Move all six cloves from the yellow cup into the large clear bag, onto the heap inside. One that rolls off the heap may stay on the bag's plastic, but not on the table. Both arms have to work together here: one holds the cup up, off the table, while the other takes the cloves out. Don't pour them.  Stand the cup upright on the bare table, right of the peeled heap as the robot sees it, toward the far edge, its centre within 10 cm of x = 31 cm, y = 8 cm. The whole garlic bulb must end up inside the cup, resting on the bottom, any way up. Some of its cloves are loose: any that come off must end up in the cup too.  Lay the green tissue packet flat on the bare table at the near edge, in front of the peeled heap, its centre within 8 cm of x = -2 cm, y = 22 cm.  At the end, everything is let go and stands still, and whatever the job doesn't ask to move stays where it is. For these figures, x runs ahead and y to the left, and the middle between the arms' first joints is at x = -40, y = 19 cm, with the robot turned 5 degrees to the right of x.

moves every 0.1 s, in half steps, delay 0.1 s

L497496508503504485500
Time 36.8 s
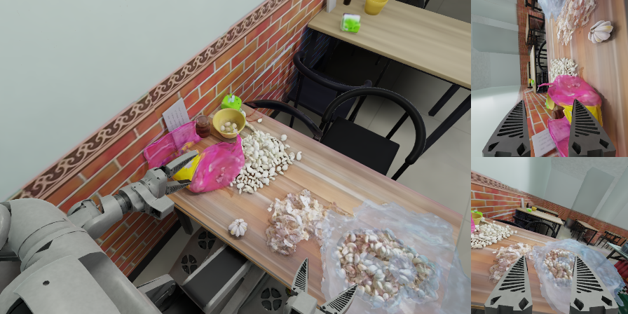C557 R570690283562536569578466447119e496639142 L471693365561539569474592471119e371653235

L493490514506506471500
L493494519503510455491e430500563
L492490525499512443491e427518584
L492496531490510443488
L496492532486510441493
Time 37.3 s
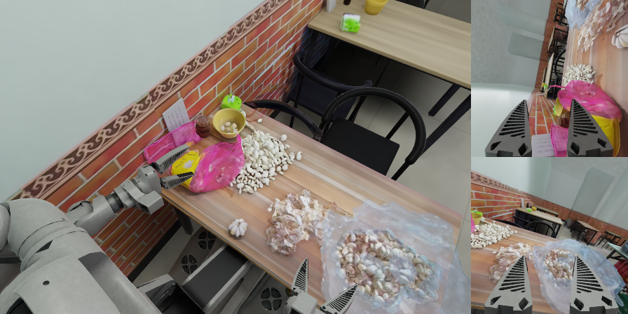C557 R570690283562536569578466447119e496639142 L468689370574513566508596472108e361655246

L497490537479506442489
L498492541473506444493
L503492540468504448490
L504494541464504452493
L507496542460502453490
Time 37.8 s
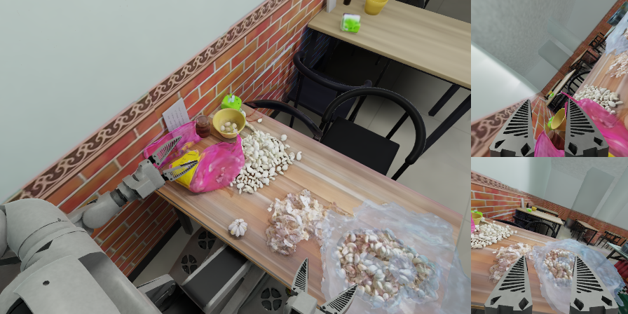C557 R570690283562536569578466447119e496639142 L466686380576490564551571451090e359665262

L508500543458500457494
L508508546453496461490
L509510547452494462493
L515510548449492465491
L515512551449490468495
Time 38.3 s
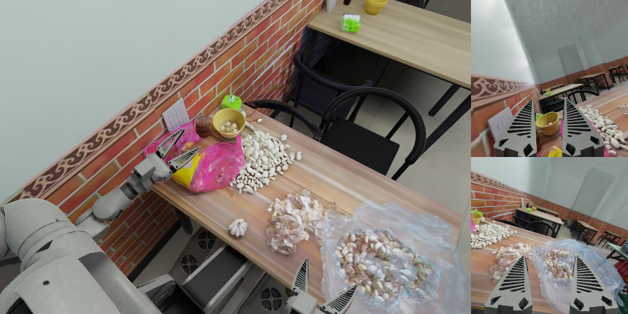C557 R570690283562536569578466447119e496639142 L467686392569489571571524434073e361670268

L516512547451488474493
L518514545452488478500
L520516541454488484495
L518516542457486487500
L518516540461486491500
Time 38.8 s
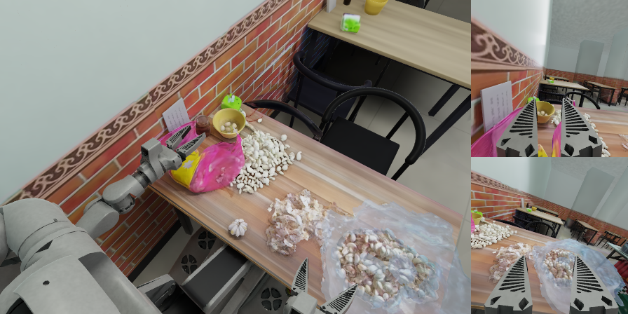C557 R570690283562536569578466447119e496639142 L470691404560509579579481442063e366675269

L520514538462486493500
L521514537465484496495e571556539
L523512539466484497495e589560548
L525512539467484499500
L527512540469484501500
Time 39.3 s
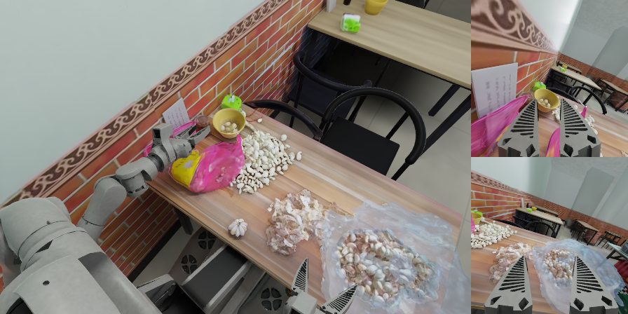C557 R570690283562536569578466447119e496639142 L473698414549534580585462464058e382686278

L528512539471484504500
L527512537473484505500
L522502523483492502500
L519490510e528504526
L507496502e495500507
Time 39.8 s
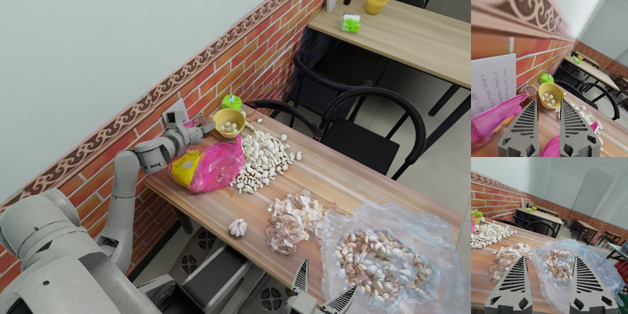C557 R570690283562536569578466447119e496639142 L477702421538553576590459483058e407695293

hold
hold
hold
L504518517496494501473
L509534538489486502473
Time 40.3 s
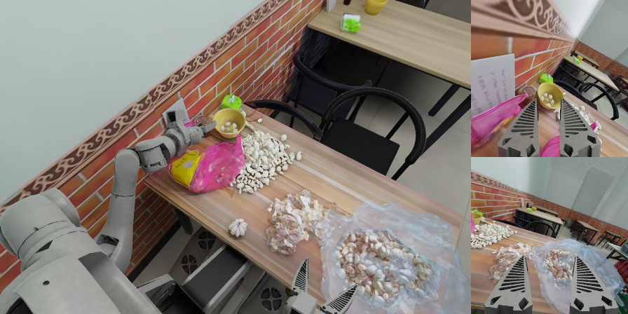C557 R570690283562536569578466447119e496639142 L478703422538553576590459484050e409694295

L514552562481478503489
L523562575479474503500
L527564572479474503500
L528564563480476501500
L526558546484480500500
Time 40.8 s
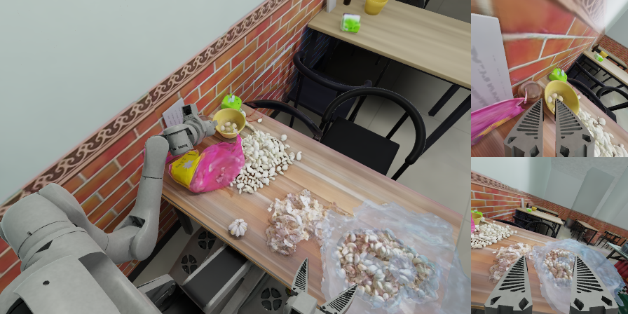C557 R570690283562536569578466447119e496639142 L480719436521567571592462508030e425693307

L522554531489484502500
L514540519493492501500e535490510
L512530514e521494500
L510516505500500500480
L503506503500498500480
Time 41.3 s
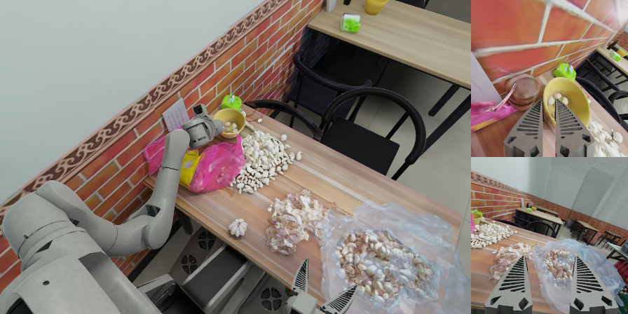C557 R570690283562536569578466447119e496639142 L484730442514572568591464519025e434689313

L498500501500498500480
L496502501500500500493
L496502501
L496502501
L494502500
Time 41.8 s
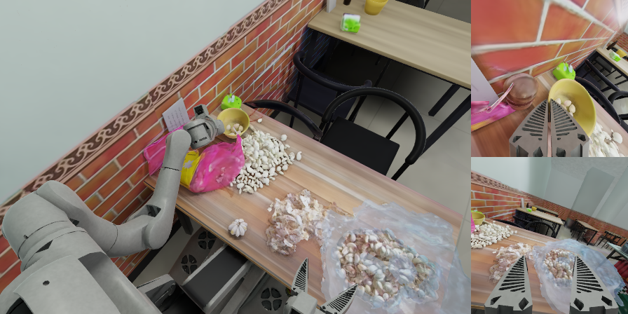C557 R570690283562536569578466447119e496639142 L485730443515572568591463519003e434689313

L494502500
L496502501
L499502498
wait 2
R500508524504500507485 L507480502496500501498
R498514547509500513485 L512460505490502501498
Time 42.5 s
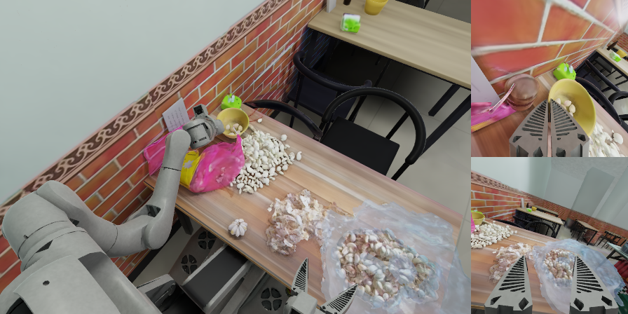C557 R569690284562536570579468447115e497640143 L484730443514572568591464520002e435688314

R516514583511480504469 L543430519487508498498
R530514609510460494478 L570408532489514496498
R543512614504450489470 L602404544495522497498e576426582
R545508614498446489483 L623410547499526496498
R549504603485454497473 L638426537502528496498
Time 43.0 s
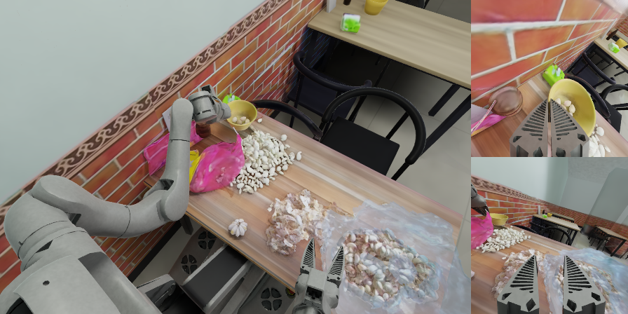C557 R573696306539534585591471470064e516651152 L496716448519579559593467513002e448678328

R548502593471464504484 L634442530503526497498
R535498568466480506490 L636460507503526497498
R529494546466492506500 L632472494503524497498e532446534
R522494529471500506500e593458578 L630484473502524499498e533456519
R520494520474504504500e576452569 L635488452500526497498
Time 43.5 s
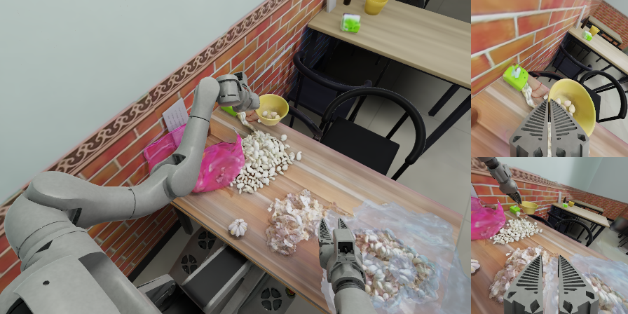C557 R579701323517558580597477496040e549645171 L528708449533578553594467491002e454665341

R523476520483506502500 L625496434500528497498
R530466519487504498500 L613502426500528497498
R525474513489504499500 L603506411502528499498
R524462519492506499500e528542560 L595510399502530499498
R522454526494506500500e521568574 L582514387499532498498
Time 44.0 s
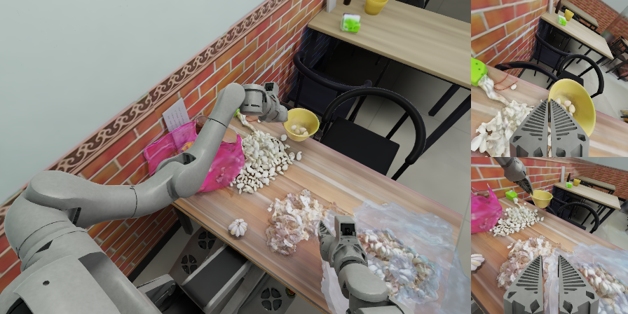C557 R581705323516572567598482496040e562639184 L556709431545578544589466469002e459661340

R508468525493506504500 L574514384499532498498
R503482516487508506500 L569510375499536498498
R507482515484510506500 L562510370499538498498e488520489
R510478518484510509500 L548508374499538498498e482520497
R509480516484512509500e534470582 L529510390500534500498
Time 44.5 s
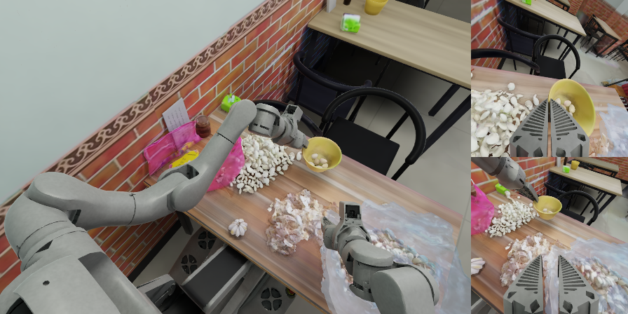C557 R582703324516582555599487490040e568650204 L574713401556578527575466443002e460664336

R510480515482514507500e533450566 L525506394499534498498
R522468516485516505500 L526500393500536497498
R524466519488516505500 L509504400503538500498
R516476515485516507500 L507500388500542500498
R510482512482516507500e527412543 L503498397500542500498
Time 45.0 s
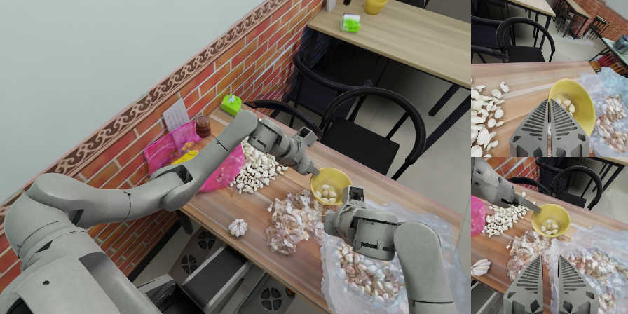C557 R581704323513592537598494481040e574641220 L580714370563578506551465421002e454665341

R518466518485518505500 L504490404502540499498
R522456523487520506500 L503484424502534499498
R518464521484522509500 L503482439502528499498e496458535
R514466519482522507500 L502484472502514499498
R511470519482522507500 L504486499
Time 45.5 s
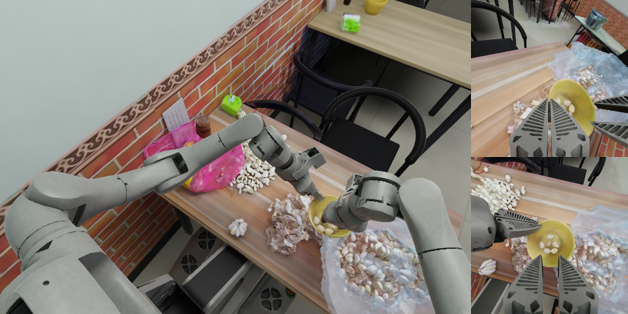C557 R581705321508598516594498466040e578622232 L580714348561578487525466410002e451657350

R510472521493512504500 L507488502
R509480519 L509490498e495486512
R500494506 L507490496e496486511
L505490506
L506494498
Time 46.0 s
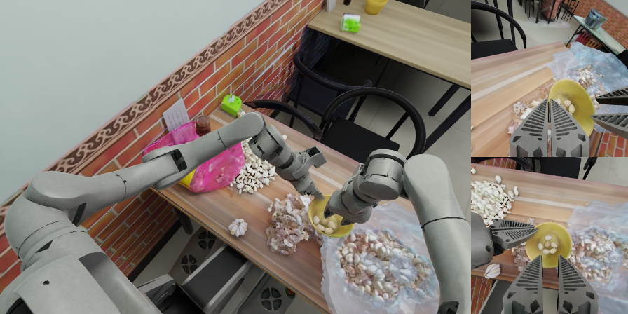C557 R583702323506599510591498459040e577614240 L581713348561578488525466409002e450655352

L505498493
L502498496
hold
hold
hold
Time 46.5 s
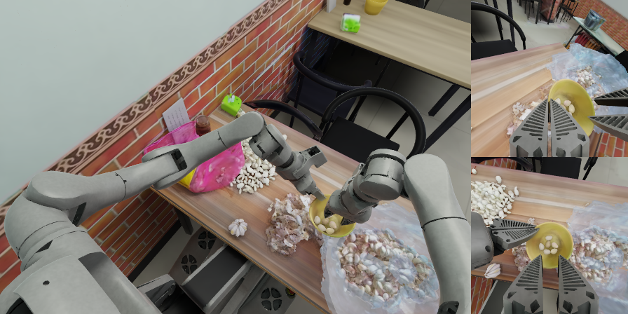C557 R582702323506599510591498459040e577614240 L581713348562578487525466409002e450655352

hold
R506512513503494497495
R512524526507490496495
R513540531509486498495
R513548534509484498500e497516508
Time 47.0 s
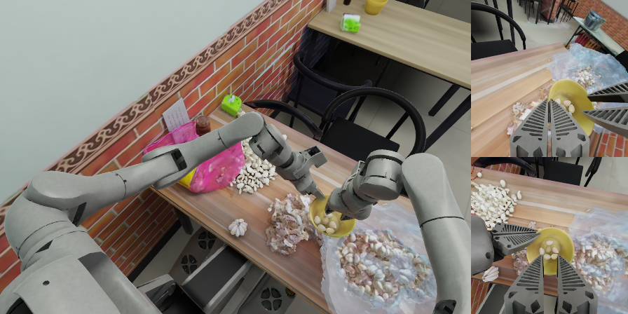C557 R584703328507599515593498464035e577616241 L581713348562578487525466409002e450655352

R512552529507484496500e497512508
R516542537509486495500
R509552532507490499500
R506572519503494500500
R501564507
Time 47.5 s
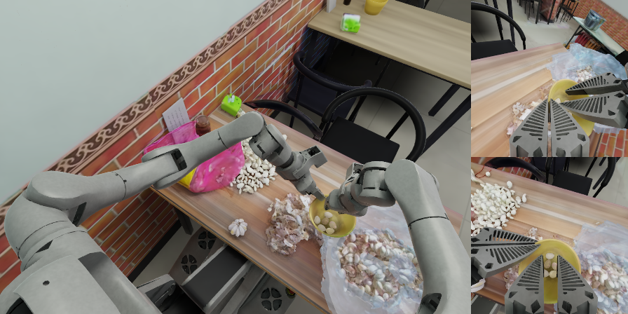C557 R588715337507597522597498475034e576621243 L581713348562578487525465409002e450655352

R498548501
R501536502e500504497
R501530502e500500497
R507514505
R507510505
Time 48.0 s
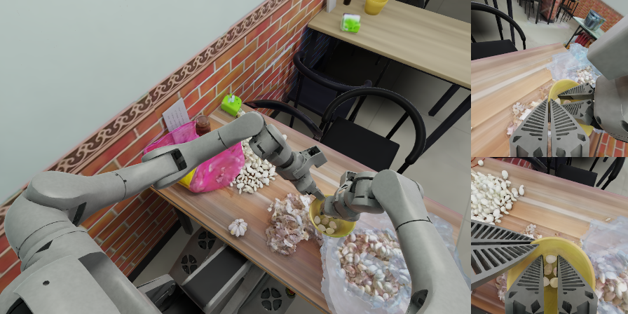C557 R587725337507597522597499476034e575625243 L581713348562578487525465409002e450655352

R506510500500500497495
R504508499500500497495
R503506497499500498492
R505506496500502500492
R505506496500502500492
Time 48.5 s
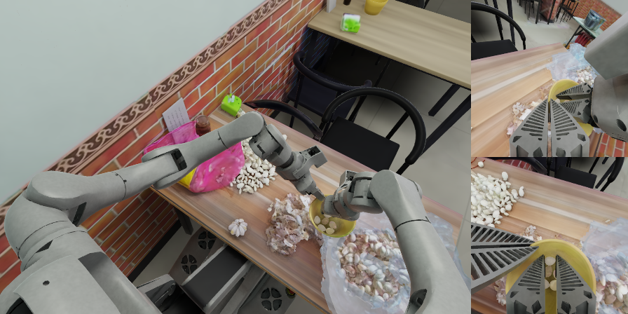C557 R587725338507597523597499476027e575625244 L581713348562578487525465409002e450655352

R502506496500500500492
R500506497499500498495
R502504499499500498506
R502504499
hold
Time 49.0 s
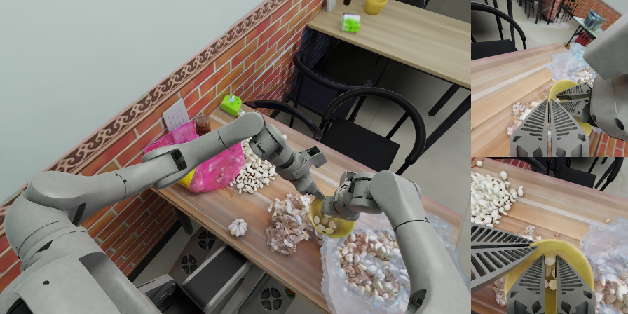C557 R588726338508597523597498475026e575625243 L581713348561578487525466409002e450655352

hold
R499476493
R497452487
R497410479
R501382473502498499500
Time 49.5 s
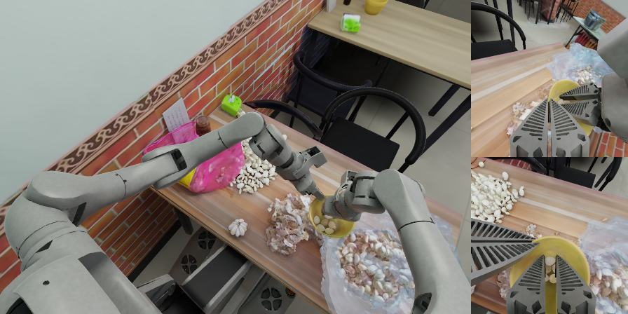C557 R586721335507597522597498475026e576623241 L581713348561578487525466409002e450655352

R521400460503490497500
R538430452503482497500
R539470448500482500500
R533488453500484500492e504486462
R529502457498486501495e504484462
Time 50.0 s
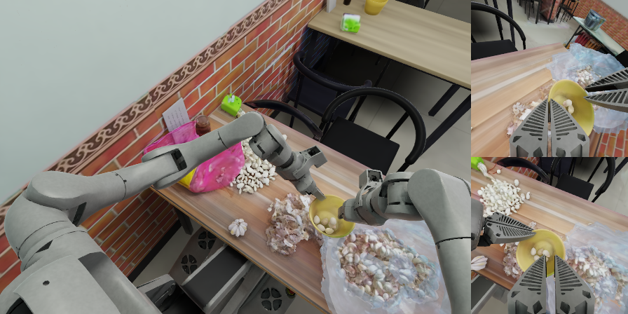C557 R592705325505597523599498486019e578616233 L581713348561578487525466409002e450655352

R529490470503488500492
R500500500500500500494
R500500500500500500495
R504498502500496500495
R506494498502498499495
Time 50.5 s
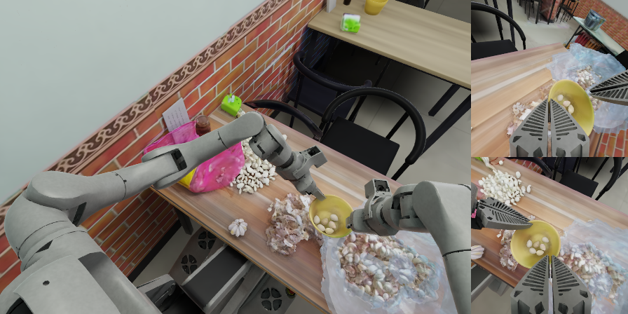C557 R596706320504597523600498492003e578615229 L581713348561578487525466409002e450655352

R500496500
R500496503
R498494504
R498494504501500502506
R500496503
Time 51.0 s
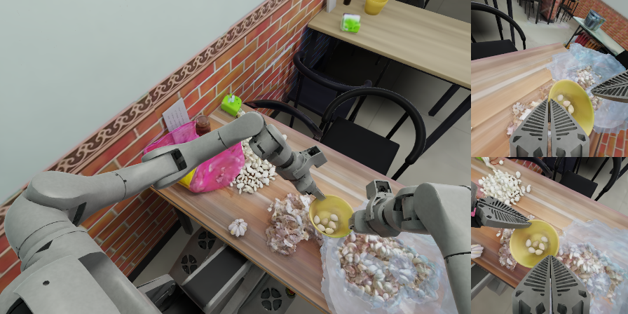C557 R596706319504597523600498492000e578615228 L581713348561578487525466409002e450655352

hold
hold
hold
hold
hold
hold
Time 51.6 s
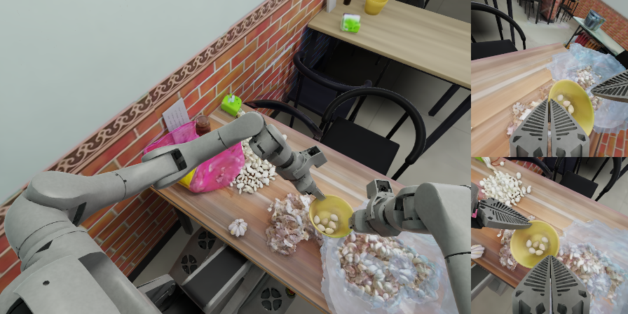C557 R596705320504597523600498492000e578615228 L581713348561578487525466409002e450655352

R490498503498508501514
R481496506497518503508
R480498507496522501508
R482498507496522501500e499468511
R479494513497524503511e498460510
R483480523498526501510
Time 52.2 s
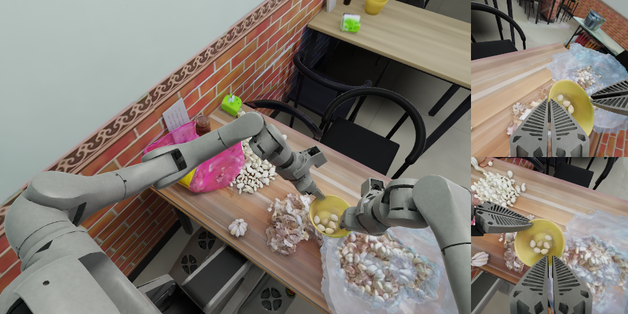C557 R590706319504598518597501477012e578612231 L581713348561578487525466409002e450655352

R477482522498532501516
R472488519496536501512
R466488519494538502517
R466488519494536502512
R481494511496522501507e493466514
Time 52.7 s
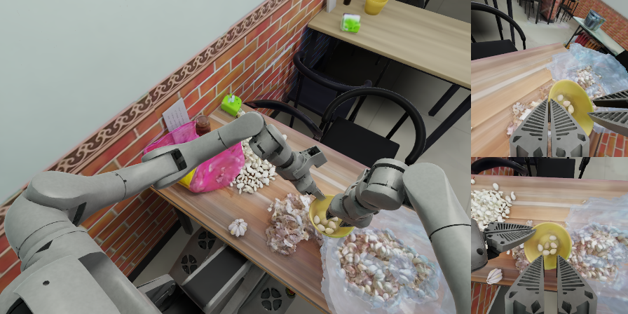C557 R582703323506599513586502449035e577606234 L581713348561578487525466409002e450655352

R494498505500508500500e497474505
R500492506
hold
hold
hold
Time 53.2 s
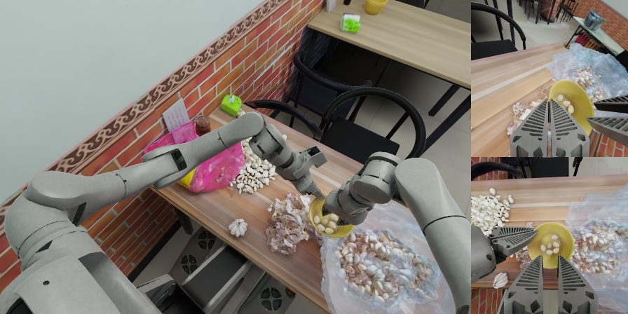C557 R581702324506599512583502444038e577602236 L581713348561578487525466409002e450655352

hold
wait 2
R519514513498506501495
R535526525498512501495
R551548535497518503495
R561562543497522503500e483532572
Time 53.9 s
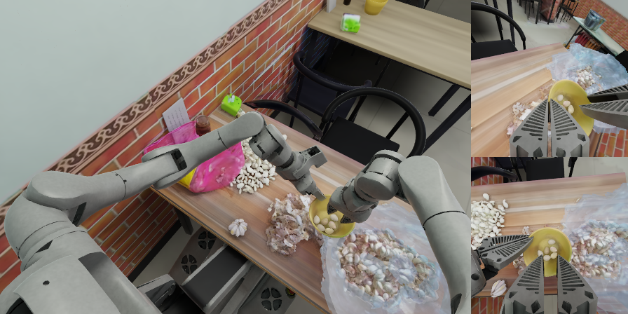C557 R587705327507599511579502438034e576604240 L581713348561578487525466409002e450655352

R540578534497516503500e484542564
R517584525496510501500
R495570510
R486552502
R486536499
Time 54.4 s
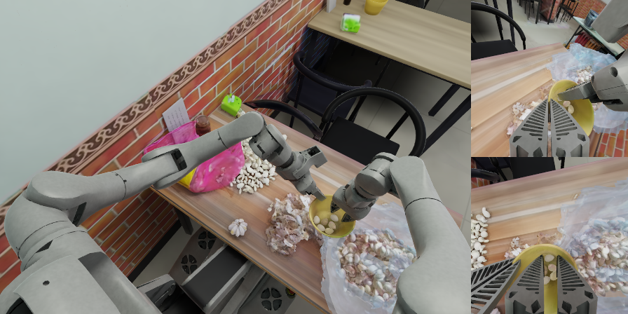C557 R593721334507599509571501430033e574612251 L581713348561578487525466409002e450655352

R489530499
R493522498
R495518497
R497512497500498500495
R499510496500498500495
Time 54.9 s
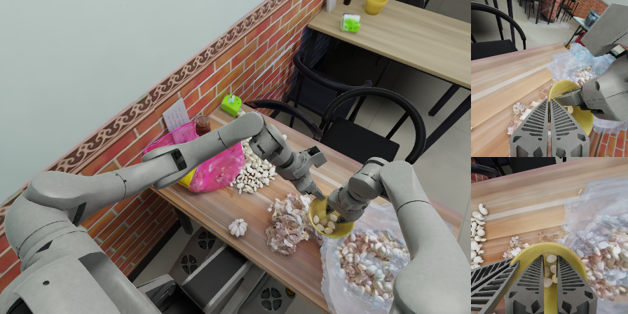C557 R591726334507599509571502430032e573614251 L581713348561578487525466409002e450655352

R499508496500500500492
R496506495498500501492
R496506495498500501492
R496506495498500501492
R496506495498500501495
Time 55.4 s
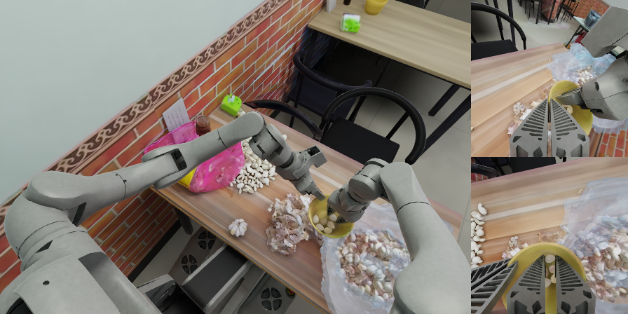C557 R591726334507599509571502430025e574615251 L581713348561578488525466409003e450655352

R495506497500500500495
R495504497499500498506
R497504497
R497504497
R497504497
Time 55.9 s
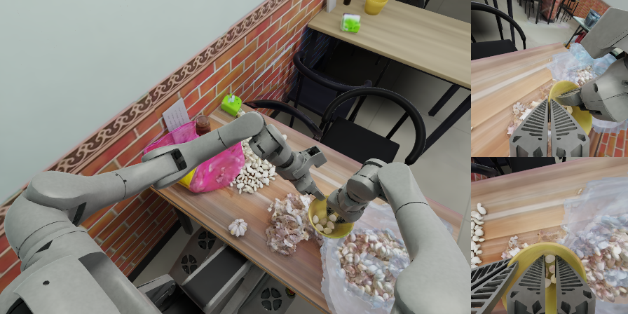C557 R591727334508599509571501430025e574614250 L581713348561578487525466409003e450655352

R497504497
R499492498
R499482498
R497472497
R498466494 L500502503
R497478497 L498502504
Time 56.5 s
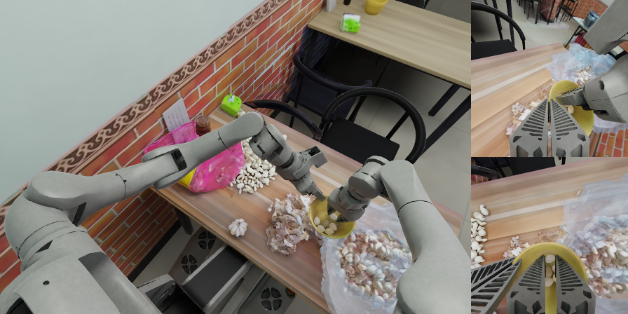C557 R591723334508599509571501430025e574613250 L581712347562578487524465410002e450655352

R499490498 L498504504
R497498497 L498504504
R497500497 L497504503
R497500497 L498504501
L498502501
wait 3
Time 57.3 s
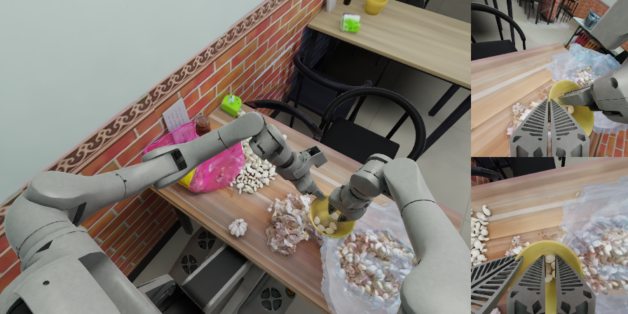C557 R591721333508599509571501430025e574611249 L581712348562578487525465409002e450654352

hold
R499472498
R496446495
R507422483502490499500
R514412470502478499500
R527438461500468497500
R531470460500464497500
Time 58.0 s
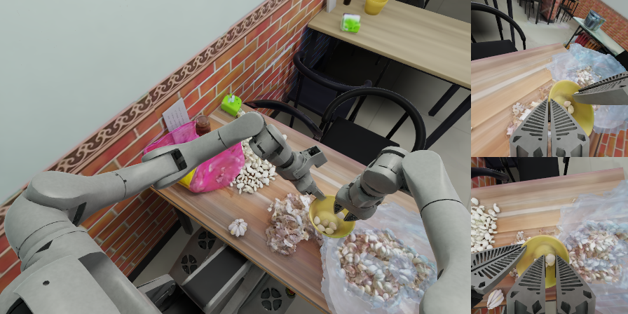C557 R592707328507599509578500438025e575605245 L581713348562578487525466409002e450655352

R532494454499466498500
R527502455500468500500
R523508456498470501500
R517510459497472500500e504502483
R516512463497476500500e503492485
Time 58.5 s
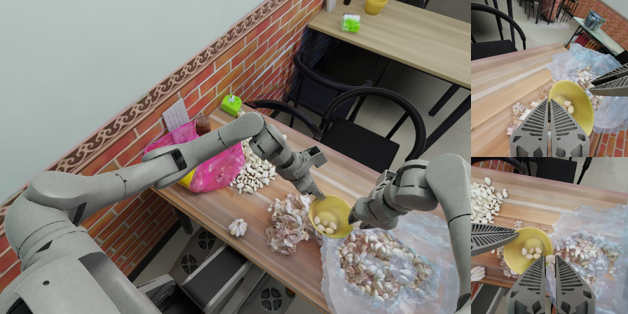C557 R600705319506599511593499464025e577606239 L581713348562578487525466409002e450655352

R515502471499478498500
R516498476500480500500
R513500475498480501500
R512506471498480501500e500482479
R512506471500478500500e499472474
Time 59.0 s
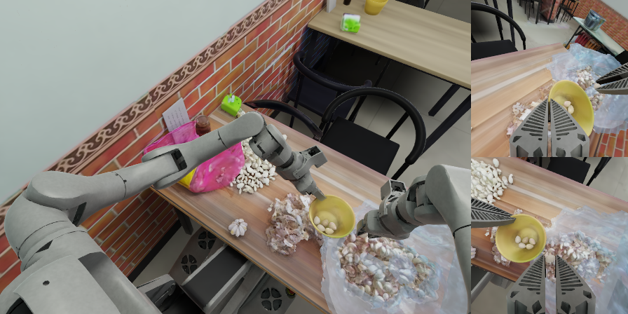C557 R604706311504599510598498482025e577605235 L581713348562578487525466409002e450655352

R524496482503476497500
R524498482503474497500
R525518465502470499500
R529530457500468500500
R529552460500476500500e501512462
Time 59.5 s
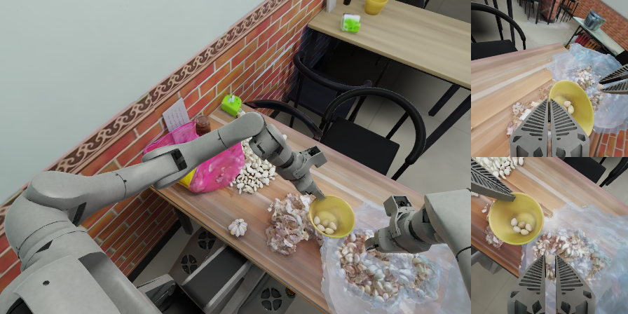C557 R610710303503599510600497505025e578603227 L581713348562578487525466409002e450655352

R525570465502486499500
R511558480502494499500
R502540490
R500522500501498502514
R500514503501500502509
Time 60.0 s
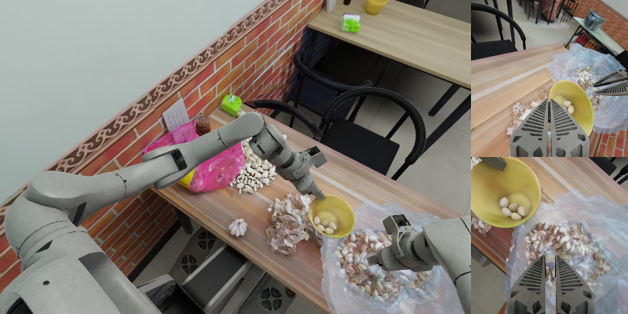C557 R614721297503599511599496514027e578606221 L581713348562578487525466409002e450655352

R498480504500490500505
R497450508499478498500
R488422526500456497500
R481408540500440497500
R473426552499432496500
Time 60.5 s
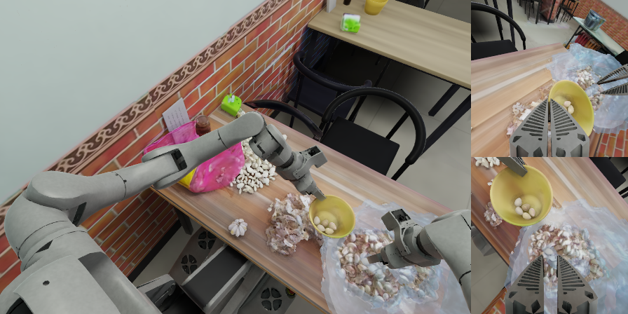C557 R612712299501600510594496534034e577602222 L581713348562578487525466409002e450655352

R470452557499428496500e498486525
R465478557499426496500e501502531
R460498555497428497500
R459504554496430498500
R462502554496428498500
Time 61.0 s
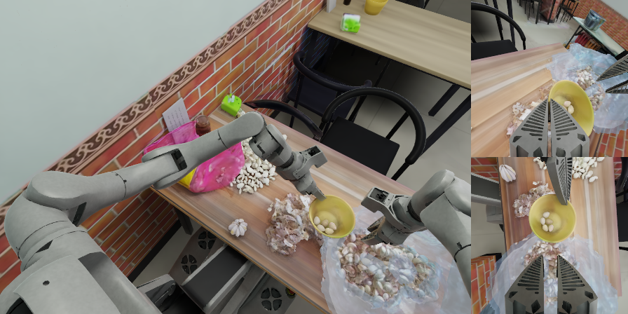C557 R604703314499600509557494582034e577598228 L581713348562578487525466409002e450655352

R462504551497430497504
R462504548497432497500
R464504547495434497505
R465504546495434497500
R467506542496440498500
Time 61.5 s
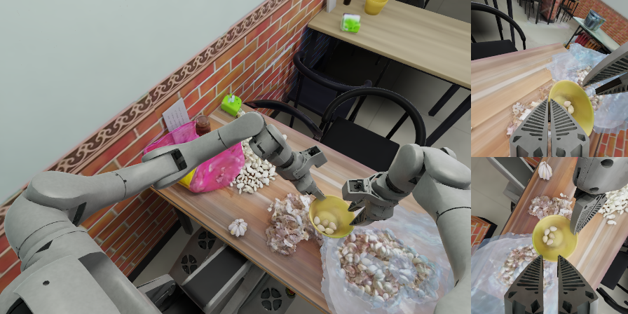C557 R595702328497600506502494600037e575600242 L581713348562578487525466409002e450655352

R469508535496446498500e480508562
R483508517497468497500e486500539
R491502508499488498500
hold
hold
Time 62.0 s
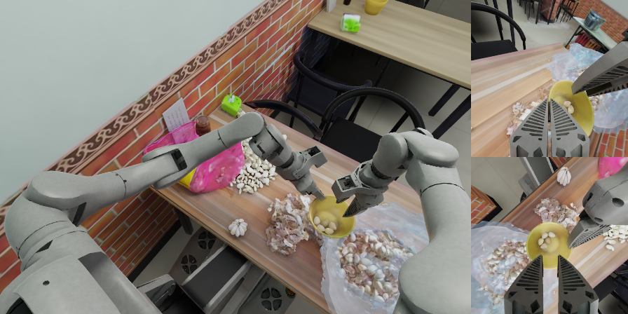C557 R590702334497600504473495596038e572602252 L581713348562578487525466409002e450655352

R499502496
R499502496
R500502497
hold
hold
hold
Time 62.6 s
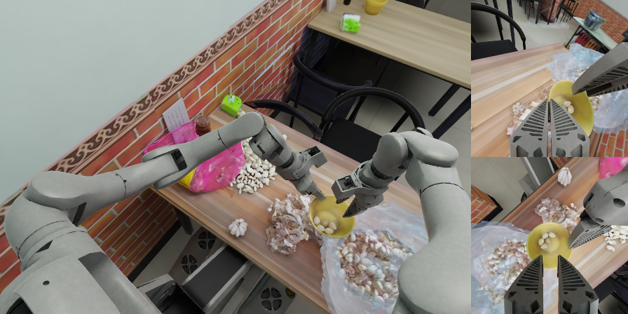C557 R590702334497600503473496596038e572602252 L581713348562578487525466409002e450655352

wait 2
R488514492500494500495
R476530484501488502495
R461550473501480502492
R452562465501474502492
R460570479503480503492
R479570494503490503500
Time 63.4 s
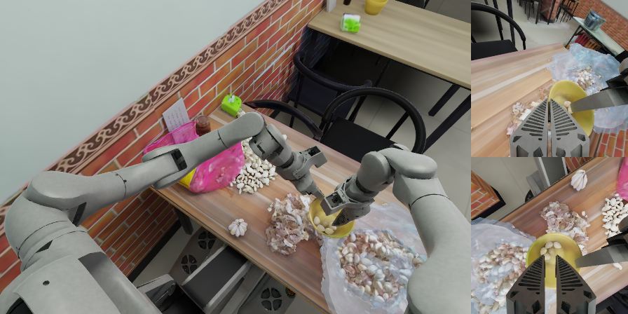C557 R582713329496600504459495591026e574603248 L581713348562578487525466409002e450655352

R494562502
R498548507
R501536510
R501528510
R501520504
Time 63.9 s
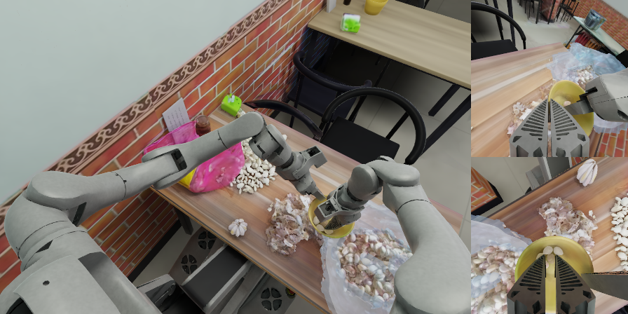C557 R581725330495600504456494590024e573609250 L581713348561578487525466409002e450655352

R500516503
R498512501498500501495 L503498500
R499508498498500501495
R497506497500500500492 L503498500
R497502500500500500492
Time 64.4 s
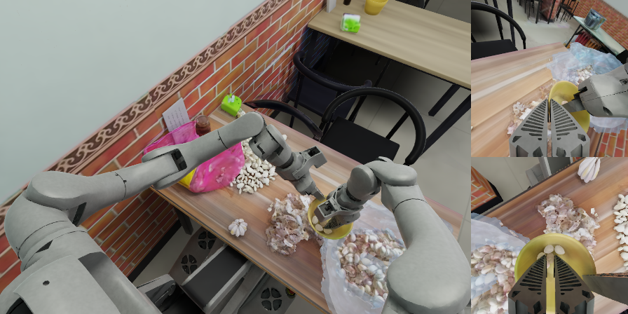C557 R582727331495600504456495590018e573611252 L581713348561578487525466409004e450655352

R498502501500502500493
R498500501500502500495
R498500501500502500495
R497500500500500500506
hold
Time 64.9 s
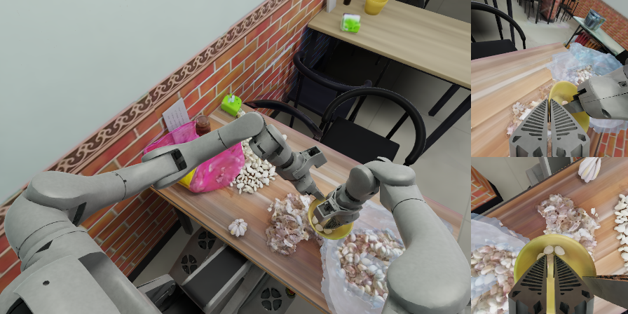C557 R581727331496600503456495590017e573610252 L581713348561578487525466409004e450655352

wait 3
R500478500
R502452499
R503412497
R509384498 L497504500
R539402472503498500500 L497504500
R567434440504494499500 L497504500
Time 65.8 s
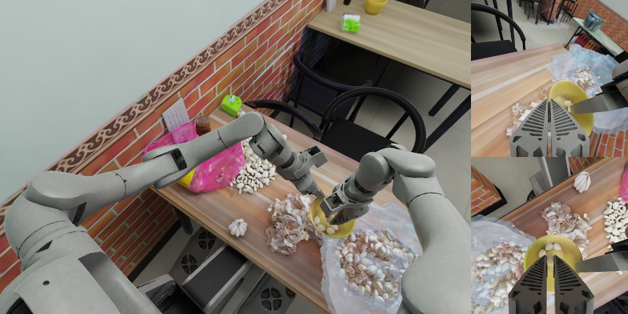C557 R583711329495600503455495589017e574604248 L582712348562577487525465410002e450654352

R589472413503492497500 L497502500
R589490410503492497500
R591502406503494497500
R591504406504494499500
R581520417504494499500
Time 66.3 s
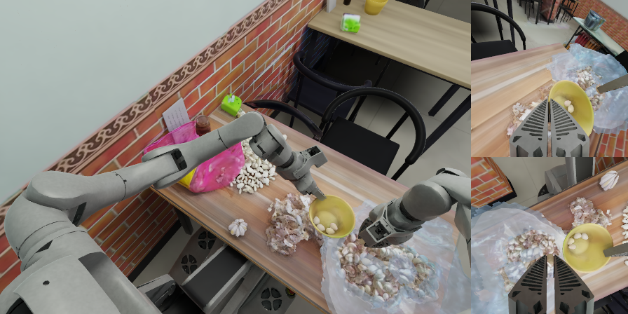C557 R604706308498600504448495585017e577603234 L581713348562578487525466409002e450654352

R569540424503496500500
R547562444e504556480
R533576456e503558492
R511566472
R500542487
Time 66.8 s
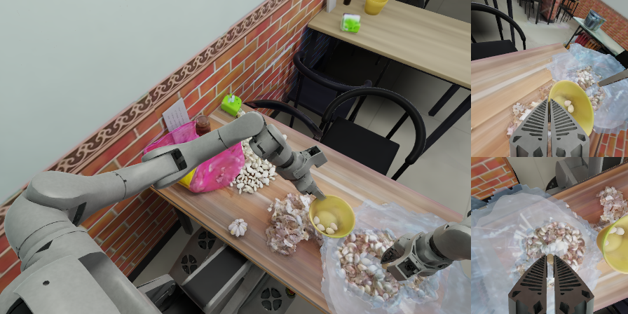C557 R619717293499600506446495584017e578612229 L581713348562578487525466409002e450654352

R497518503501500502514
R500512503502500499509
R498482507502498499505
R495456510
R481420524504496499500
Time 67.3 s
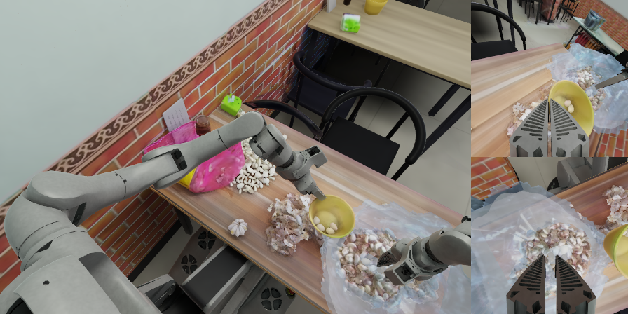C557 R618719293499600505445495583026e578613228 L581713348562578487525466409002e450654352

R470400536503492497500
R451420569505488496504
R434452592506486495500
R420478603506486495507
R417488606505486496506
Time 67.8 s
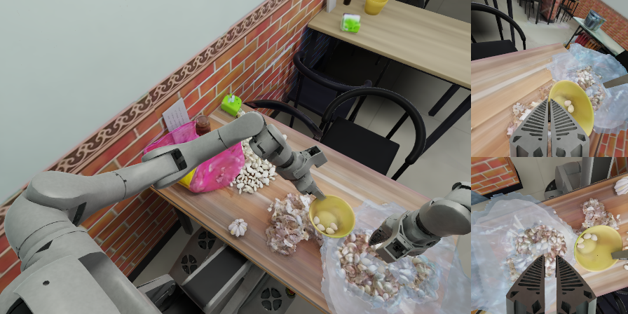C557 R607704306501600508438494578029e578604230 L581713348562578487525466409002e450654352

R415492607505486496508e493504553
R416496602505486496506e491510558
R425506578502490499506
R439504564502492499500
R466502537
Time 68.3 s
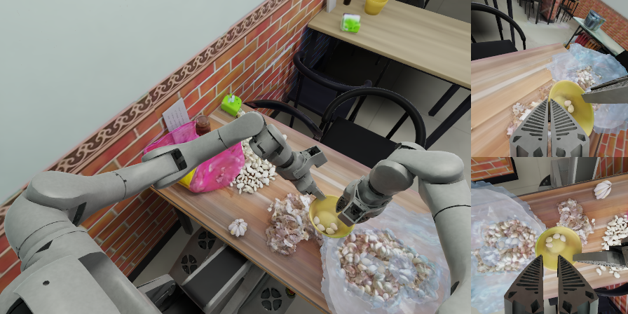C557 R588702330504599512429494570038e576603242 L581713348562578487525466409002e450654352

R486502515
R495502504
R495500504
R495500504
R495500504
R497500503
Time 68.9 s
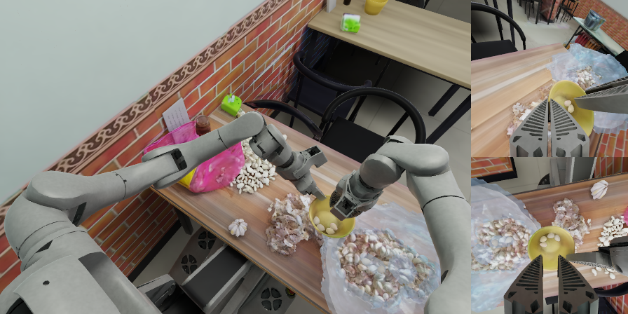C557 R586702333504599512428495569039e575603245 L581713348562578487525466409002e450654352

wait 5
R496504495498512504495
R495510491498526507495
R497520481495542510492
R492524478493552514492
R490526477493556514493
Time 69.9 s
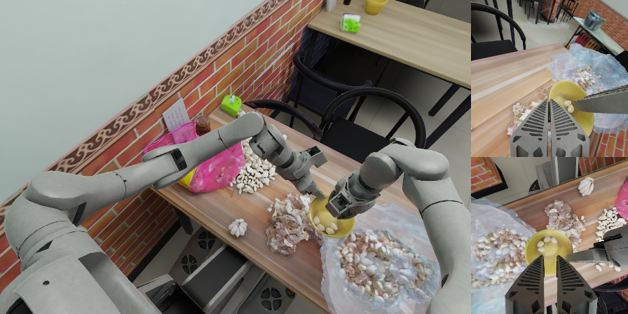C557 R583704332499599511445491583030e575604243 L581713348562578487525466409002e450654352

R492526475493556514500
R491526474492558515500e503494485
R491526474492558515500e503492485
R493522485495556512500
R491526487495556512500
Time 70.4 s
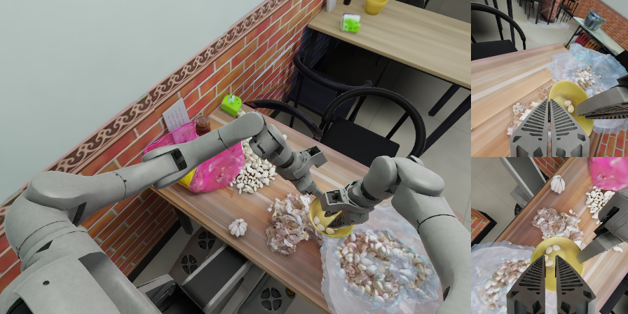C557 R580711327489599507494492599026e576605239 L581713348562578487525466409002e450654352

R495546488494546511500
R496564493495536510500
R500560500497518505500
R504548505498506501500
R504534507
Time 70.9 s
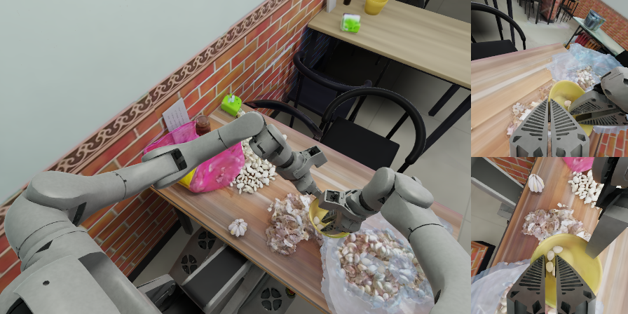C557 R579722326484598509525496597026e577609239 L581713348562578487525466409002e450654352

R501526507
R501518504
R503514503
R503508500500498500495
R502506499499498498495
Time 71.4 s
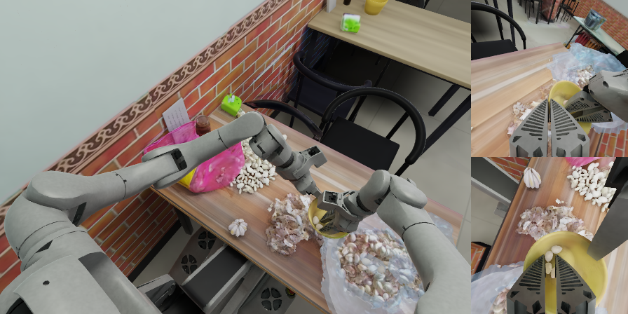C557 R580727328484598509525495597025e576613242 L581713348561578487525466409003e450654352

R502504499499498498492e500490506
R503502497499500498492
R503498497500500500495
R503498497500498500495
R502500499500498500506
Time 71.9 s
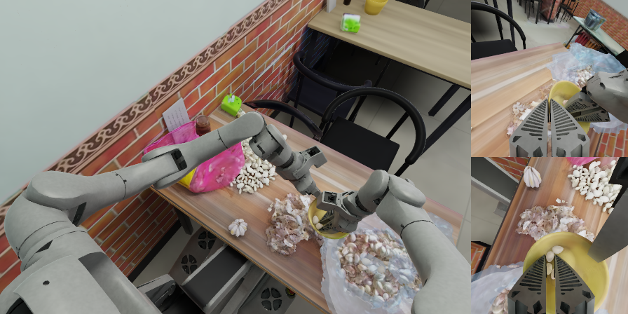C557 R580727328484598508525496597020e576612242 L581713348561578487525466409003e450654352

hold
hold
hold
R502492499
R502484499
R503472497
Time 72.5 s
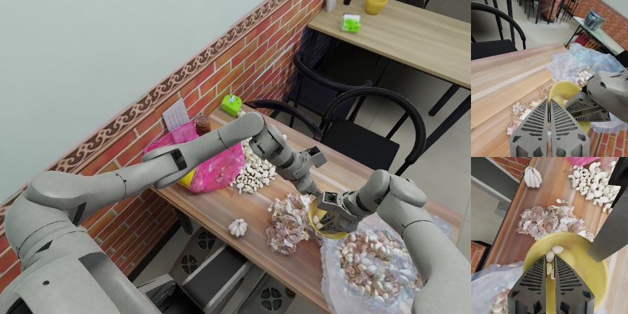C557 R580727328484598508524496597020e576612242 L581713348561578487525466409003e450654352

R504466499
R504476499
R498490501
R496496501
R496498501
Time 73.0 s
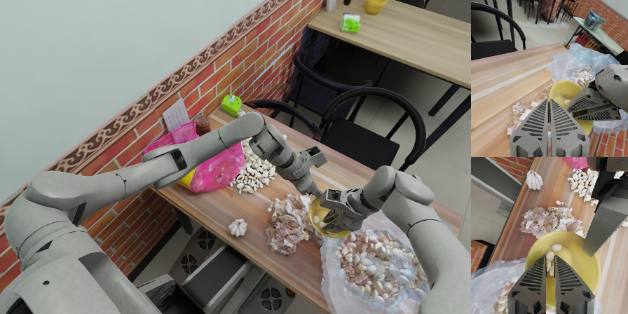C557 R581722327485598508524496597020e576609241 L581713348562578487525465409002e450654352

hold
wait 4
R506472498
R512446495
R535416483502506499500
R555398471502512499500
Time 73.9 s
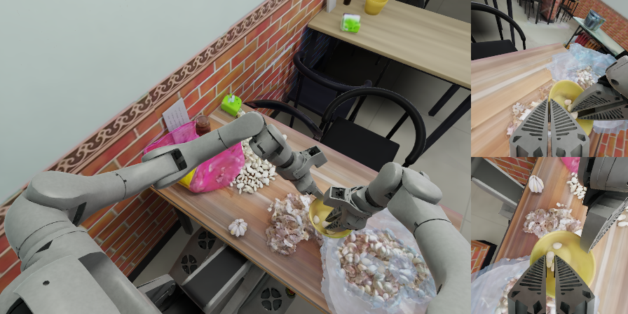C557 R582716325484598508525497597020e577607239 L581713348562578487525465409002e450654352

R589434447503526497500
R615478428503538495500
R624502414502542496500
R625502419503542495500
R622512418503540495500
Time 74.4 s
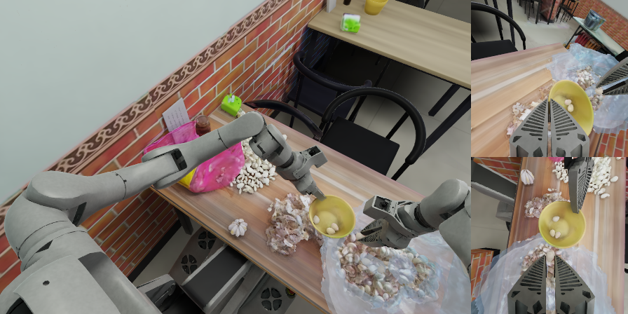C557 R605706310488599512549495587020e578604225 L581713348562578487525466409002e450654352

R616518421502536496500
R597542435500524497500
R574568444499514498500
R536562469
R509540489
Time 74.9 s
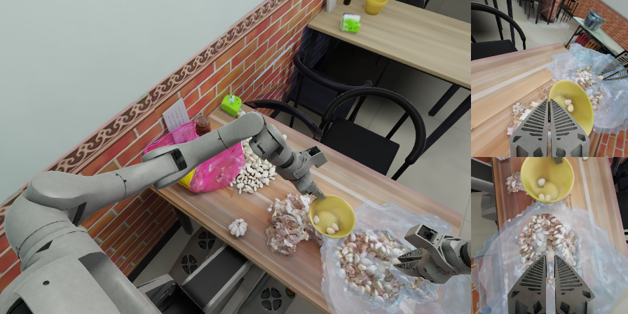C557 R629714294494599515567493574020e578610219 L581713348562578487525466409002e450654352

R498520504502498499514
R500512503502498499509
R494480505498508501505
R490452506496516501500
R477434520496526501500
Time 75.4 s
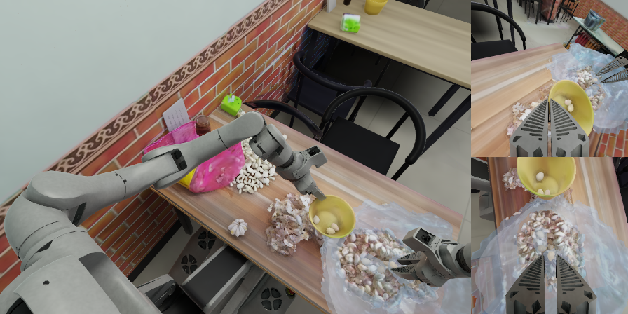C557 R628715294494599515569494572029e578610219 L581713348562578487525466409002e450654352

R465432530496530501500
R453452538496532501500
R446470544494534500500
R442484550493534501500e498470544
R438492551493534501500
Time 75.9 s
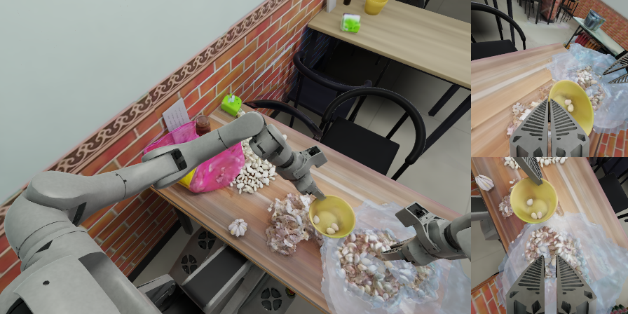C557 R617704302495599512587498550029e577602222 L581713348562578487525466409002e450654352

R436496555492536499506
R430500550490536501506
R437506541490532501506
R448508532493526501500
R460508524493522501500
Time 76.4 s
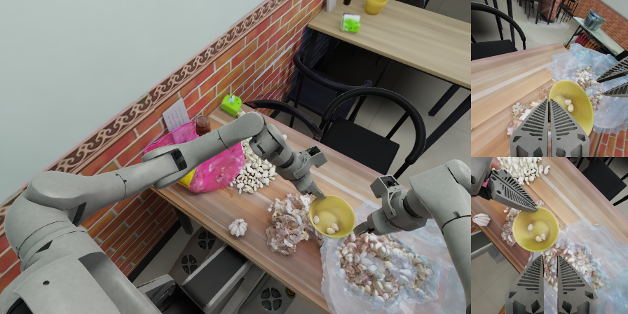C557 R600702315497600508598501522035e576599237 L581713348562578487525466409002e450654352

R467508520493520501500
R470506520494518500500
R470506518496516501500
R472506516496516501500e489494533
R473506518494516500500e486490536
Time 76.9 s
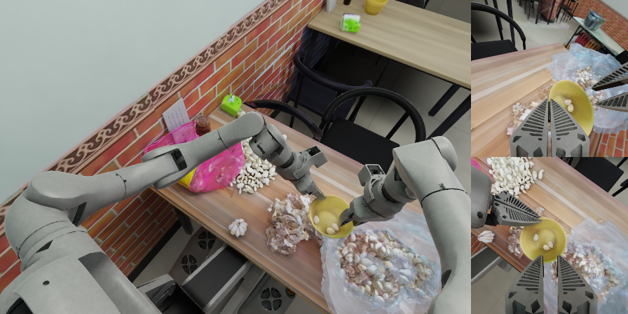C557 R591703320496600505600504505035e574602247 L581713348562578487525466409002e450654352

R477496528497516497500
R472496529497516500500
R484504512497510500500
R497506503e495492510
R502504499e497490503
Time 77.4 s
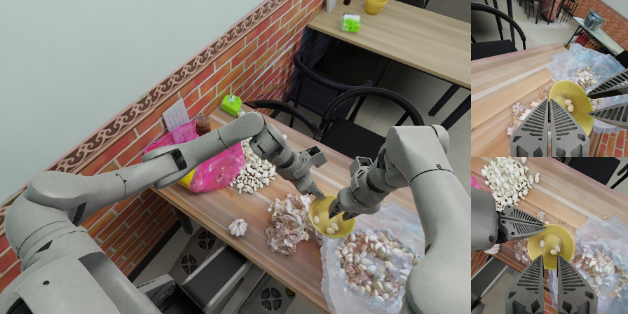C557 R585703325496600503600504493035e572602254 L581713348562578487525466409002e450654352

R502498506
R500498506
R498498504
hold
hold
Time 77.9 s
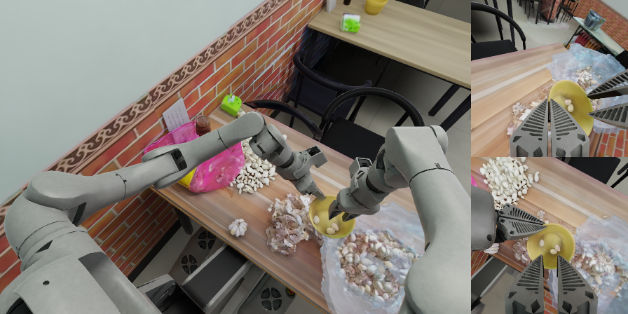C557 R585703325496600503600504493035e571600253 L581713348562578487525466409002e450654352

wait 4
R500504497500488500495
R499508496500474500495
R498512494502462499492
R497512497502454499500e501468480
R497514497503444497500e502466477
R497508505505436496500
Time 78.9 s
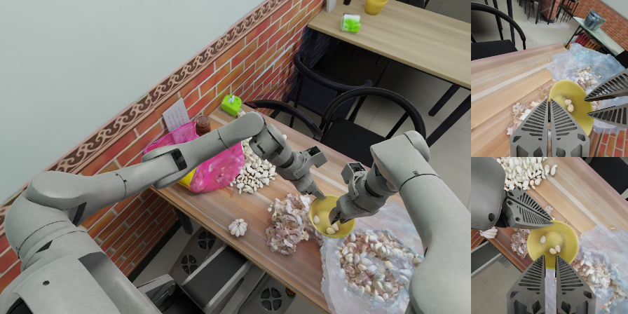C557 R585706324497600502597503522027e572598250 L581713348562578487525466409002e450654352

R493512501504432499500
R495516497504432499500
R493518495504432499500
R493518495503434497500
R495522497502434499500e510520478
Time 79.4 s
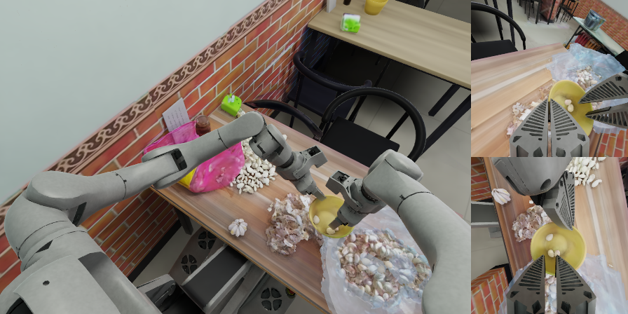C557 R585711324498600504568498573027e573594245 L581713348562578487525466409002e450654352

R495526497502432499500e510526481
R493550495502444499500
R494564500500454500500
R497558505500476500500
R498548510500492500500
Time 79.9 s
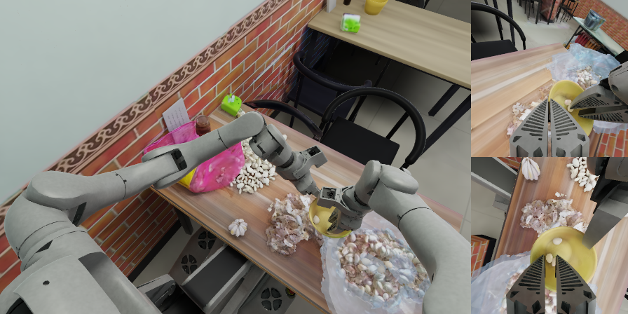C557 R584720325498600505527496596027e575600243 L581713348562578487525466409002e450654352

R502536509
R502530509
R501520507
R502516506
R503510503499500498495
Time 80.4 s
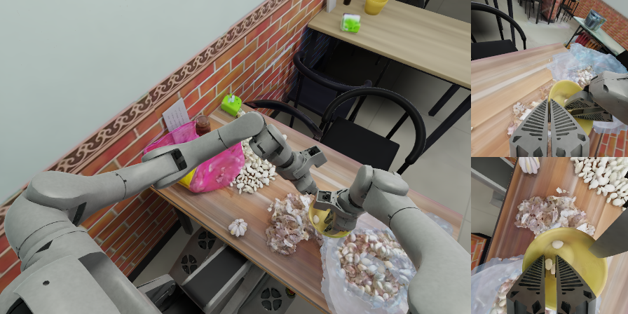C557 R583727327497600505525496597027e575604246 L581713348561578487525466409002e450654352

R503506503500500500495
R503502500500500500492
R503502500500500500492
R503500500500500500492
R502500499500500500494
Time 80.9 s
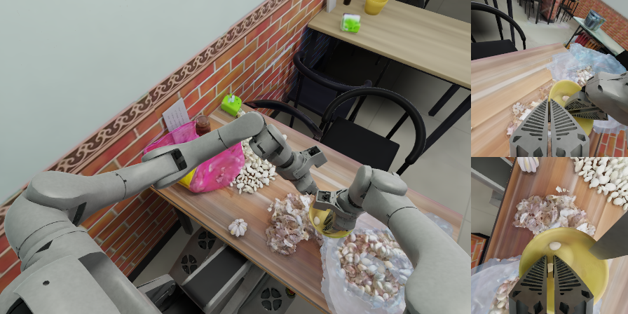C557 R584728327497600505525496597014e575605247 L581713348561578487525465409002e450654352

R502500499499500498495
R500502500499500498495
R500500500500500500495e502508499
hold
R502502496
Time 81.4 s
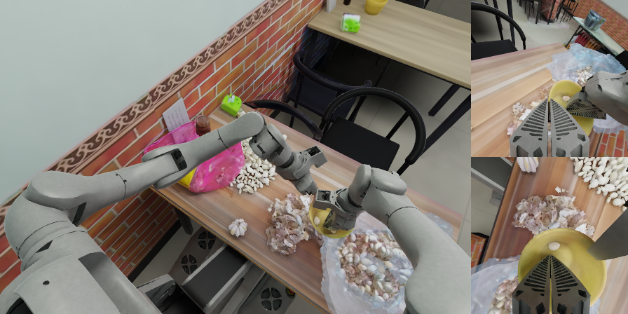C557 R584728328497600505525496597000e575606247 L581713348562578487525465409002e450654352

hold
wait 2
R500500500500500500527
R498498501500500500527
R500472494500500500519
R502446487
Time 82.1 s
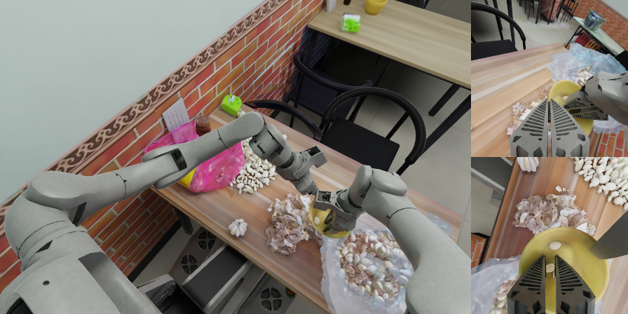C557 R583727327497600504525497597024e575605246 L581713348562578487525465409002e450654352

R522410504502500499509
R535390522502500499509
R533396535503500500511
R526414533503500500507
R513452521
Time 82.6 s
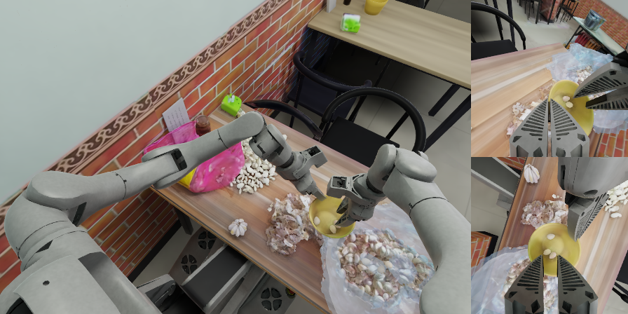C557 R589707329498600504525497597037e574598245 L581713348562578487525465409002e450654352

R502480511
R497494505
R497496505
R495496504
R495496504
R497496503
hold
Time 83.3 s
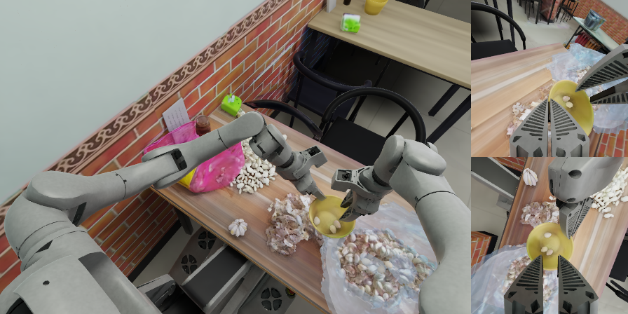C557 R590703330498600504525496597038e574597246 L581713348562578487525465409002e450654352

hold
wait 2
R503506500499518498495
R506514500496534498495
R513522502493552495492
R514526504492562494492
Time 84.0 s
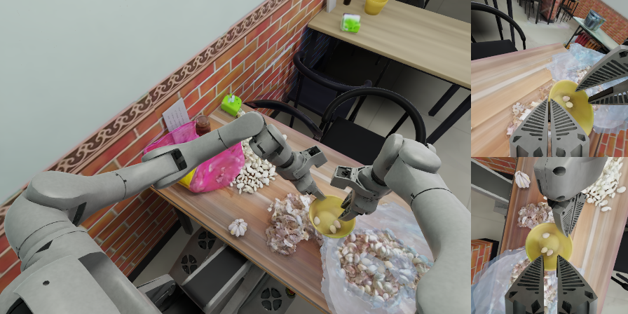C557 R591704331499600503540498592033e573597248 L581713348562578487525465409002e450654352

R515530503490568495492
R515532503490570495500
R514538501489570494500
R511540498489570494500
R505558496490560495500
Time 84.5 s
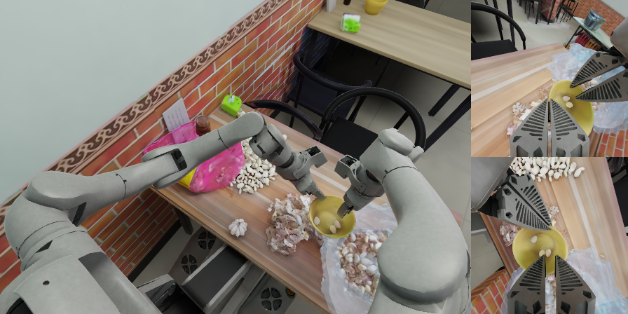C557 R594710332502600496585500553024e568604260 L581713348562578487525465409002e450654352

R499574496492550497500
R490568495493528498500
R485554495497510500500
R485538497
R489532494
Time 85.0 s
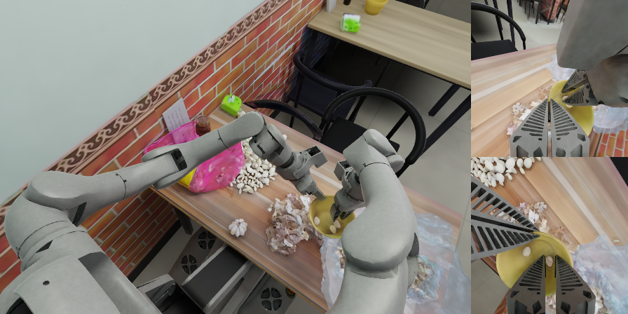C557 R593723332502600492596500528024e563616269 L581713348562578487525465409002e450654352

R493522495
R495516494
R499510496499500498495
R499506496499500498495
R499504496497500500492
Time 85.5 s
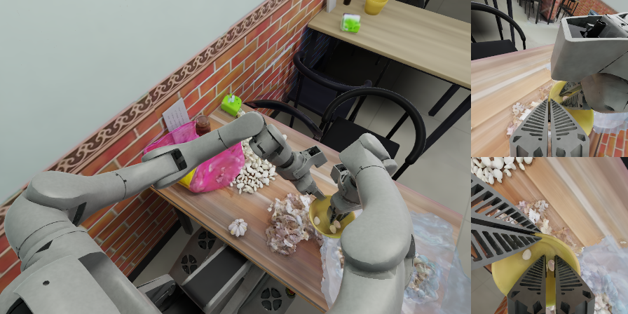C557 R592727332503600492596500528021e563618269 L581713348562578487525465409002e450654352

R500504494498502501492
R503504495499500498493
R505504496499500498495
R500502497500500500495
R500502497500500500495
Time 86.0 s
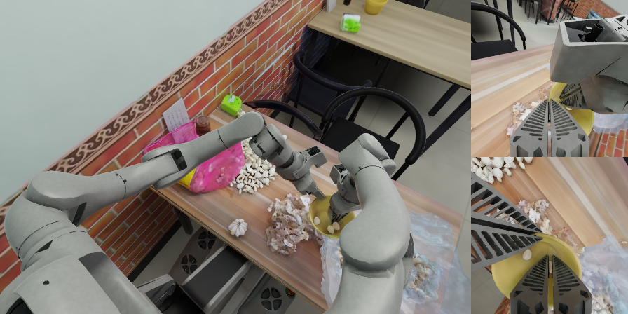C557 R591727332502600492596500528007e563618269 L581713348562578487525465409002e450654352

R503500497500500500495
R503500497499500498495
R503500497499500498495
hold
hold
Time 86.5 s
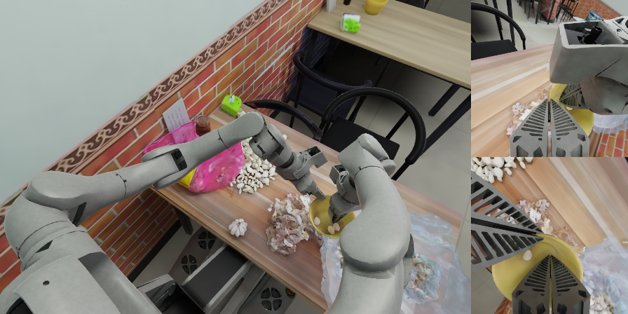C557 R591727332502600492596500528000e563618269 L581713348562578487525465409002e450654352

R503500500500500500523
R501500502500500500523
R504474499500500500519
R509448498501500502505
R496410495501500502512
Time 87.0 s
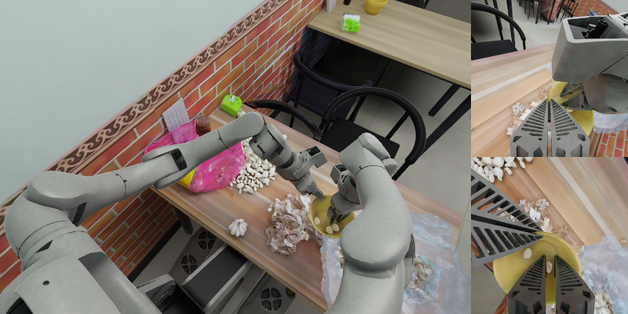C557 R592725331502600491596500528022e563616269 L581713348562578487525465409002e450654352

R475388492502500499511
R465394493502500499513
R470408496503500500508
R484448500501500502505
R491478505
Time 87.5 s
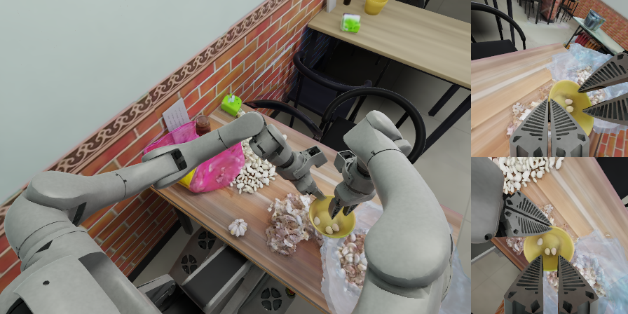C557 R587704328503600491596500528038e565602265 L581713348562578487525465409002e450654352

R497496503
R498496504
R498496504
R498496504
R498498501
hold
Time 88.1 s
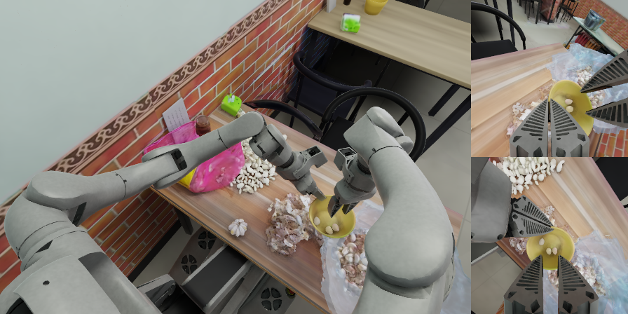C557 R586702329502600491596500528039e565600264 L581713348562578487525465409002e450654352

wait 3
R497506503503484503495
R494510502504466505495
R492516499507448505495
R489518502509438508500
R486518502508434509500
R486518502509434508500
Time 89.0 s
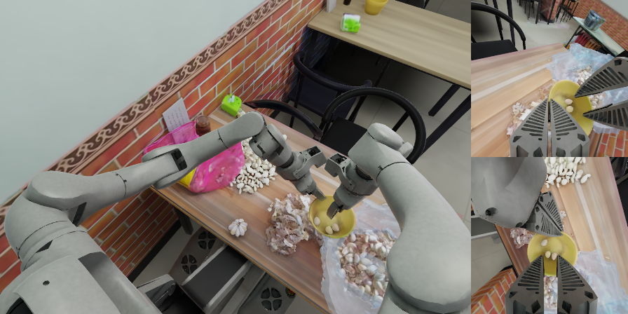C557 R585706330500600497578501562033e569598257 L581713348562578487525465409002e450654352

R484518500509436508500
R485518497508438509500
R486520499508438509500
R487524498507440508500
R488528495505444509500
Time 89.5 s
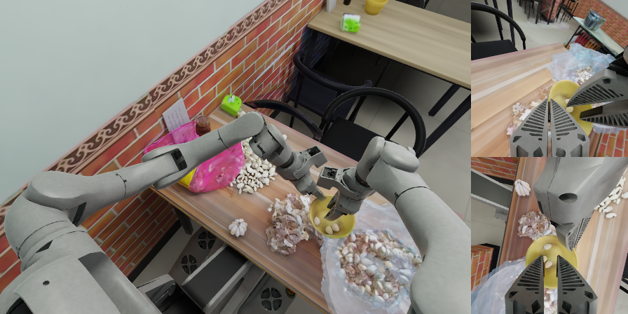C557 R581710333494600504532498595033e573600249 L581713348562578487525465409002e450654352

R488532495505444509500
R486548496505452506500
R485564497504458505500
R489558499501476504500
R493548498500492503500
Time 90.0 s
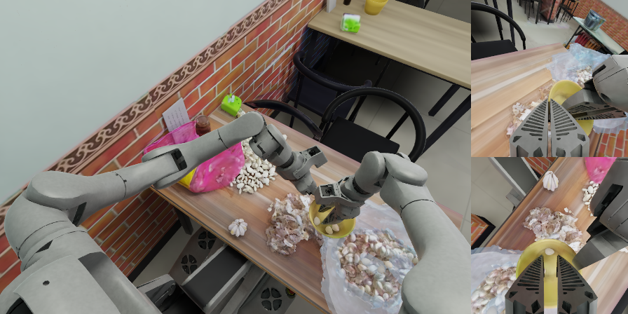C557 R578719333488599505492494599033e574608249 L581713348562578487525465409002e450654352

R497536500
R499530498
R500524497e497500508
R500518497e497496508
R498504501500500500495
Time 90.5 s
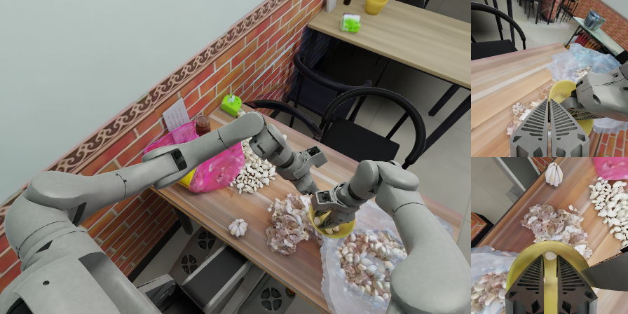C557 R577727332487599504490494599033e573612251 L581713348562578487525465409002e450654352

R500500503500500500495
R500502500500500500492
R499502498500500500492
R499502498500500500492
R500502497500500500492
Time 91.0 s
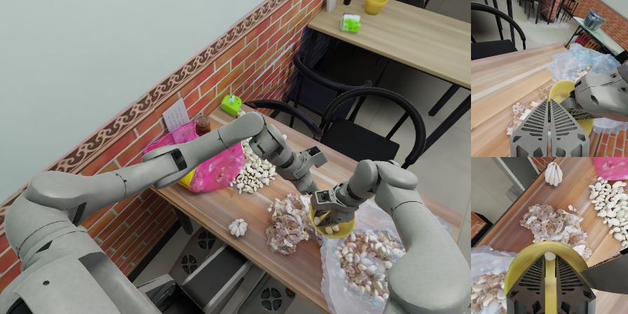C557 R577727333487599505490494599026e573611251 L581713348562578487525465409002e450654352

R502502499500502500495
R502502499500500500506
hold
hold
R504474499
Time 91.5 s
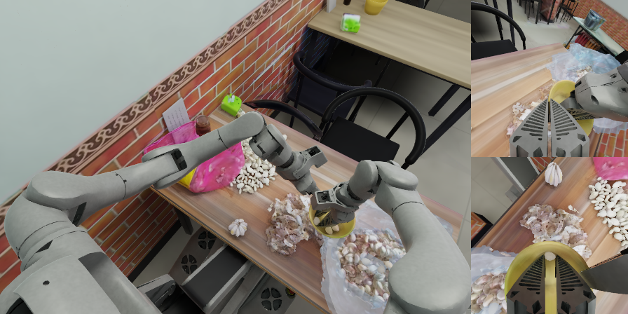C557 R577727333487599505490494599026e573611251 L581713348562578487525465409002e450654352

R507448499
R514404498
R524376498503502500500
R564402479510510497500
R599442459515516493500
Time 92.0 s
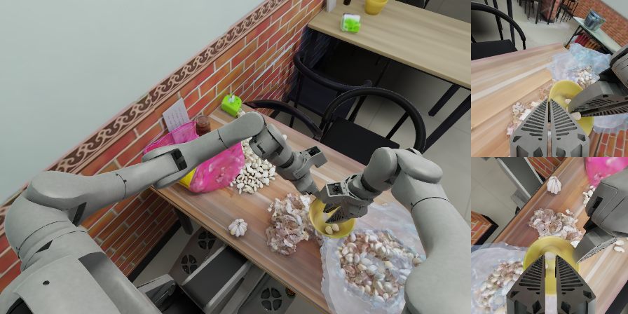C557 R582710330487599505491494599026e574604246 L581713348562578487525465409002e450654352

R622478440516520491500
R623488441519520491500
R622496437520522493500
R621496438520522493500
R619504439518520493500
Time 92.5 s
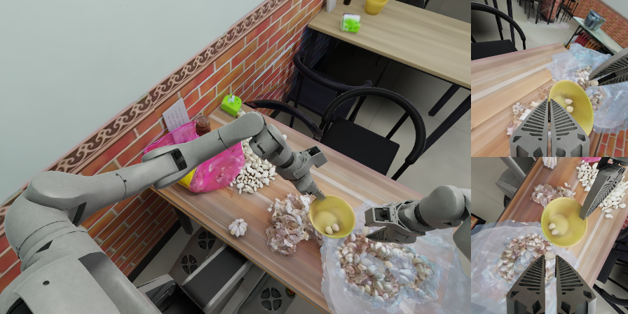C557 R611706316496598521507480598026e578603226 L581713348562578487525465409002e450654352

R618510441515518493500e500546448
R595536447510512497500e501556473
R573564450506510500500
R538558470
R511538491
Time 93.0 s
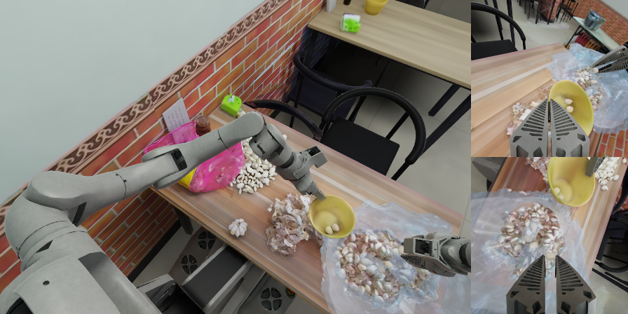C557 R635713304503595530518470594026e578612218 L581713348562578487525465409002e450654352

R498518501500498500514
R500508503500498500509
R491476508498504501505
R482448513497512503500
R463432527495522507500
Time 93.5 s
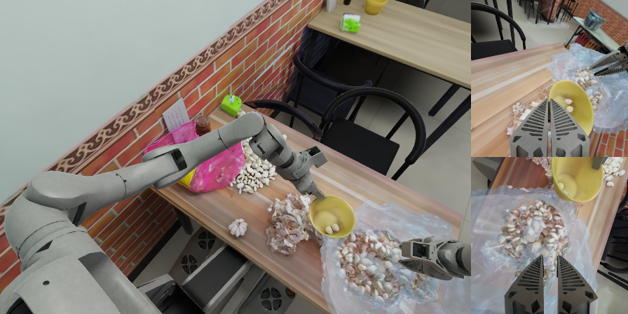C557 R634715303503596528520472594035e578613219 L581713348562578487525465409002e450654352

R446434536494526511500
R429456543492528512500e499476508
R421476547492528512500
R411490547492528512500
R410492549489528512500
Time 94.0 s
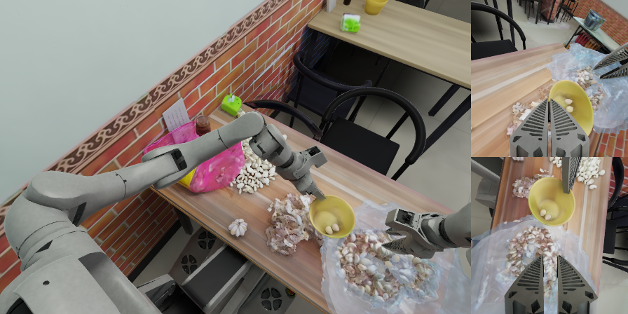C557 R618705311499598522544481588035e578606220 L581713348562578487525465409002e450654352

R405490555489530512500
R402492555489530512500
R408496550491528511505
R416498543491526511505
R451500523494514505500
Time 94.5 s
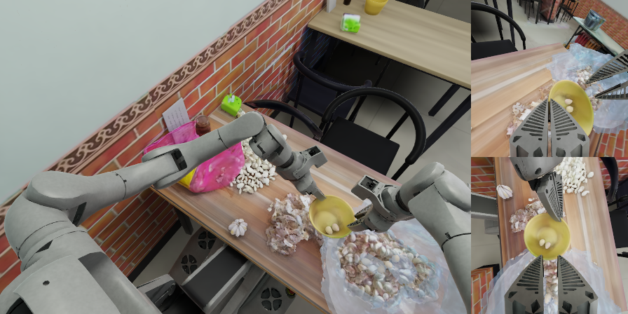C557 R595704324493599515567494574037e577602231 L581713348562578487525465409002e450654352

R484502509
hold
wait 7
R490514501500500500495
R479528500498500501495
R465550499498500501492
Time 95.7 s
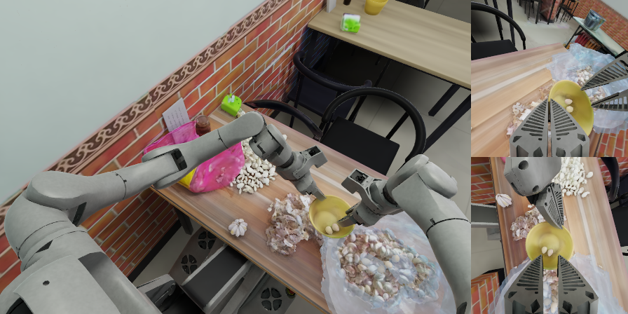C557 R590705326492599513570496571036e577602236 L581713348562578487525465409002e450654352

R457564503498500501492
R466570500498498501492
R479570500
R487558500
R491544502
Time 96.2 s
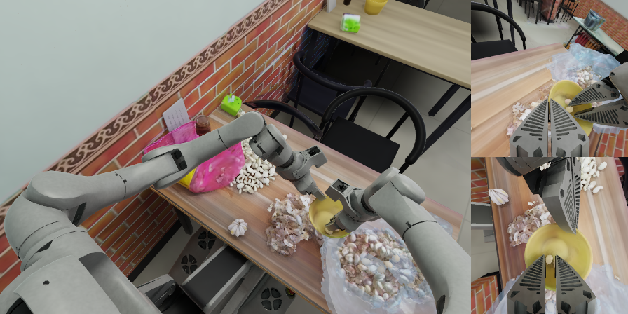C557 R584720326492599513570497571024e577608238 L581713348562578487525465409002e450654352

R497532503
R497526503e501526502
R498518501e500522500
R502518493
R505510493498502501495
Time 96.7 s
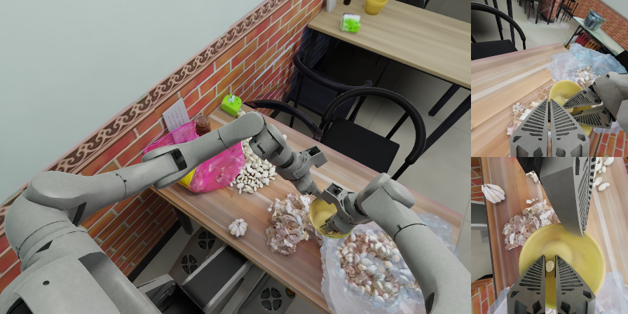C557 R582727327491599513570497572024e577613239 L581713348562578487525465409002e450654352

R505504496500500500495
R502500499500500500492
R500500500500498500492
R500500500500498500492
R500500500500500500495
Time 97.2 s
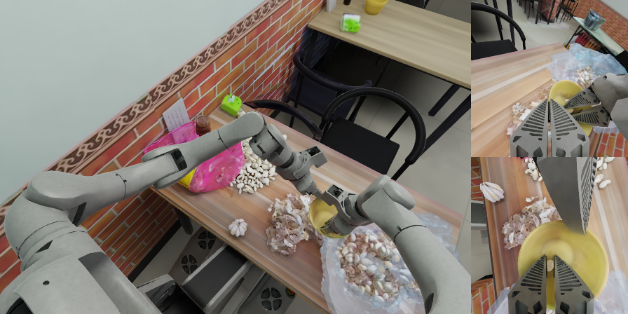C557 R583728327491599513570497571018e577614239 L581713348562578487525465409002e450654352

R502500499500500500495
R502500499500500500506
R503476497
R505452496
R513412491
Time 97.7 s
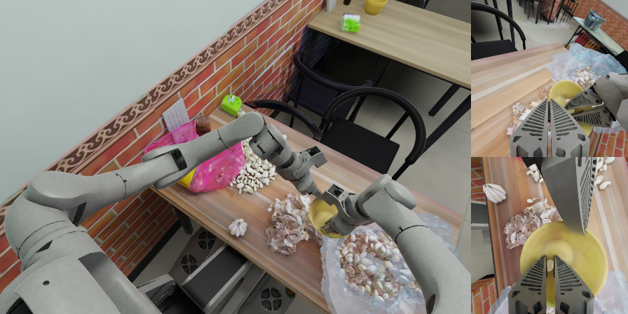C557 R583725326490599513570498572018e577612237 L581713348562578487525465409002e450654352

R521388485
R558404469503506497500
R590432451506510495500
R608468439509512495500e504512425
R612488437509512495500e501528428
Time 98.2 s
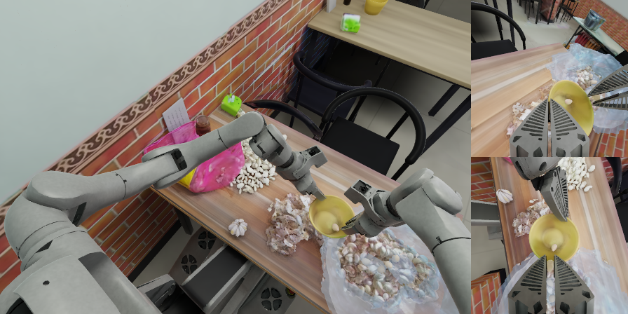C557 R595706318493599515572495569018e578605228 L581713348562578487525465409002e450654352

R607514434506514498500
R601524437506512498500
R582542445504508499500
R566558454
R537552473
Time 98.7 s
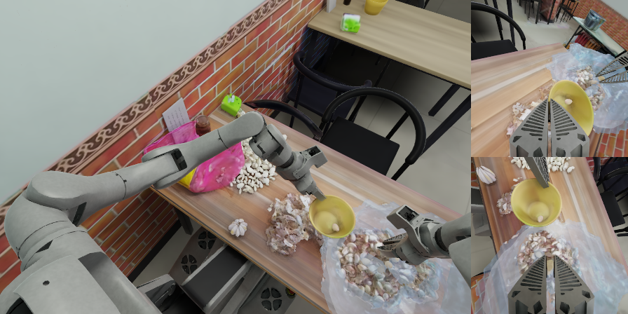C557 R619710305497598520577489563018e578611216 L581713348562578487525465409002e450654352

R514538488
R502520499500500500514
R498512501500500500509
R493486504500502500505
R488462508500504500500
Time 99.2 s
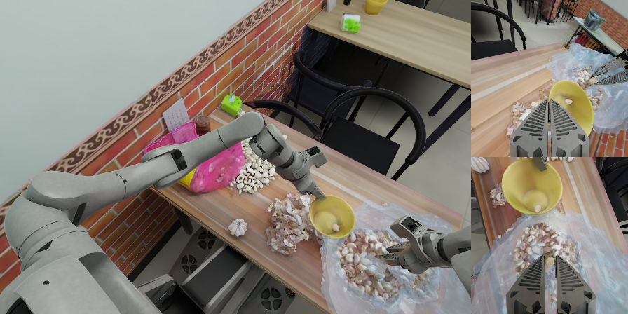C557 R622717302497598520578490562027e578614217 L581713348562578487525465409002e450654352

R467440523497510503500
R446430539497514505500
R421448558497516505506
R409472563495516504506
R403488565494516502509
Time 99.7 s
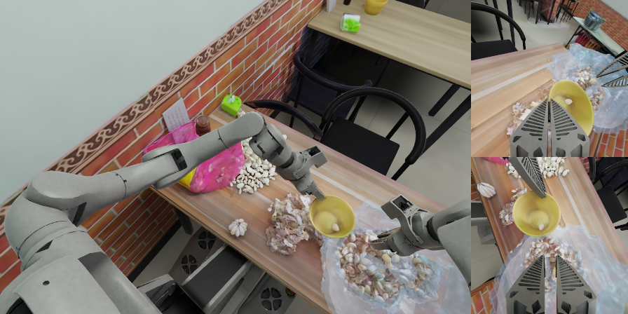C557 R609705310495598518584494554030e578608221 L581713348562578487525465409002e450654352

R402494564494516502506
R414502550493514504506
R429504537493510504500e497514555
R463504519496506501500e498514531
R486512499
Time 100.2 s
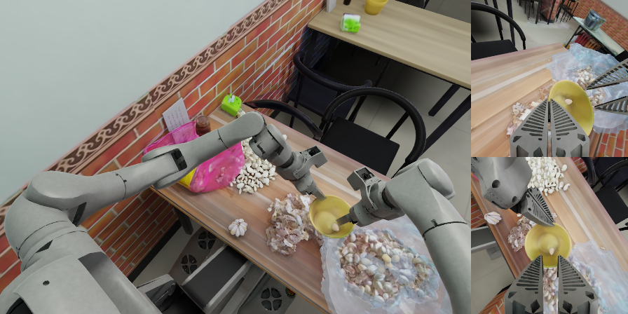C557 R590703324495599515590498544038e578606234 L581713348562578487525465409002e450654352

R498508494
R497504497
R499502496
R499502496
hold
hold
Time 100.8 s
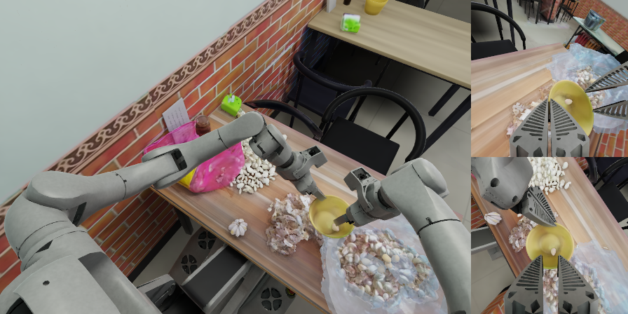C557 R589704324495599514590498544038e577608236 L581713348562578487525465409002e450654352

hold
R512528508500500500495
R525556513500500500495
R520586517500500500492
R507600518500500500495
R492578515
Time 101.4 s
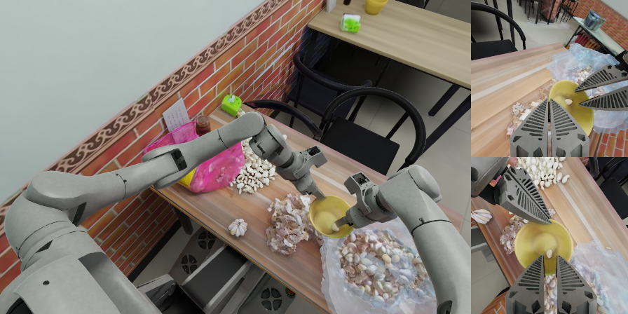C557 R593715326496599514590498543030e577613238 L581713348562578487525465409002e450654352

R481552511
R484532509
R487526509
R489516509
R491512508e497518503
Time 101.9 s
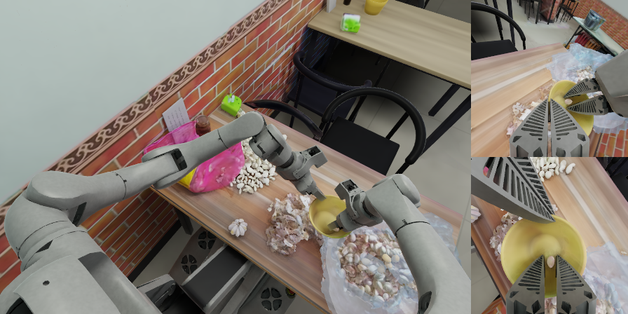C557 R590727327495599514590498543029e576620241 L581713348562578487525465409002e450654352

R495506507501498502495e498514501
R497508497498498501495
R502502499500500500492
R501500502500500500492
R501500502500500500492
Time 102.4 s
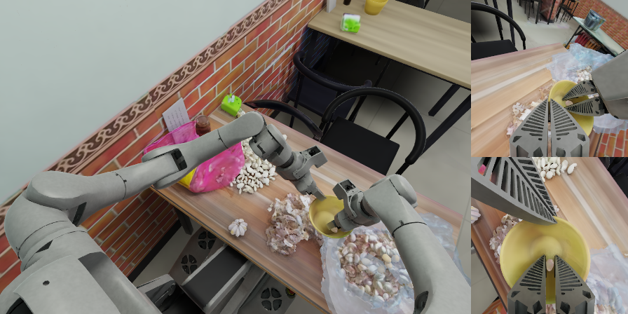C557 R589728328495599514590499543020e576621241 L581713348562578487525465409002e450654352

R500500503500500500492
R498500501500498500495
R500500500500500500495
R502476499500500500506
R503454495
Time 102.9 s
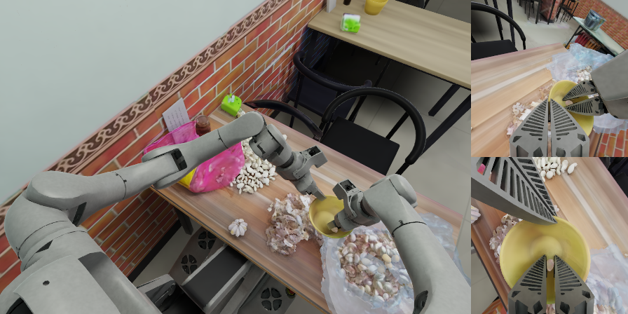C557 R589727328494599514590499543019e576620241 L581713348562578487525466409002e450654352

R511414488
R517390483 Le493478519
R553402473503500497500 L501500520499492498498e484478522
R585426461505498496500 L503496558497480497498
R610464453506496495500 L500500571495474497498
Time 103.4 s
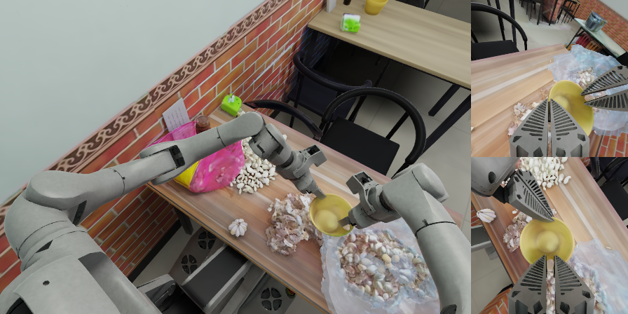C557 R595709323494599514590499544019e578612236 L582712351563577489528465411002e448652355

R618486453507494496500e503512455 L498508584495468497498
R614506449506496498500e503524466 L493514596496464498498e481500509
R606520448504498499500 L491516597497466500498e488494510
R587538454 L485520611498466501498
R572552461500498500500 L483524609498466501498
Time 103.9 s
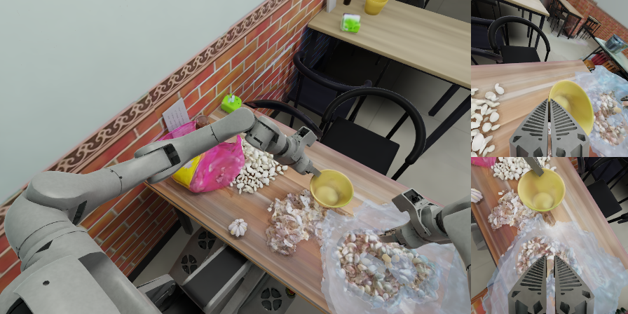C557 R622708312497598518588494547019e578614228 L581713375565576506551462423002e444654356

R537548476 L477544599500468503498
R511536488 L475558587498472501498
R499518498 L479564552498482501498
R500506500 L485564529500490500498
L492550507
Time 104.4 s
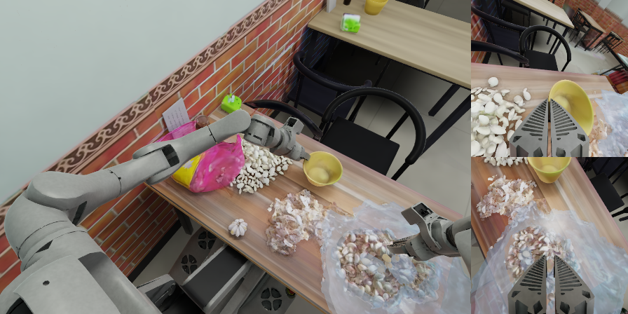C557 R629716308496598518588495548019e578619229 L576723396562576520566462436002e443655355

L493538501
L497524497
Re500486497 L497520497
Re500486497 L497514497
R504490507 L497510497
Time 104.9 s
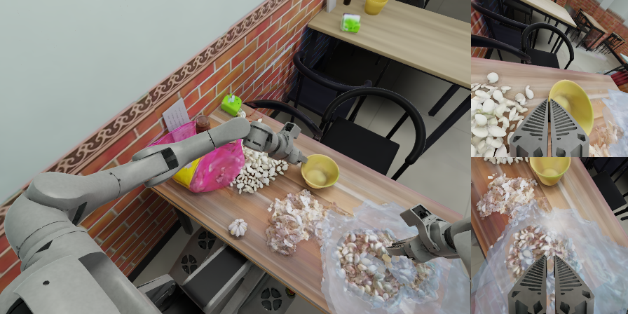C557 R629717307496598517588495548019e578618229 L576729396562575520567462436002e442656355

R501496504 L497508497
R499504496 L499508498
R499504496 L499508498
hold
hold
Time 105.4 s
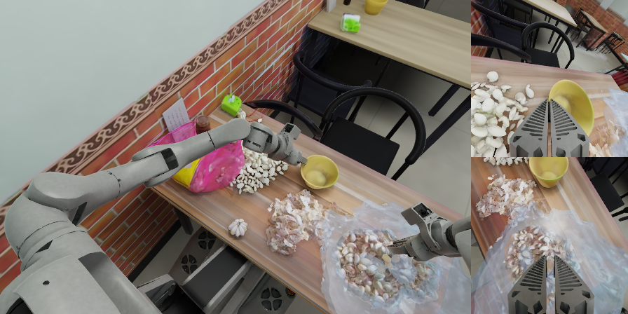C557 R629716307496598518587495548019e578617229 L576730396562576521567462436002e442656355

hold
hold
hold
R500500500500500500514 L499500498500500500520
R502500499500500500509 L499500498500500500520
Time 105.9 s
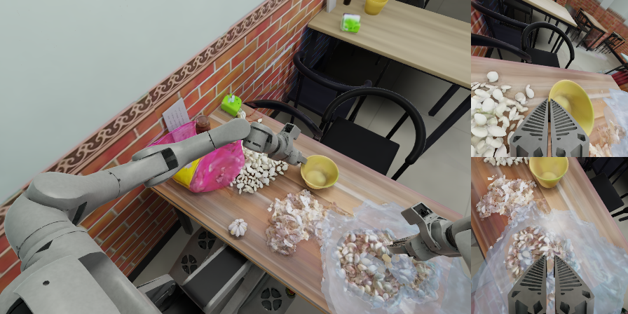C557 R629716308496598518587495548020e578617228 L576730396562576521567462436004e442656355

R494472500501500502506 L500500497500500500516
R489444499
R456414501505498503506 L497492497
R429400500507496505506 L493488495
R398418504510496505514 L483480496
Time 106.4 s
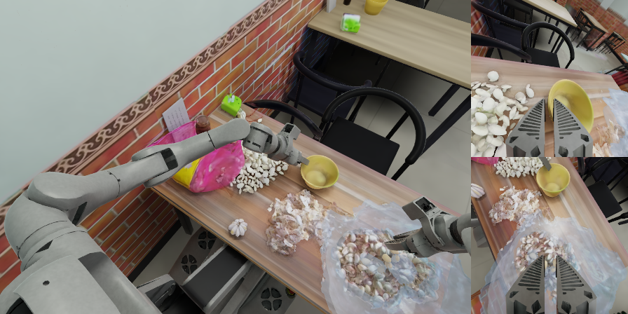C557 R622705309494598520587495550031e578612224 L575729396562576521567462436020e442657355

R380442505511498506511 L478478493
R368472506509498508516 L476460521503494500507
R367488509508496506512 L475446551504486499507
R365506508507496505516 L471444591507476499517
R366516507507496505511 L466452617509470498514
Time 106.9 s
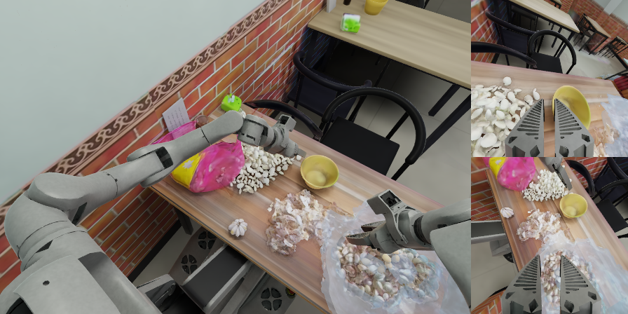C557 R590696311487595527585496553053e577608211 L570720402561575526572463441028e438658355

R366528507507496505514 L456462630510466499521
R366536504505498506510 L445472635510464502515e508496501
R367546501505498506513 L434482631510466505522e509498498
R369550502505496506509 L432494614508468506516
R368556503504496505512 L422500609509470508521
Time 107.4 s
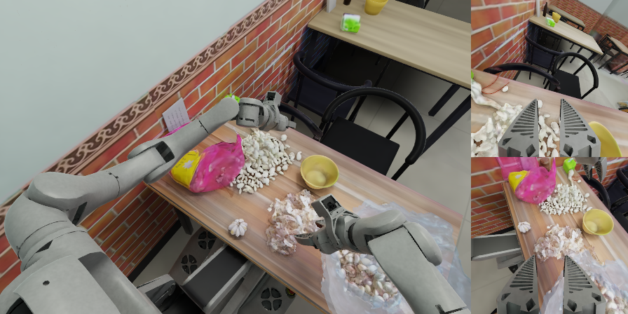C557 R556702315482592534584496555073e576612208 L556714433549573548586468461060e438656357

R369558504504496505508e506542529 L412500613508472509515
R371564503504494505510e506550537 L398506609508474512520
R369578494501494507507 L393508605508474512514e498490507
R388562499501496507506 L388516594506478513519e494496505
R410548503501496504500 L394526573503482516513
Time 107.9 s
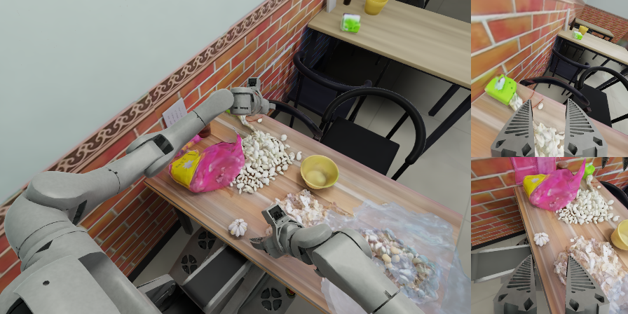C557 R526716318478590538582496557087e577621214 L532716459529573562596478480090e437652359

R451530498 L386528567502484517517
R478512496e500518506 L376524570502486517512
R496504498e497512497 L394520557502490514512
R499506493 L410518543502492514508e491498502
R500504494 L451510523502496509505e500506497
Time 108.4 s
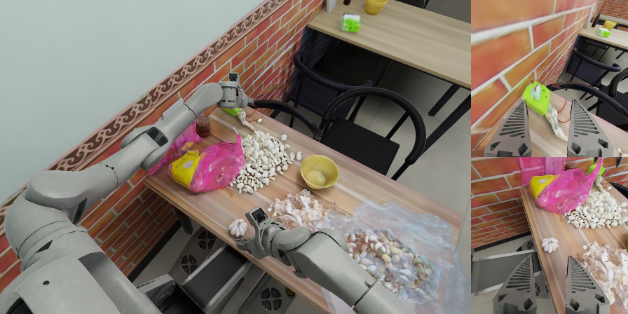C557 R517720319476589538581497558088e577625219 L506722474512575565599491492113e433649362

R502504496 L493510498
R503502497 L502506496
hold
hold
hold
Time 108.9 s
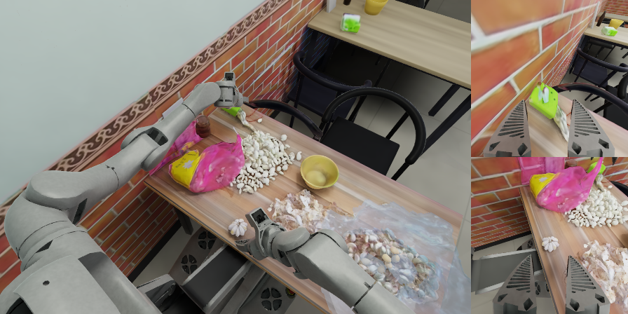C557 R517721318476589538582497558088e577625219 L502723475510575565600493493115e433650361

hold
hold
R492516515 L494508502504504502500
R484532527 L491516505511510504500
R468552546501500502495 L478532511518516506495
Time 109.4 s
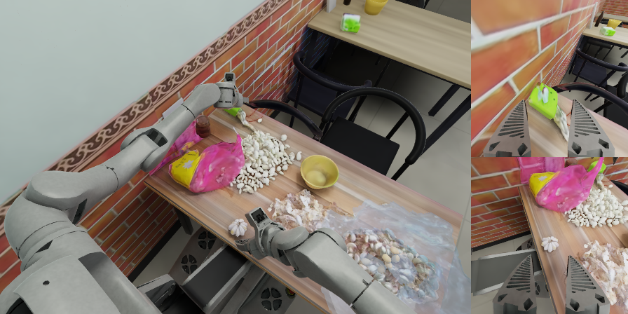C557 R517723319477590538581497558088e577626221 L503724475511574567599494490115e432651361

R459566554501500502495 L471540515524518506495
R460566545498500501495 L473540518515510505494
R466560534 L487536519505502503500
R476550524e484544527 L497522521
R482542518e486542515 L503512519
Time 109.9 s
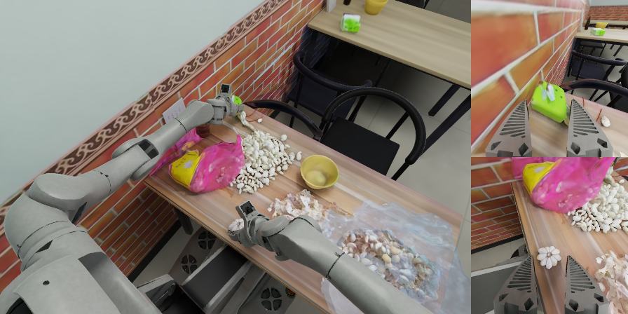C557 R510736330476589538582497558083e575634234 L499733479515567573598500480108e426657358

R488528505500500500495 L503506516502500499495
R494512500500500500495 L503504513500500500495
R498502501501500502494 L502500509500500500494
R498500501501500502494 L502496506502500499494
R498500501500500500494 L501494504502500499494
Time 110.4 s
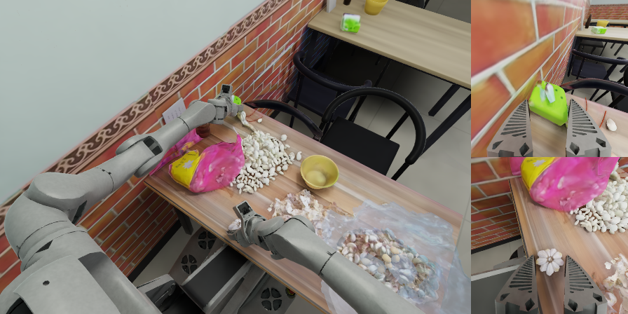C557 R509741332476589538582497558075e573639236 L500736481515567573598500480101e429654360

R497500500500500500494 L501494504502498499494
R497500500500500500494 L498496504502498499494
R500500500500500500494 L498496504502500499494
R500500500500500500494 L498496504500500500494
R500500500500500500495 L500498503500500500495
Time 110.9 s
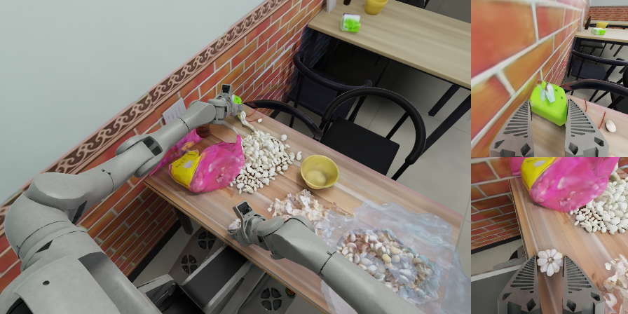C557 R508741332476589538582497558066e573639236 L500735481515566573598499480093e429655360

R500500500500500500495 L500498500500500500495
R500500500500500500507 L502500499500500500507
hold
hold
hold
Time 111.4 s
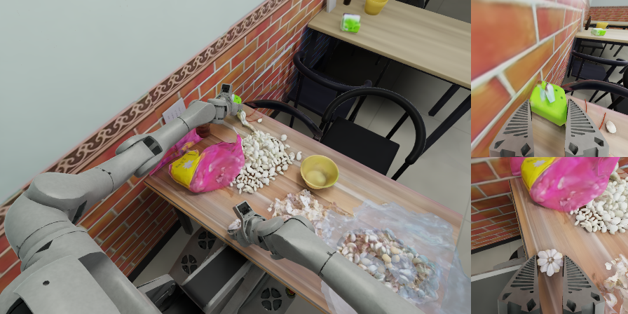C557 R508741332476589538582497558066e573639236 L500735481515566573598499480093e429654360

hold
R501474502 L509474495500502500500
R505450503500502500500 L518448490498504501500
R531418521502512499500 L553430476500510500500
R551402532502522499500 L582426461503514497500
R577408550503532497500e507474499 L609436443507518496500
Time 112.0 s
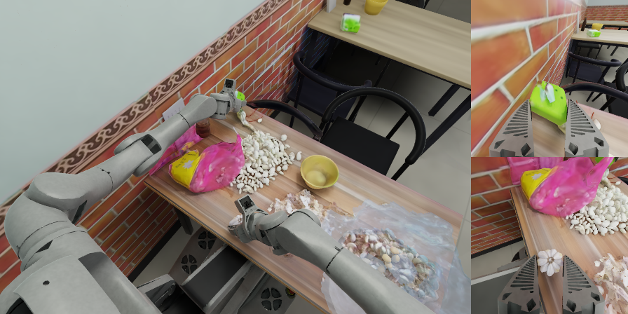C557 R510730333477589539585499553066e575635237 L506725478518566573597500476093e428655360

R594422557503538497500e504482505 L614456430507518496500
R605450557500544497500 L613476413507518496500
R609460562499546498500 L606480409507518496500e526550459
R612466572502546499500 L598488400509520495500e518560450
R614472574504546499500e494506526 L598496384509522495500
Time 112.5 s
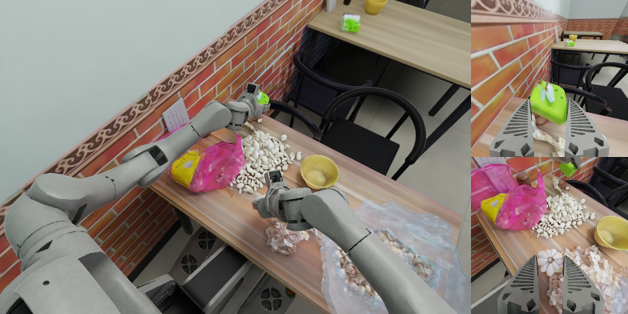C557 R534715346493590544598498520066e576629239 L532714461530559575593500463093e432662354

R612482572504546499500e489514530 L580500375509520495500
R607498566500546500500 L566496377509518495500
R607506566500544500500 L549498373509518495500
R608506570503542500500 L540500368509518495500e476566429
R606514565501540502500 L521504365508518493500e468568420
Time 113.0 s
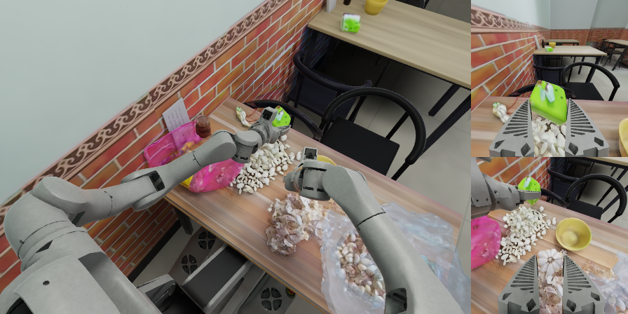C557 R562712363512589545598497480066e573630248 L549712431545551573585500447093e430674342

R602522560500538500500 L512512352503518495500
R581522549500528500500 L494514355503516497500
R561520537500520500500 L481512361503514497500
R531514521500510500500 L465516367502514499500e438542416
R509506508 L456516369500512500500e434540409
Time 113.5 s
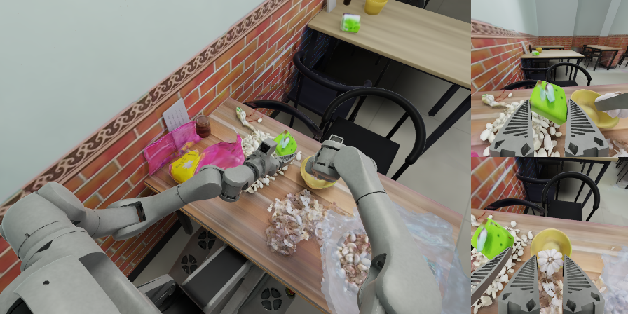C557 R583716375523588541590497456066e568632259 L550712397557546568577500436093e419687326

R500504503 L446524367497510503500
L439524371495510504500
L424526384495508507500
L418530386492506509500e423506405
Re504486499 L409540394489504512500e427502394
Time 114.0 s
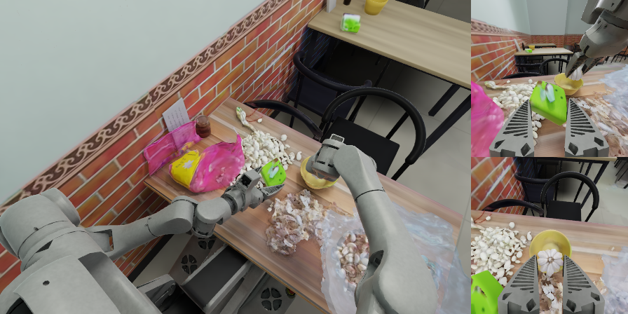C557 R584716375523588541589497455066e567632260 L536715367561548563572500430093e402692308

Re504484499 L406548394485504513500
R500488506 L402558410483502514500
R497494503 L401568425483500517500e435478421
L423570445486498515500e453480433
L448562458488498510500
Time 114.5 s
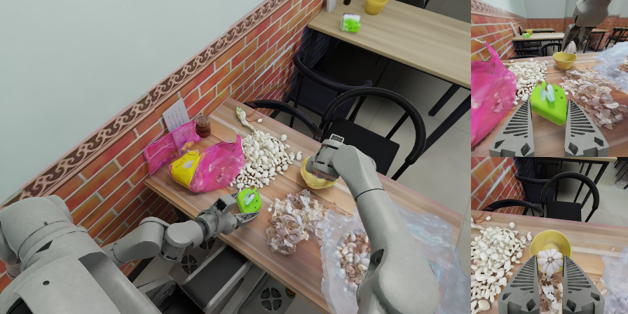C557 R584716375523588541589497455066e567631260 L514728347556562555570500429093e386690289

L473538481494500505500
L489520494
Re503488500 L499508498
Re503488500 L500504500
R500494506
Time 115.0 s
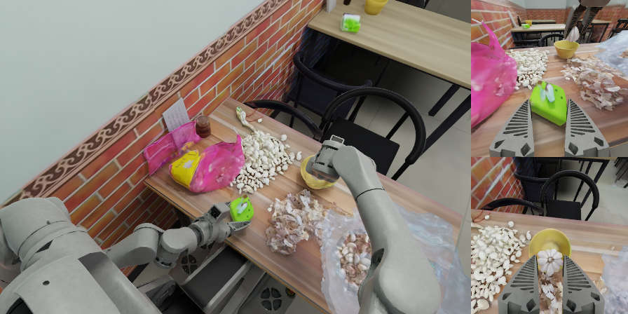C557 R584717375523589540589497455066e568630260 L509735343553566553571500429093e382688284

R497500503
hold
hold
hold
hold
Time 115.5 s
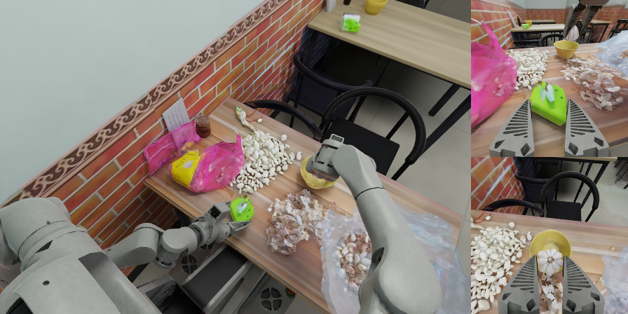C557 R584716375523588541589497455066e568629260 L510735343554566553571500429093e382688284

hold
hold
R505518509 L499500498500500500522
R509536519 L500500500500500500522
R514560525 L500500500500500500513
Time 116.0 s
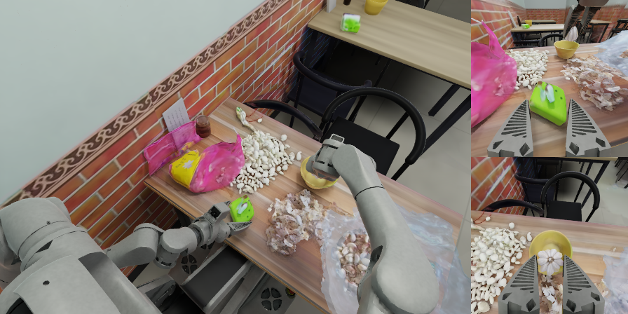C557 R585718377523588541589498455066e566630261 L509735343554566553571500429106e382688284

R515572527 L500498500
R511570522
R507564518
R503556513 L492472491502500499500
R503548510 L483446483503500497500e488490471
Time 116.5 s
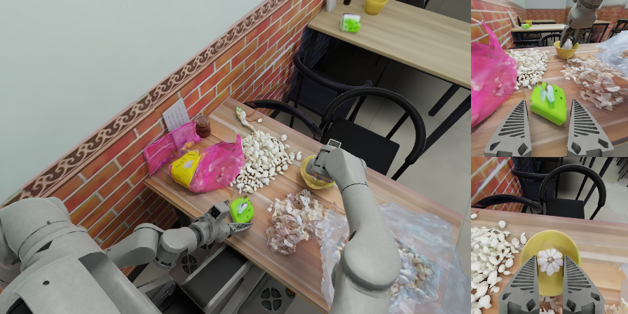C557 R588732383523588541589497455066e559636269 L509734343554565553571499429112e382687283

R502538506 L476434476503500497505e483488462
R501530504 L475434471502500496505
R500518500498500501514 L483460483
R500508497500500500508 L492490494
R500506494 L496502498
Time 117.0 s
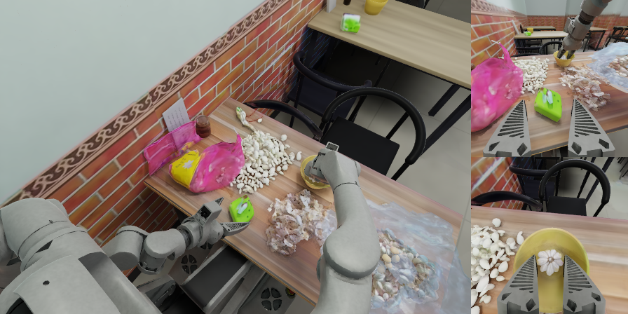C557 R589739385523588541589498455072e555639272 L505721339556562555571499429116e378685278

R502504496e494510500
R499482490e508500491
R493468477 Le504500489
R489434472 Le504500489
R491410468 L502502496
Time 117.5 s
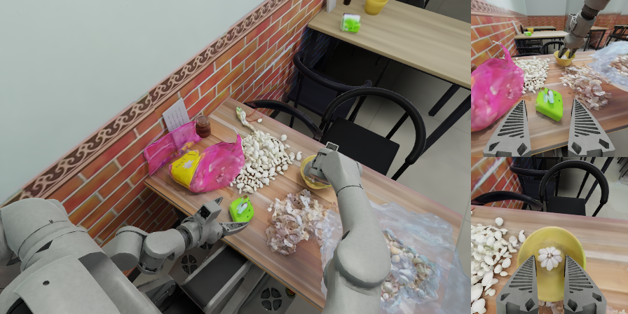C557 R587734382523589540589498455075e558638269 L505721339555563555571500429116e378685278

R491396455500500500505
R490390448500500497505
R493402456500498497506e536472450
R496418464e529476460
R500458479
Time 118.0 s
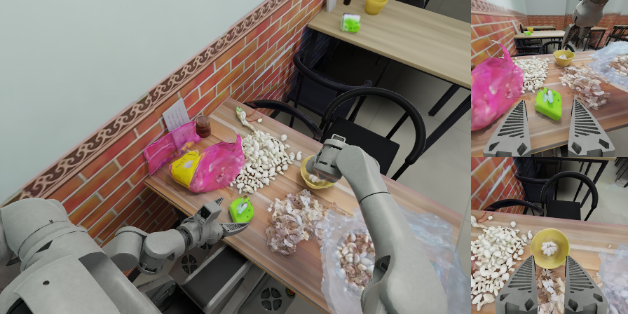C557 R583712371522589540589498455079e569630258 L505721339555563555571499429116e379685277

R505480493
R506492500
R504492502
R503492503
R503492503
R501494502
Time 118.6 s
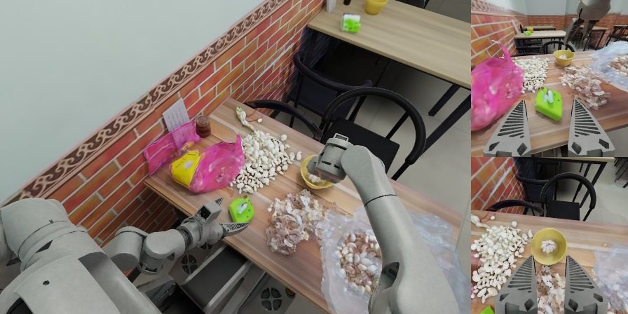C557 R583709370522589540589498455080e570629255 L505721339555563555571499429116e379685277

R503496500
hold
hold
hold
hold
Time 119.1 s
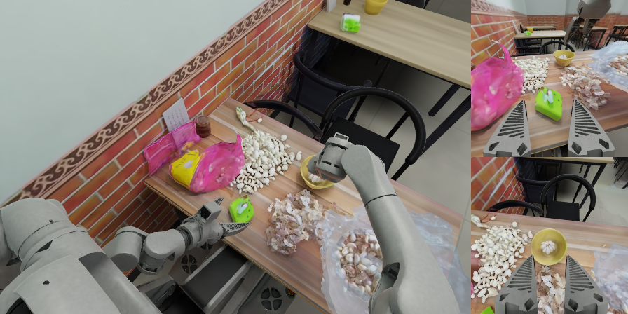C557 R583708370523589540590497456080e570629255 L505721339555563555571499429116e379685277

hold
hold
hold
hold
hold
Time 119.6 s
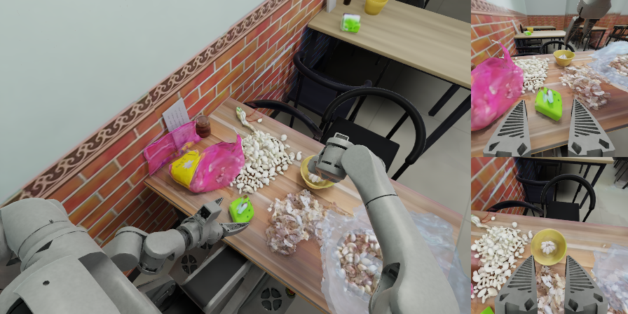C557 R583708370523589540590497456080e570629255 L505721339555563555571499429116e379685277

hold
hold
hold
hold
hold
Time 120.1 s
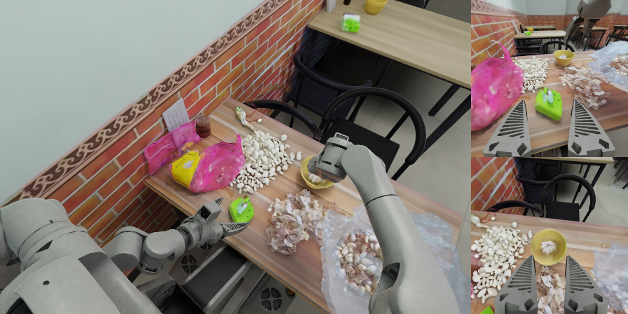C557 R583708370523589540590497455080e570629255 L505721339555563555571499429116e379685277

done
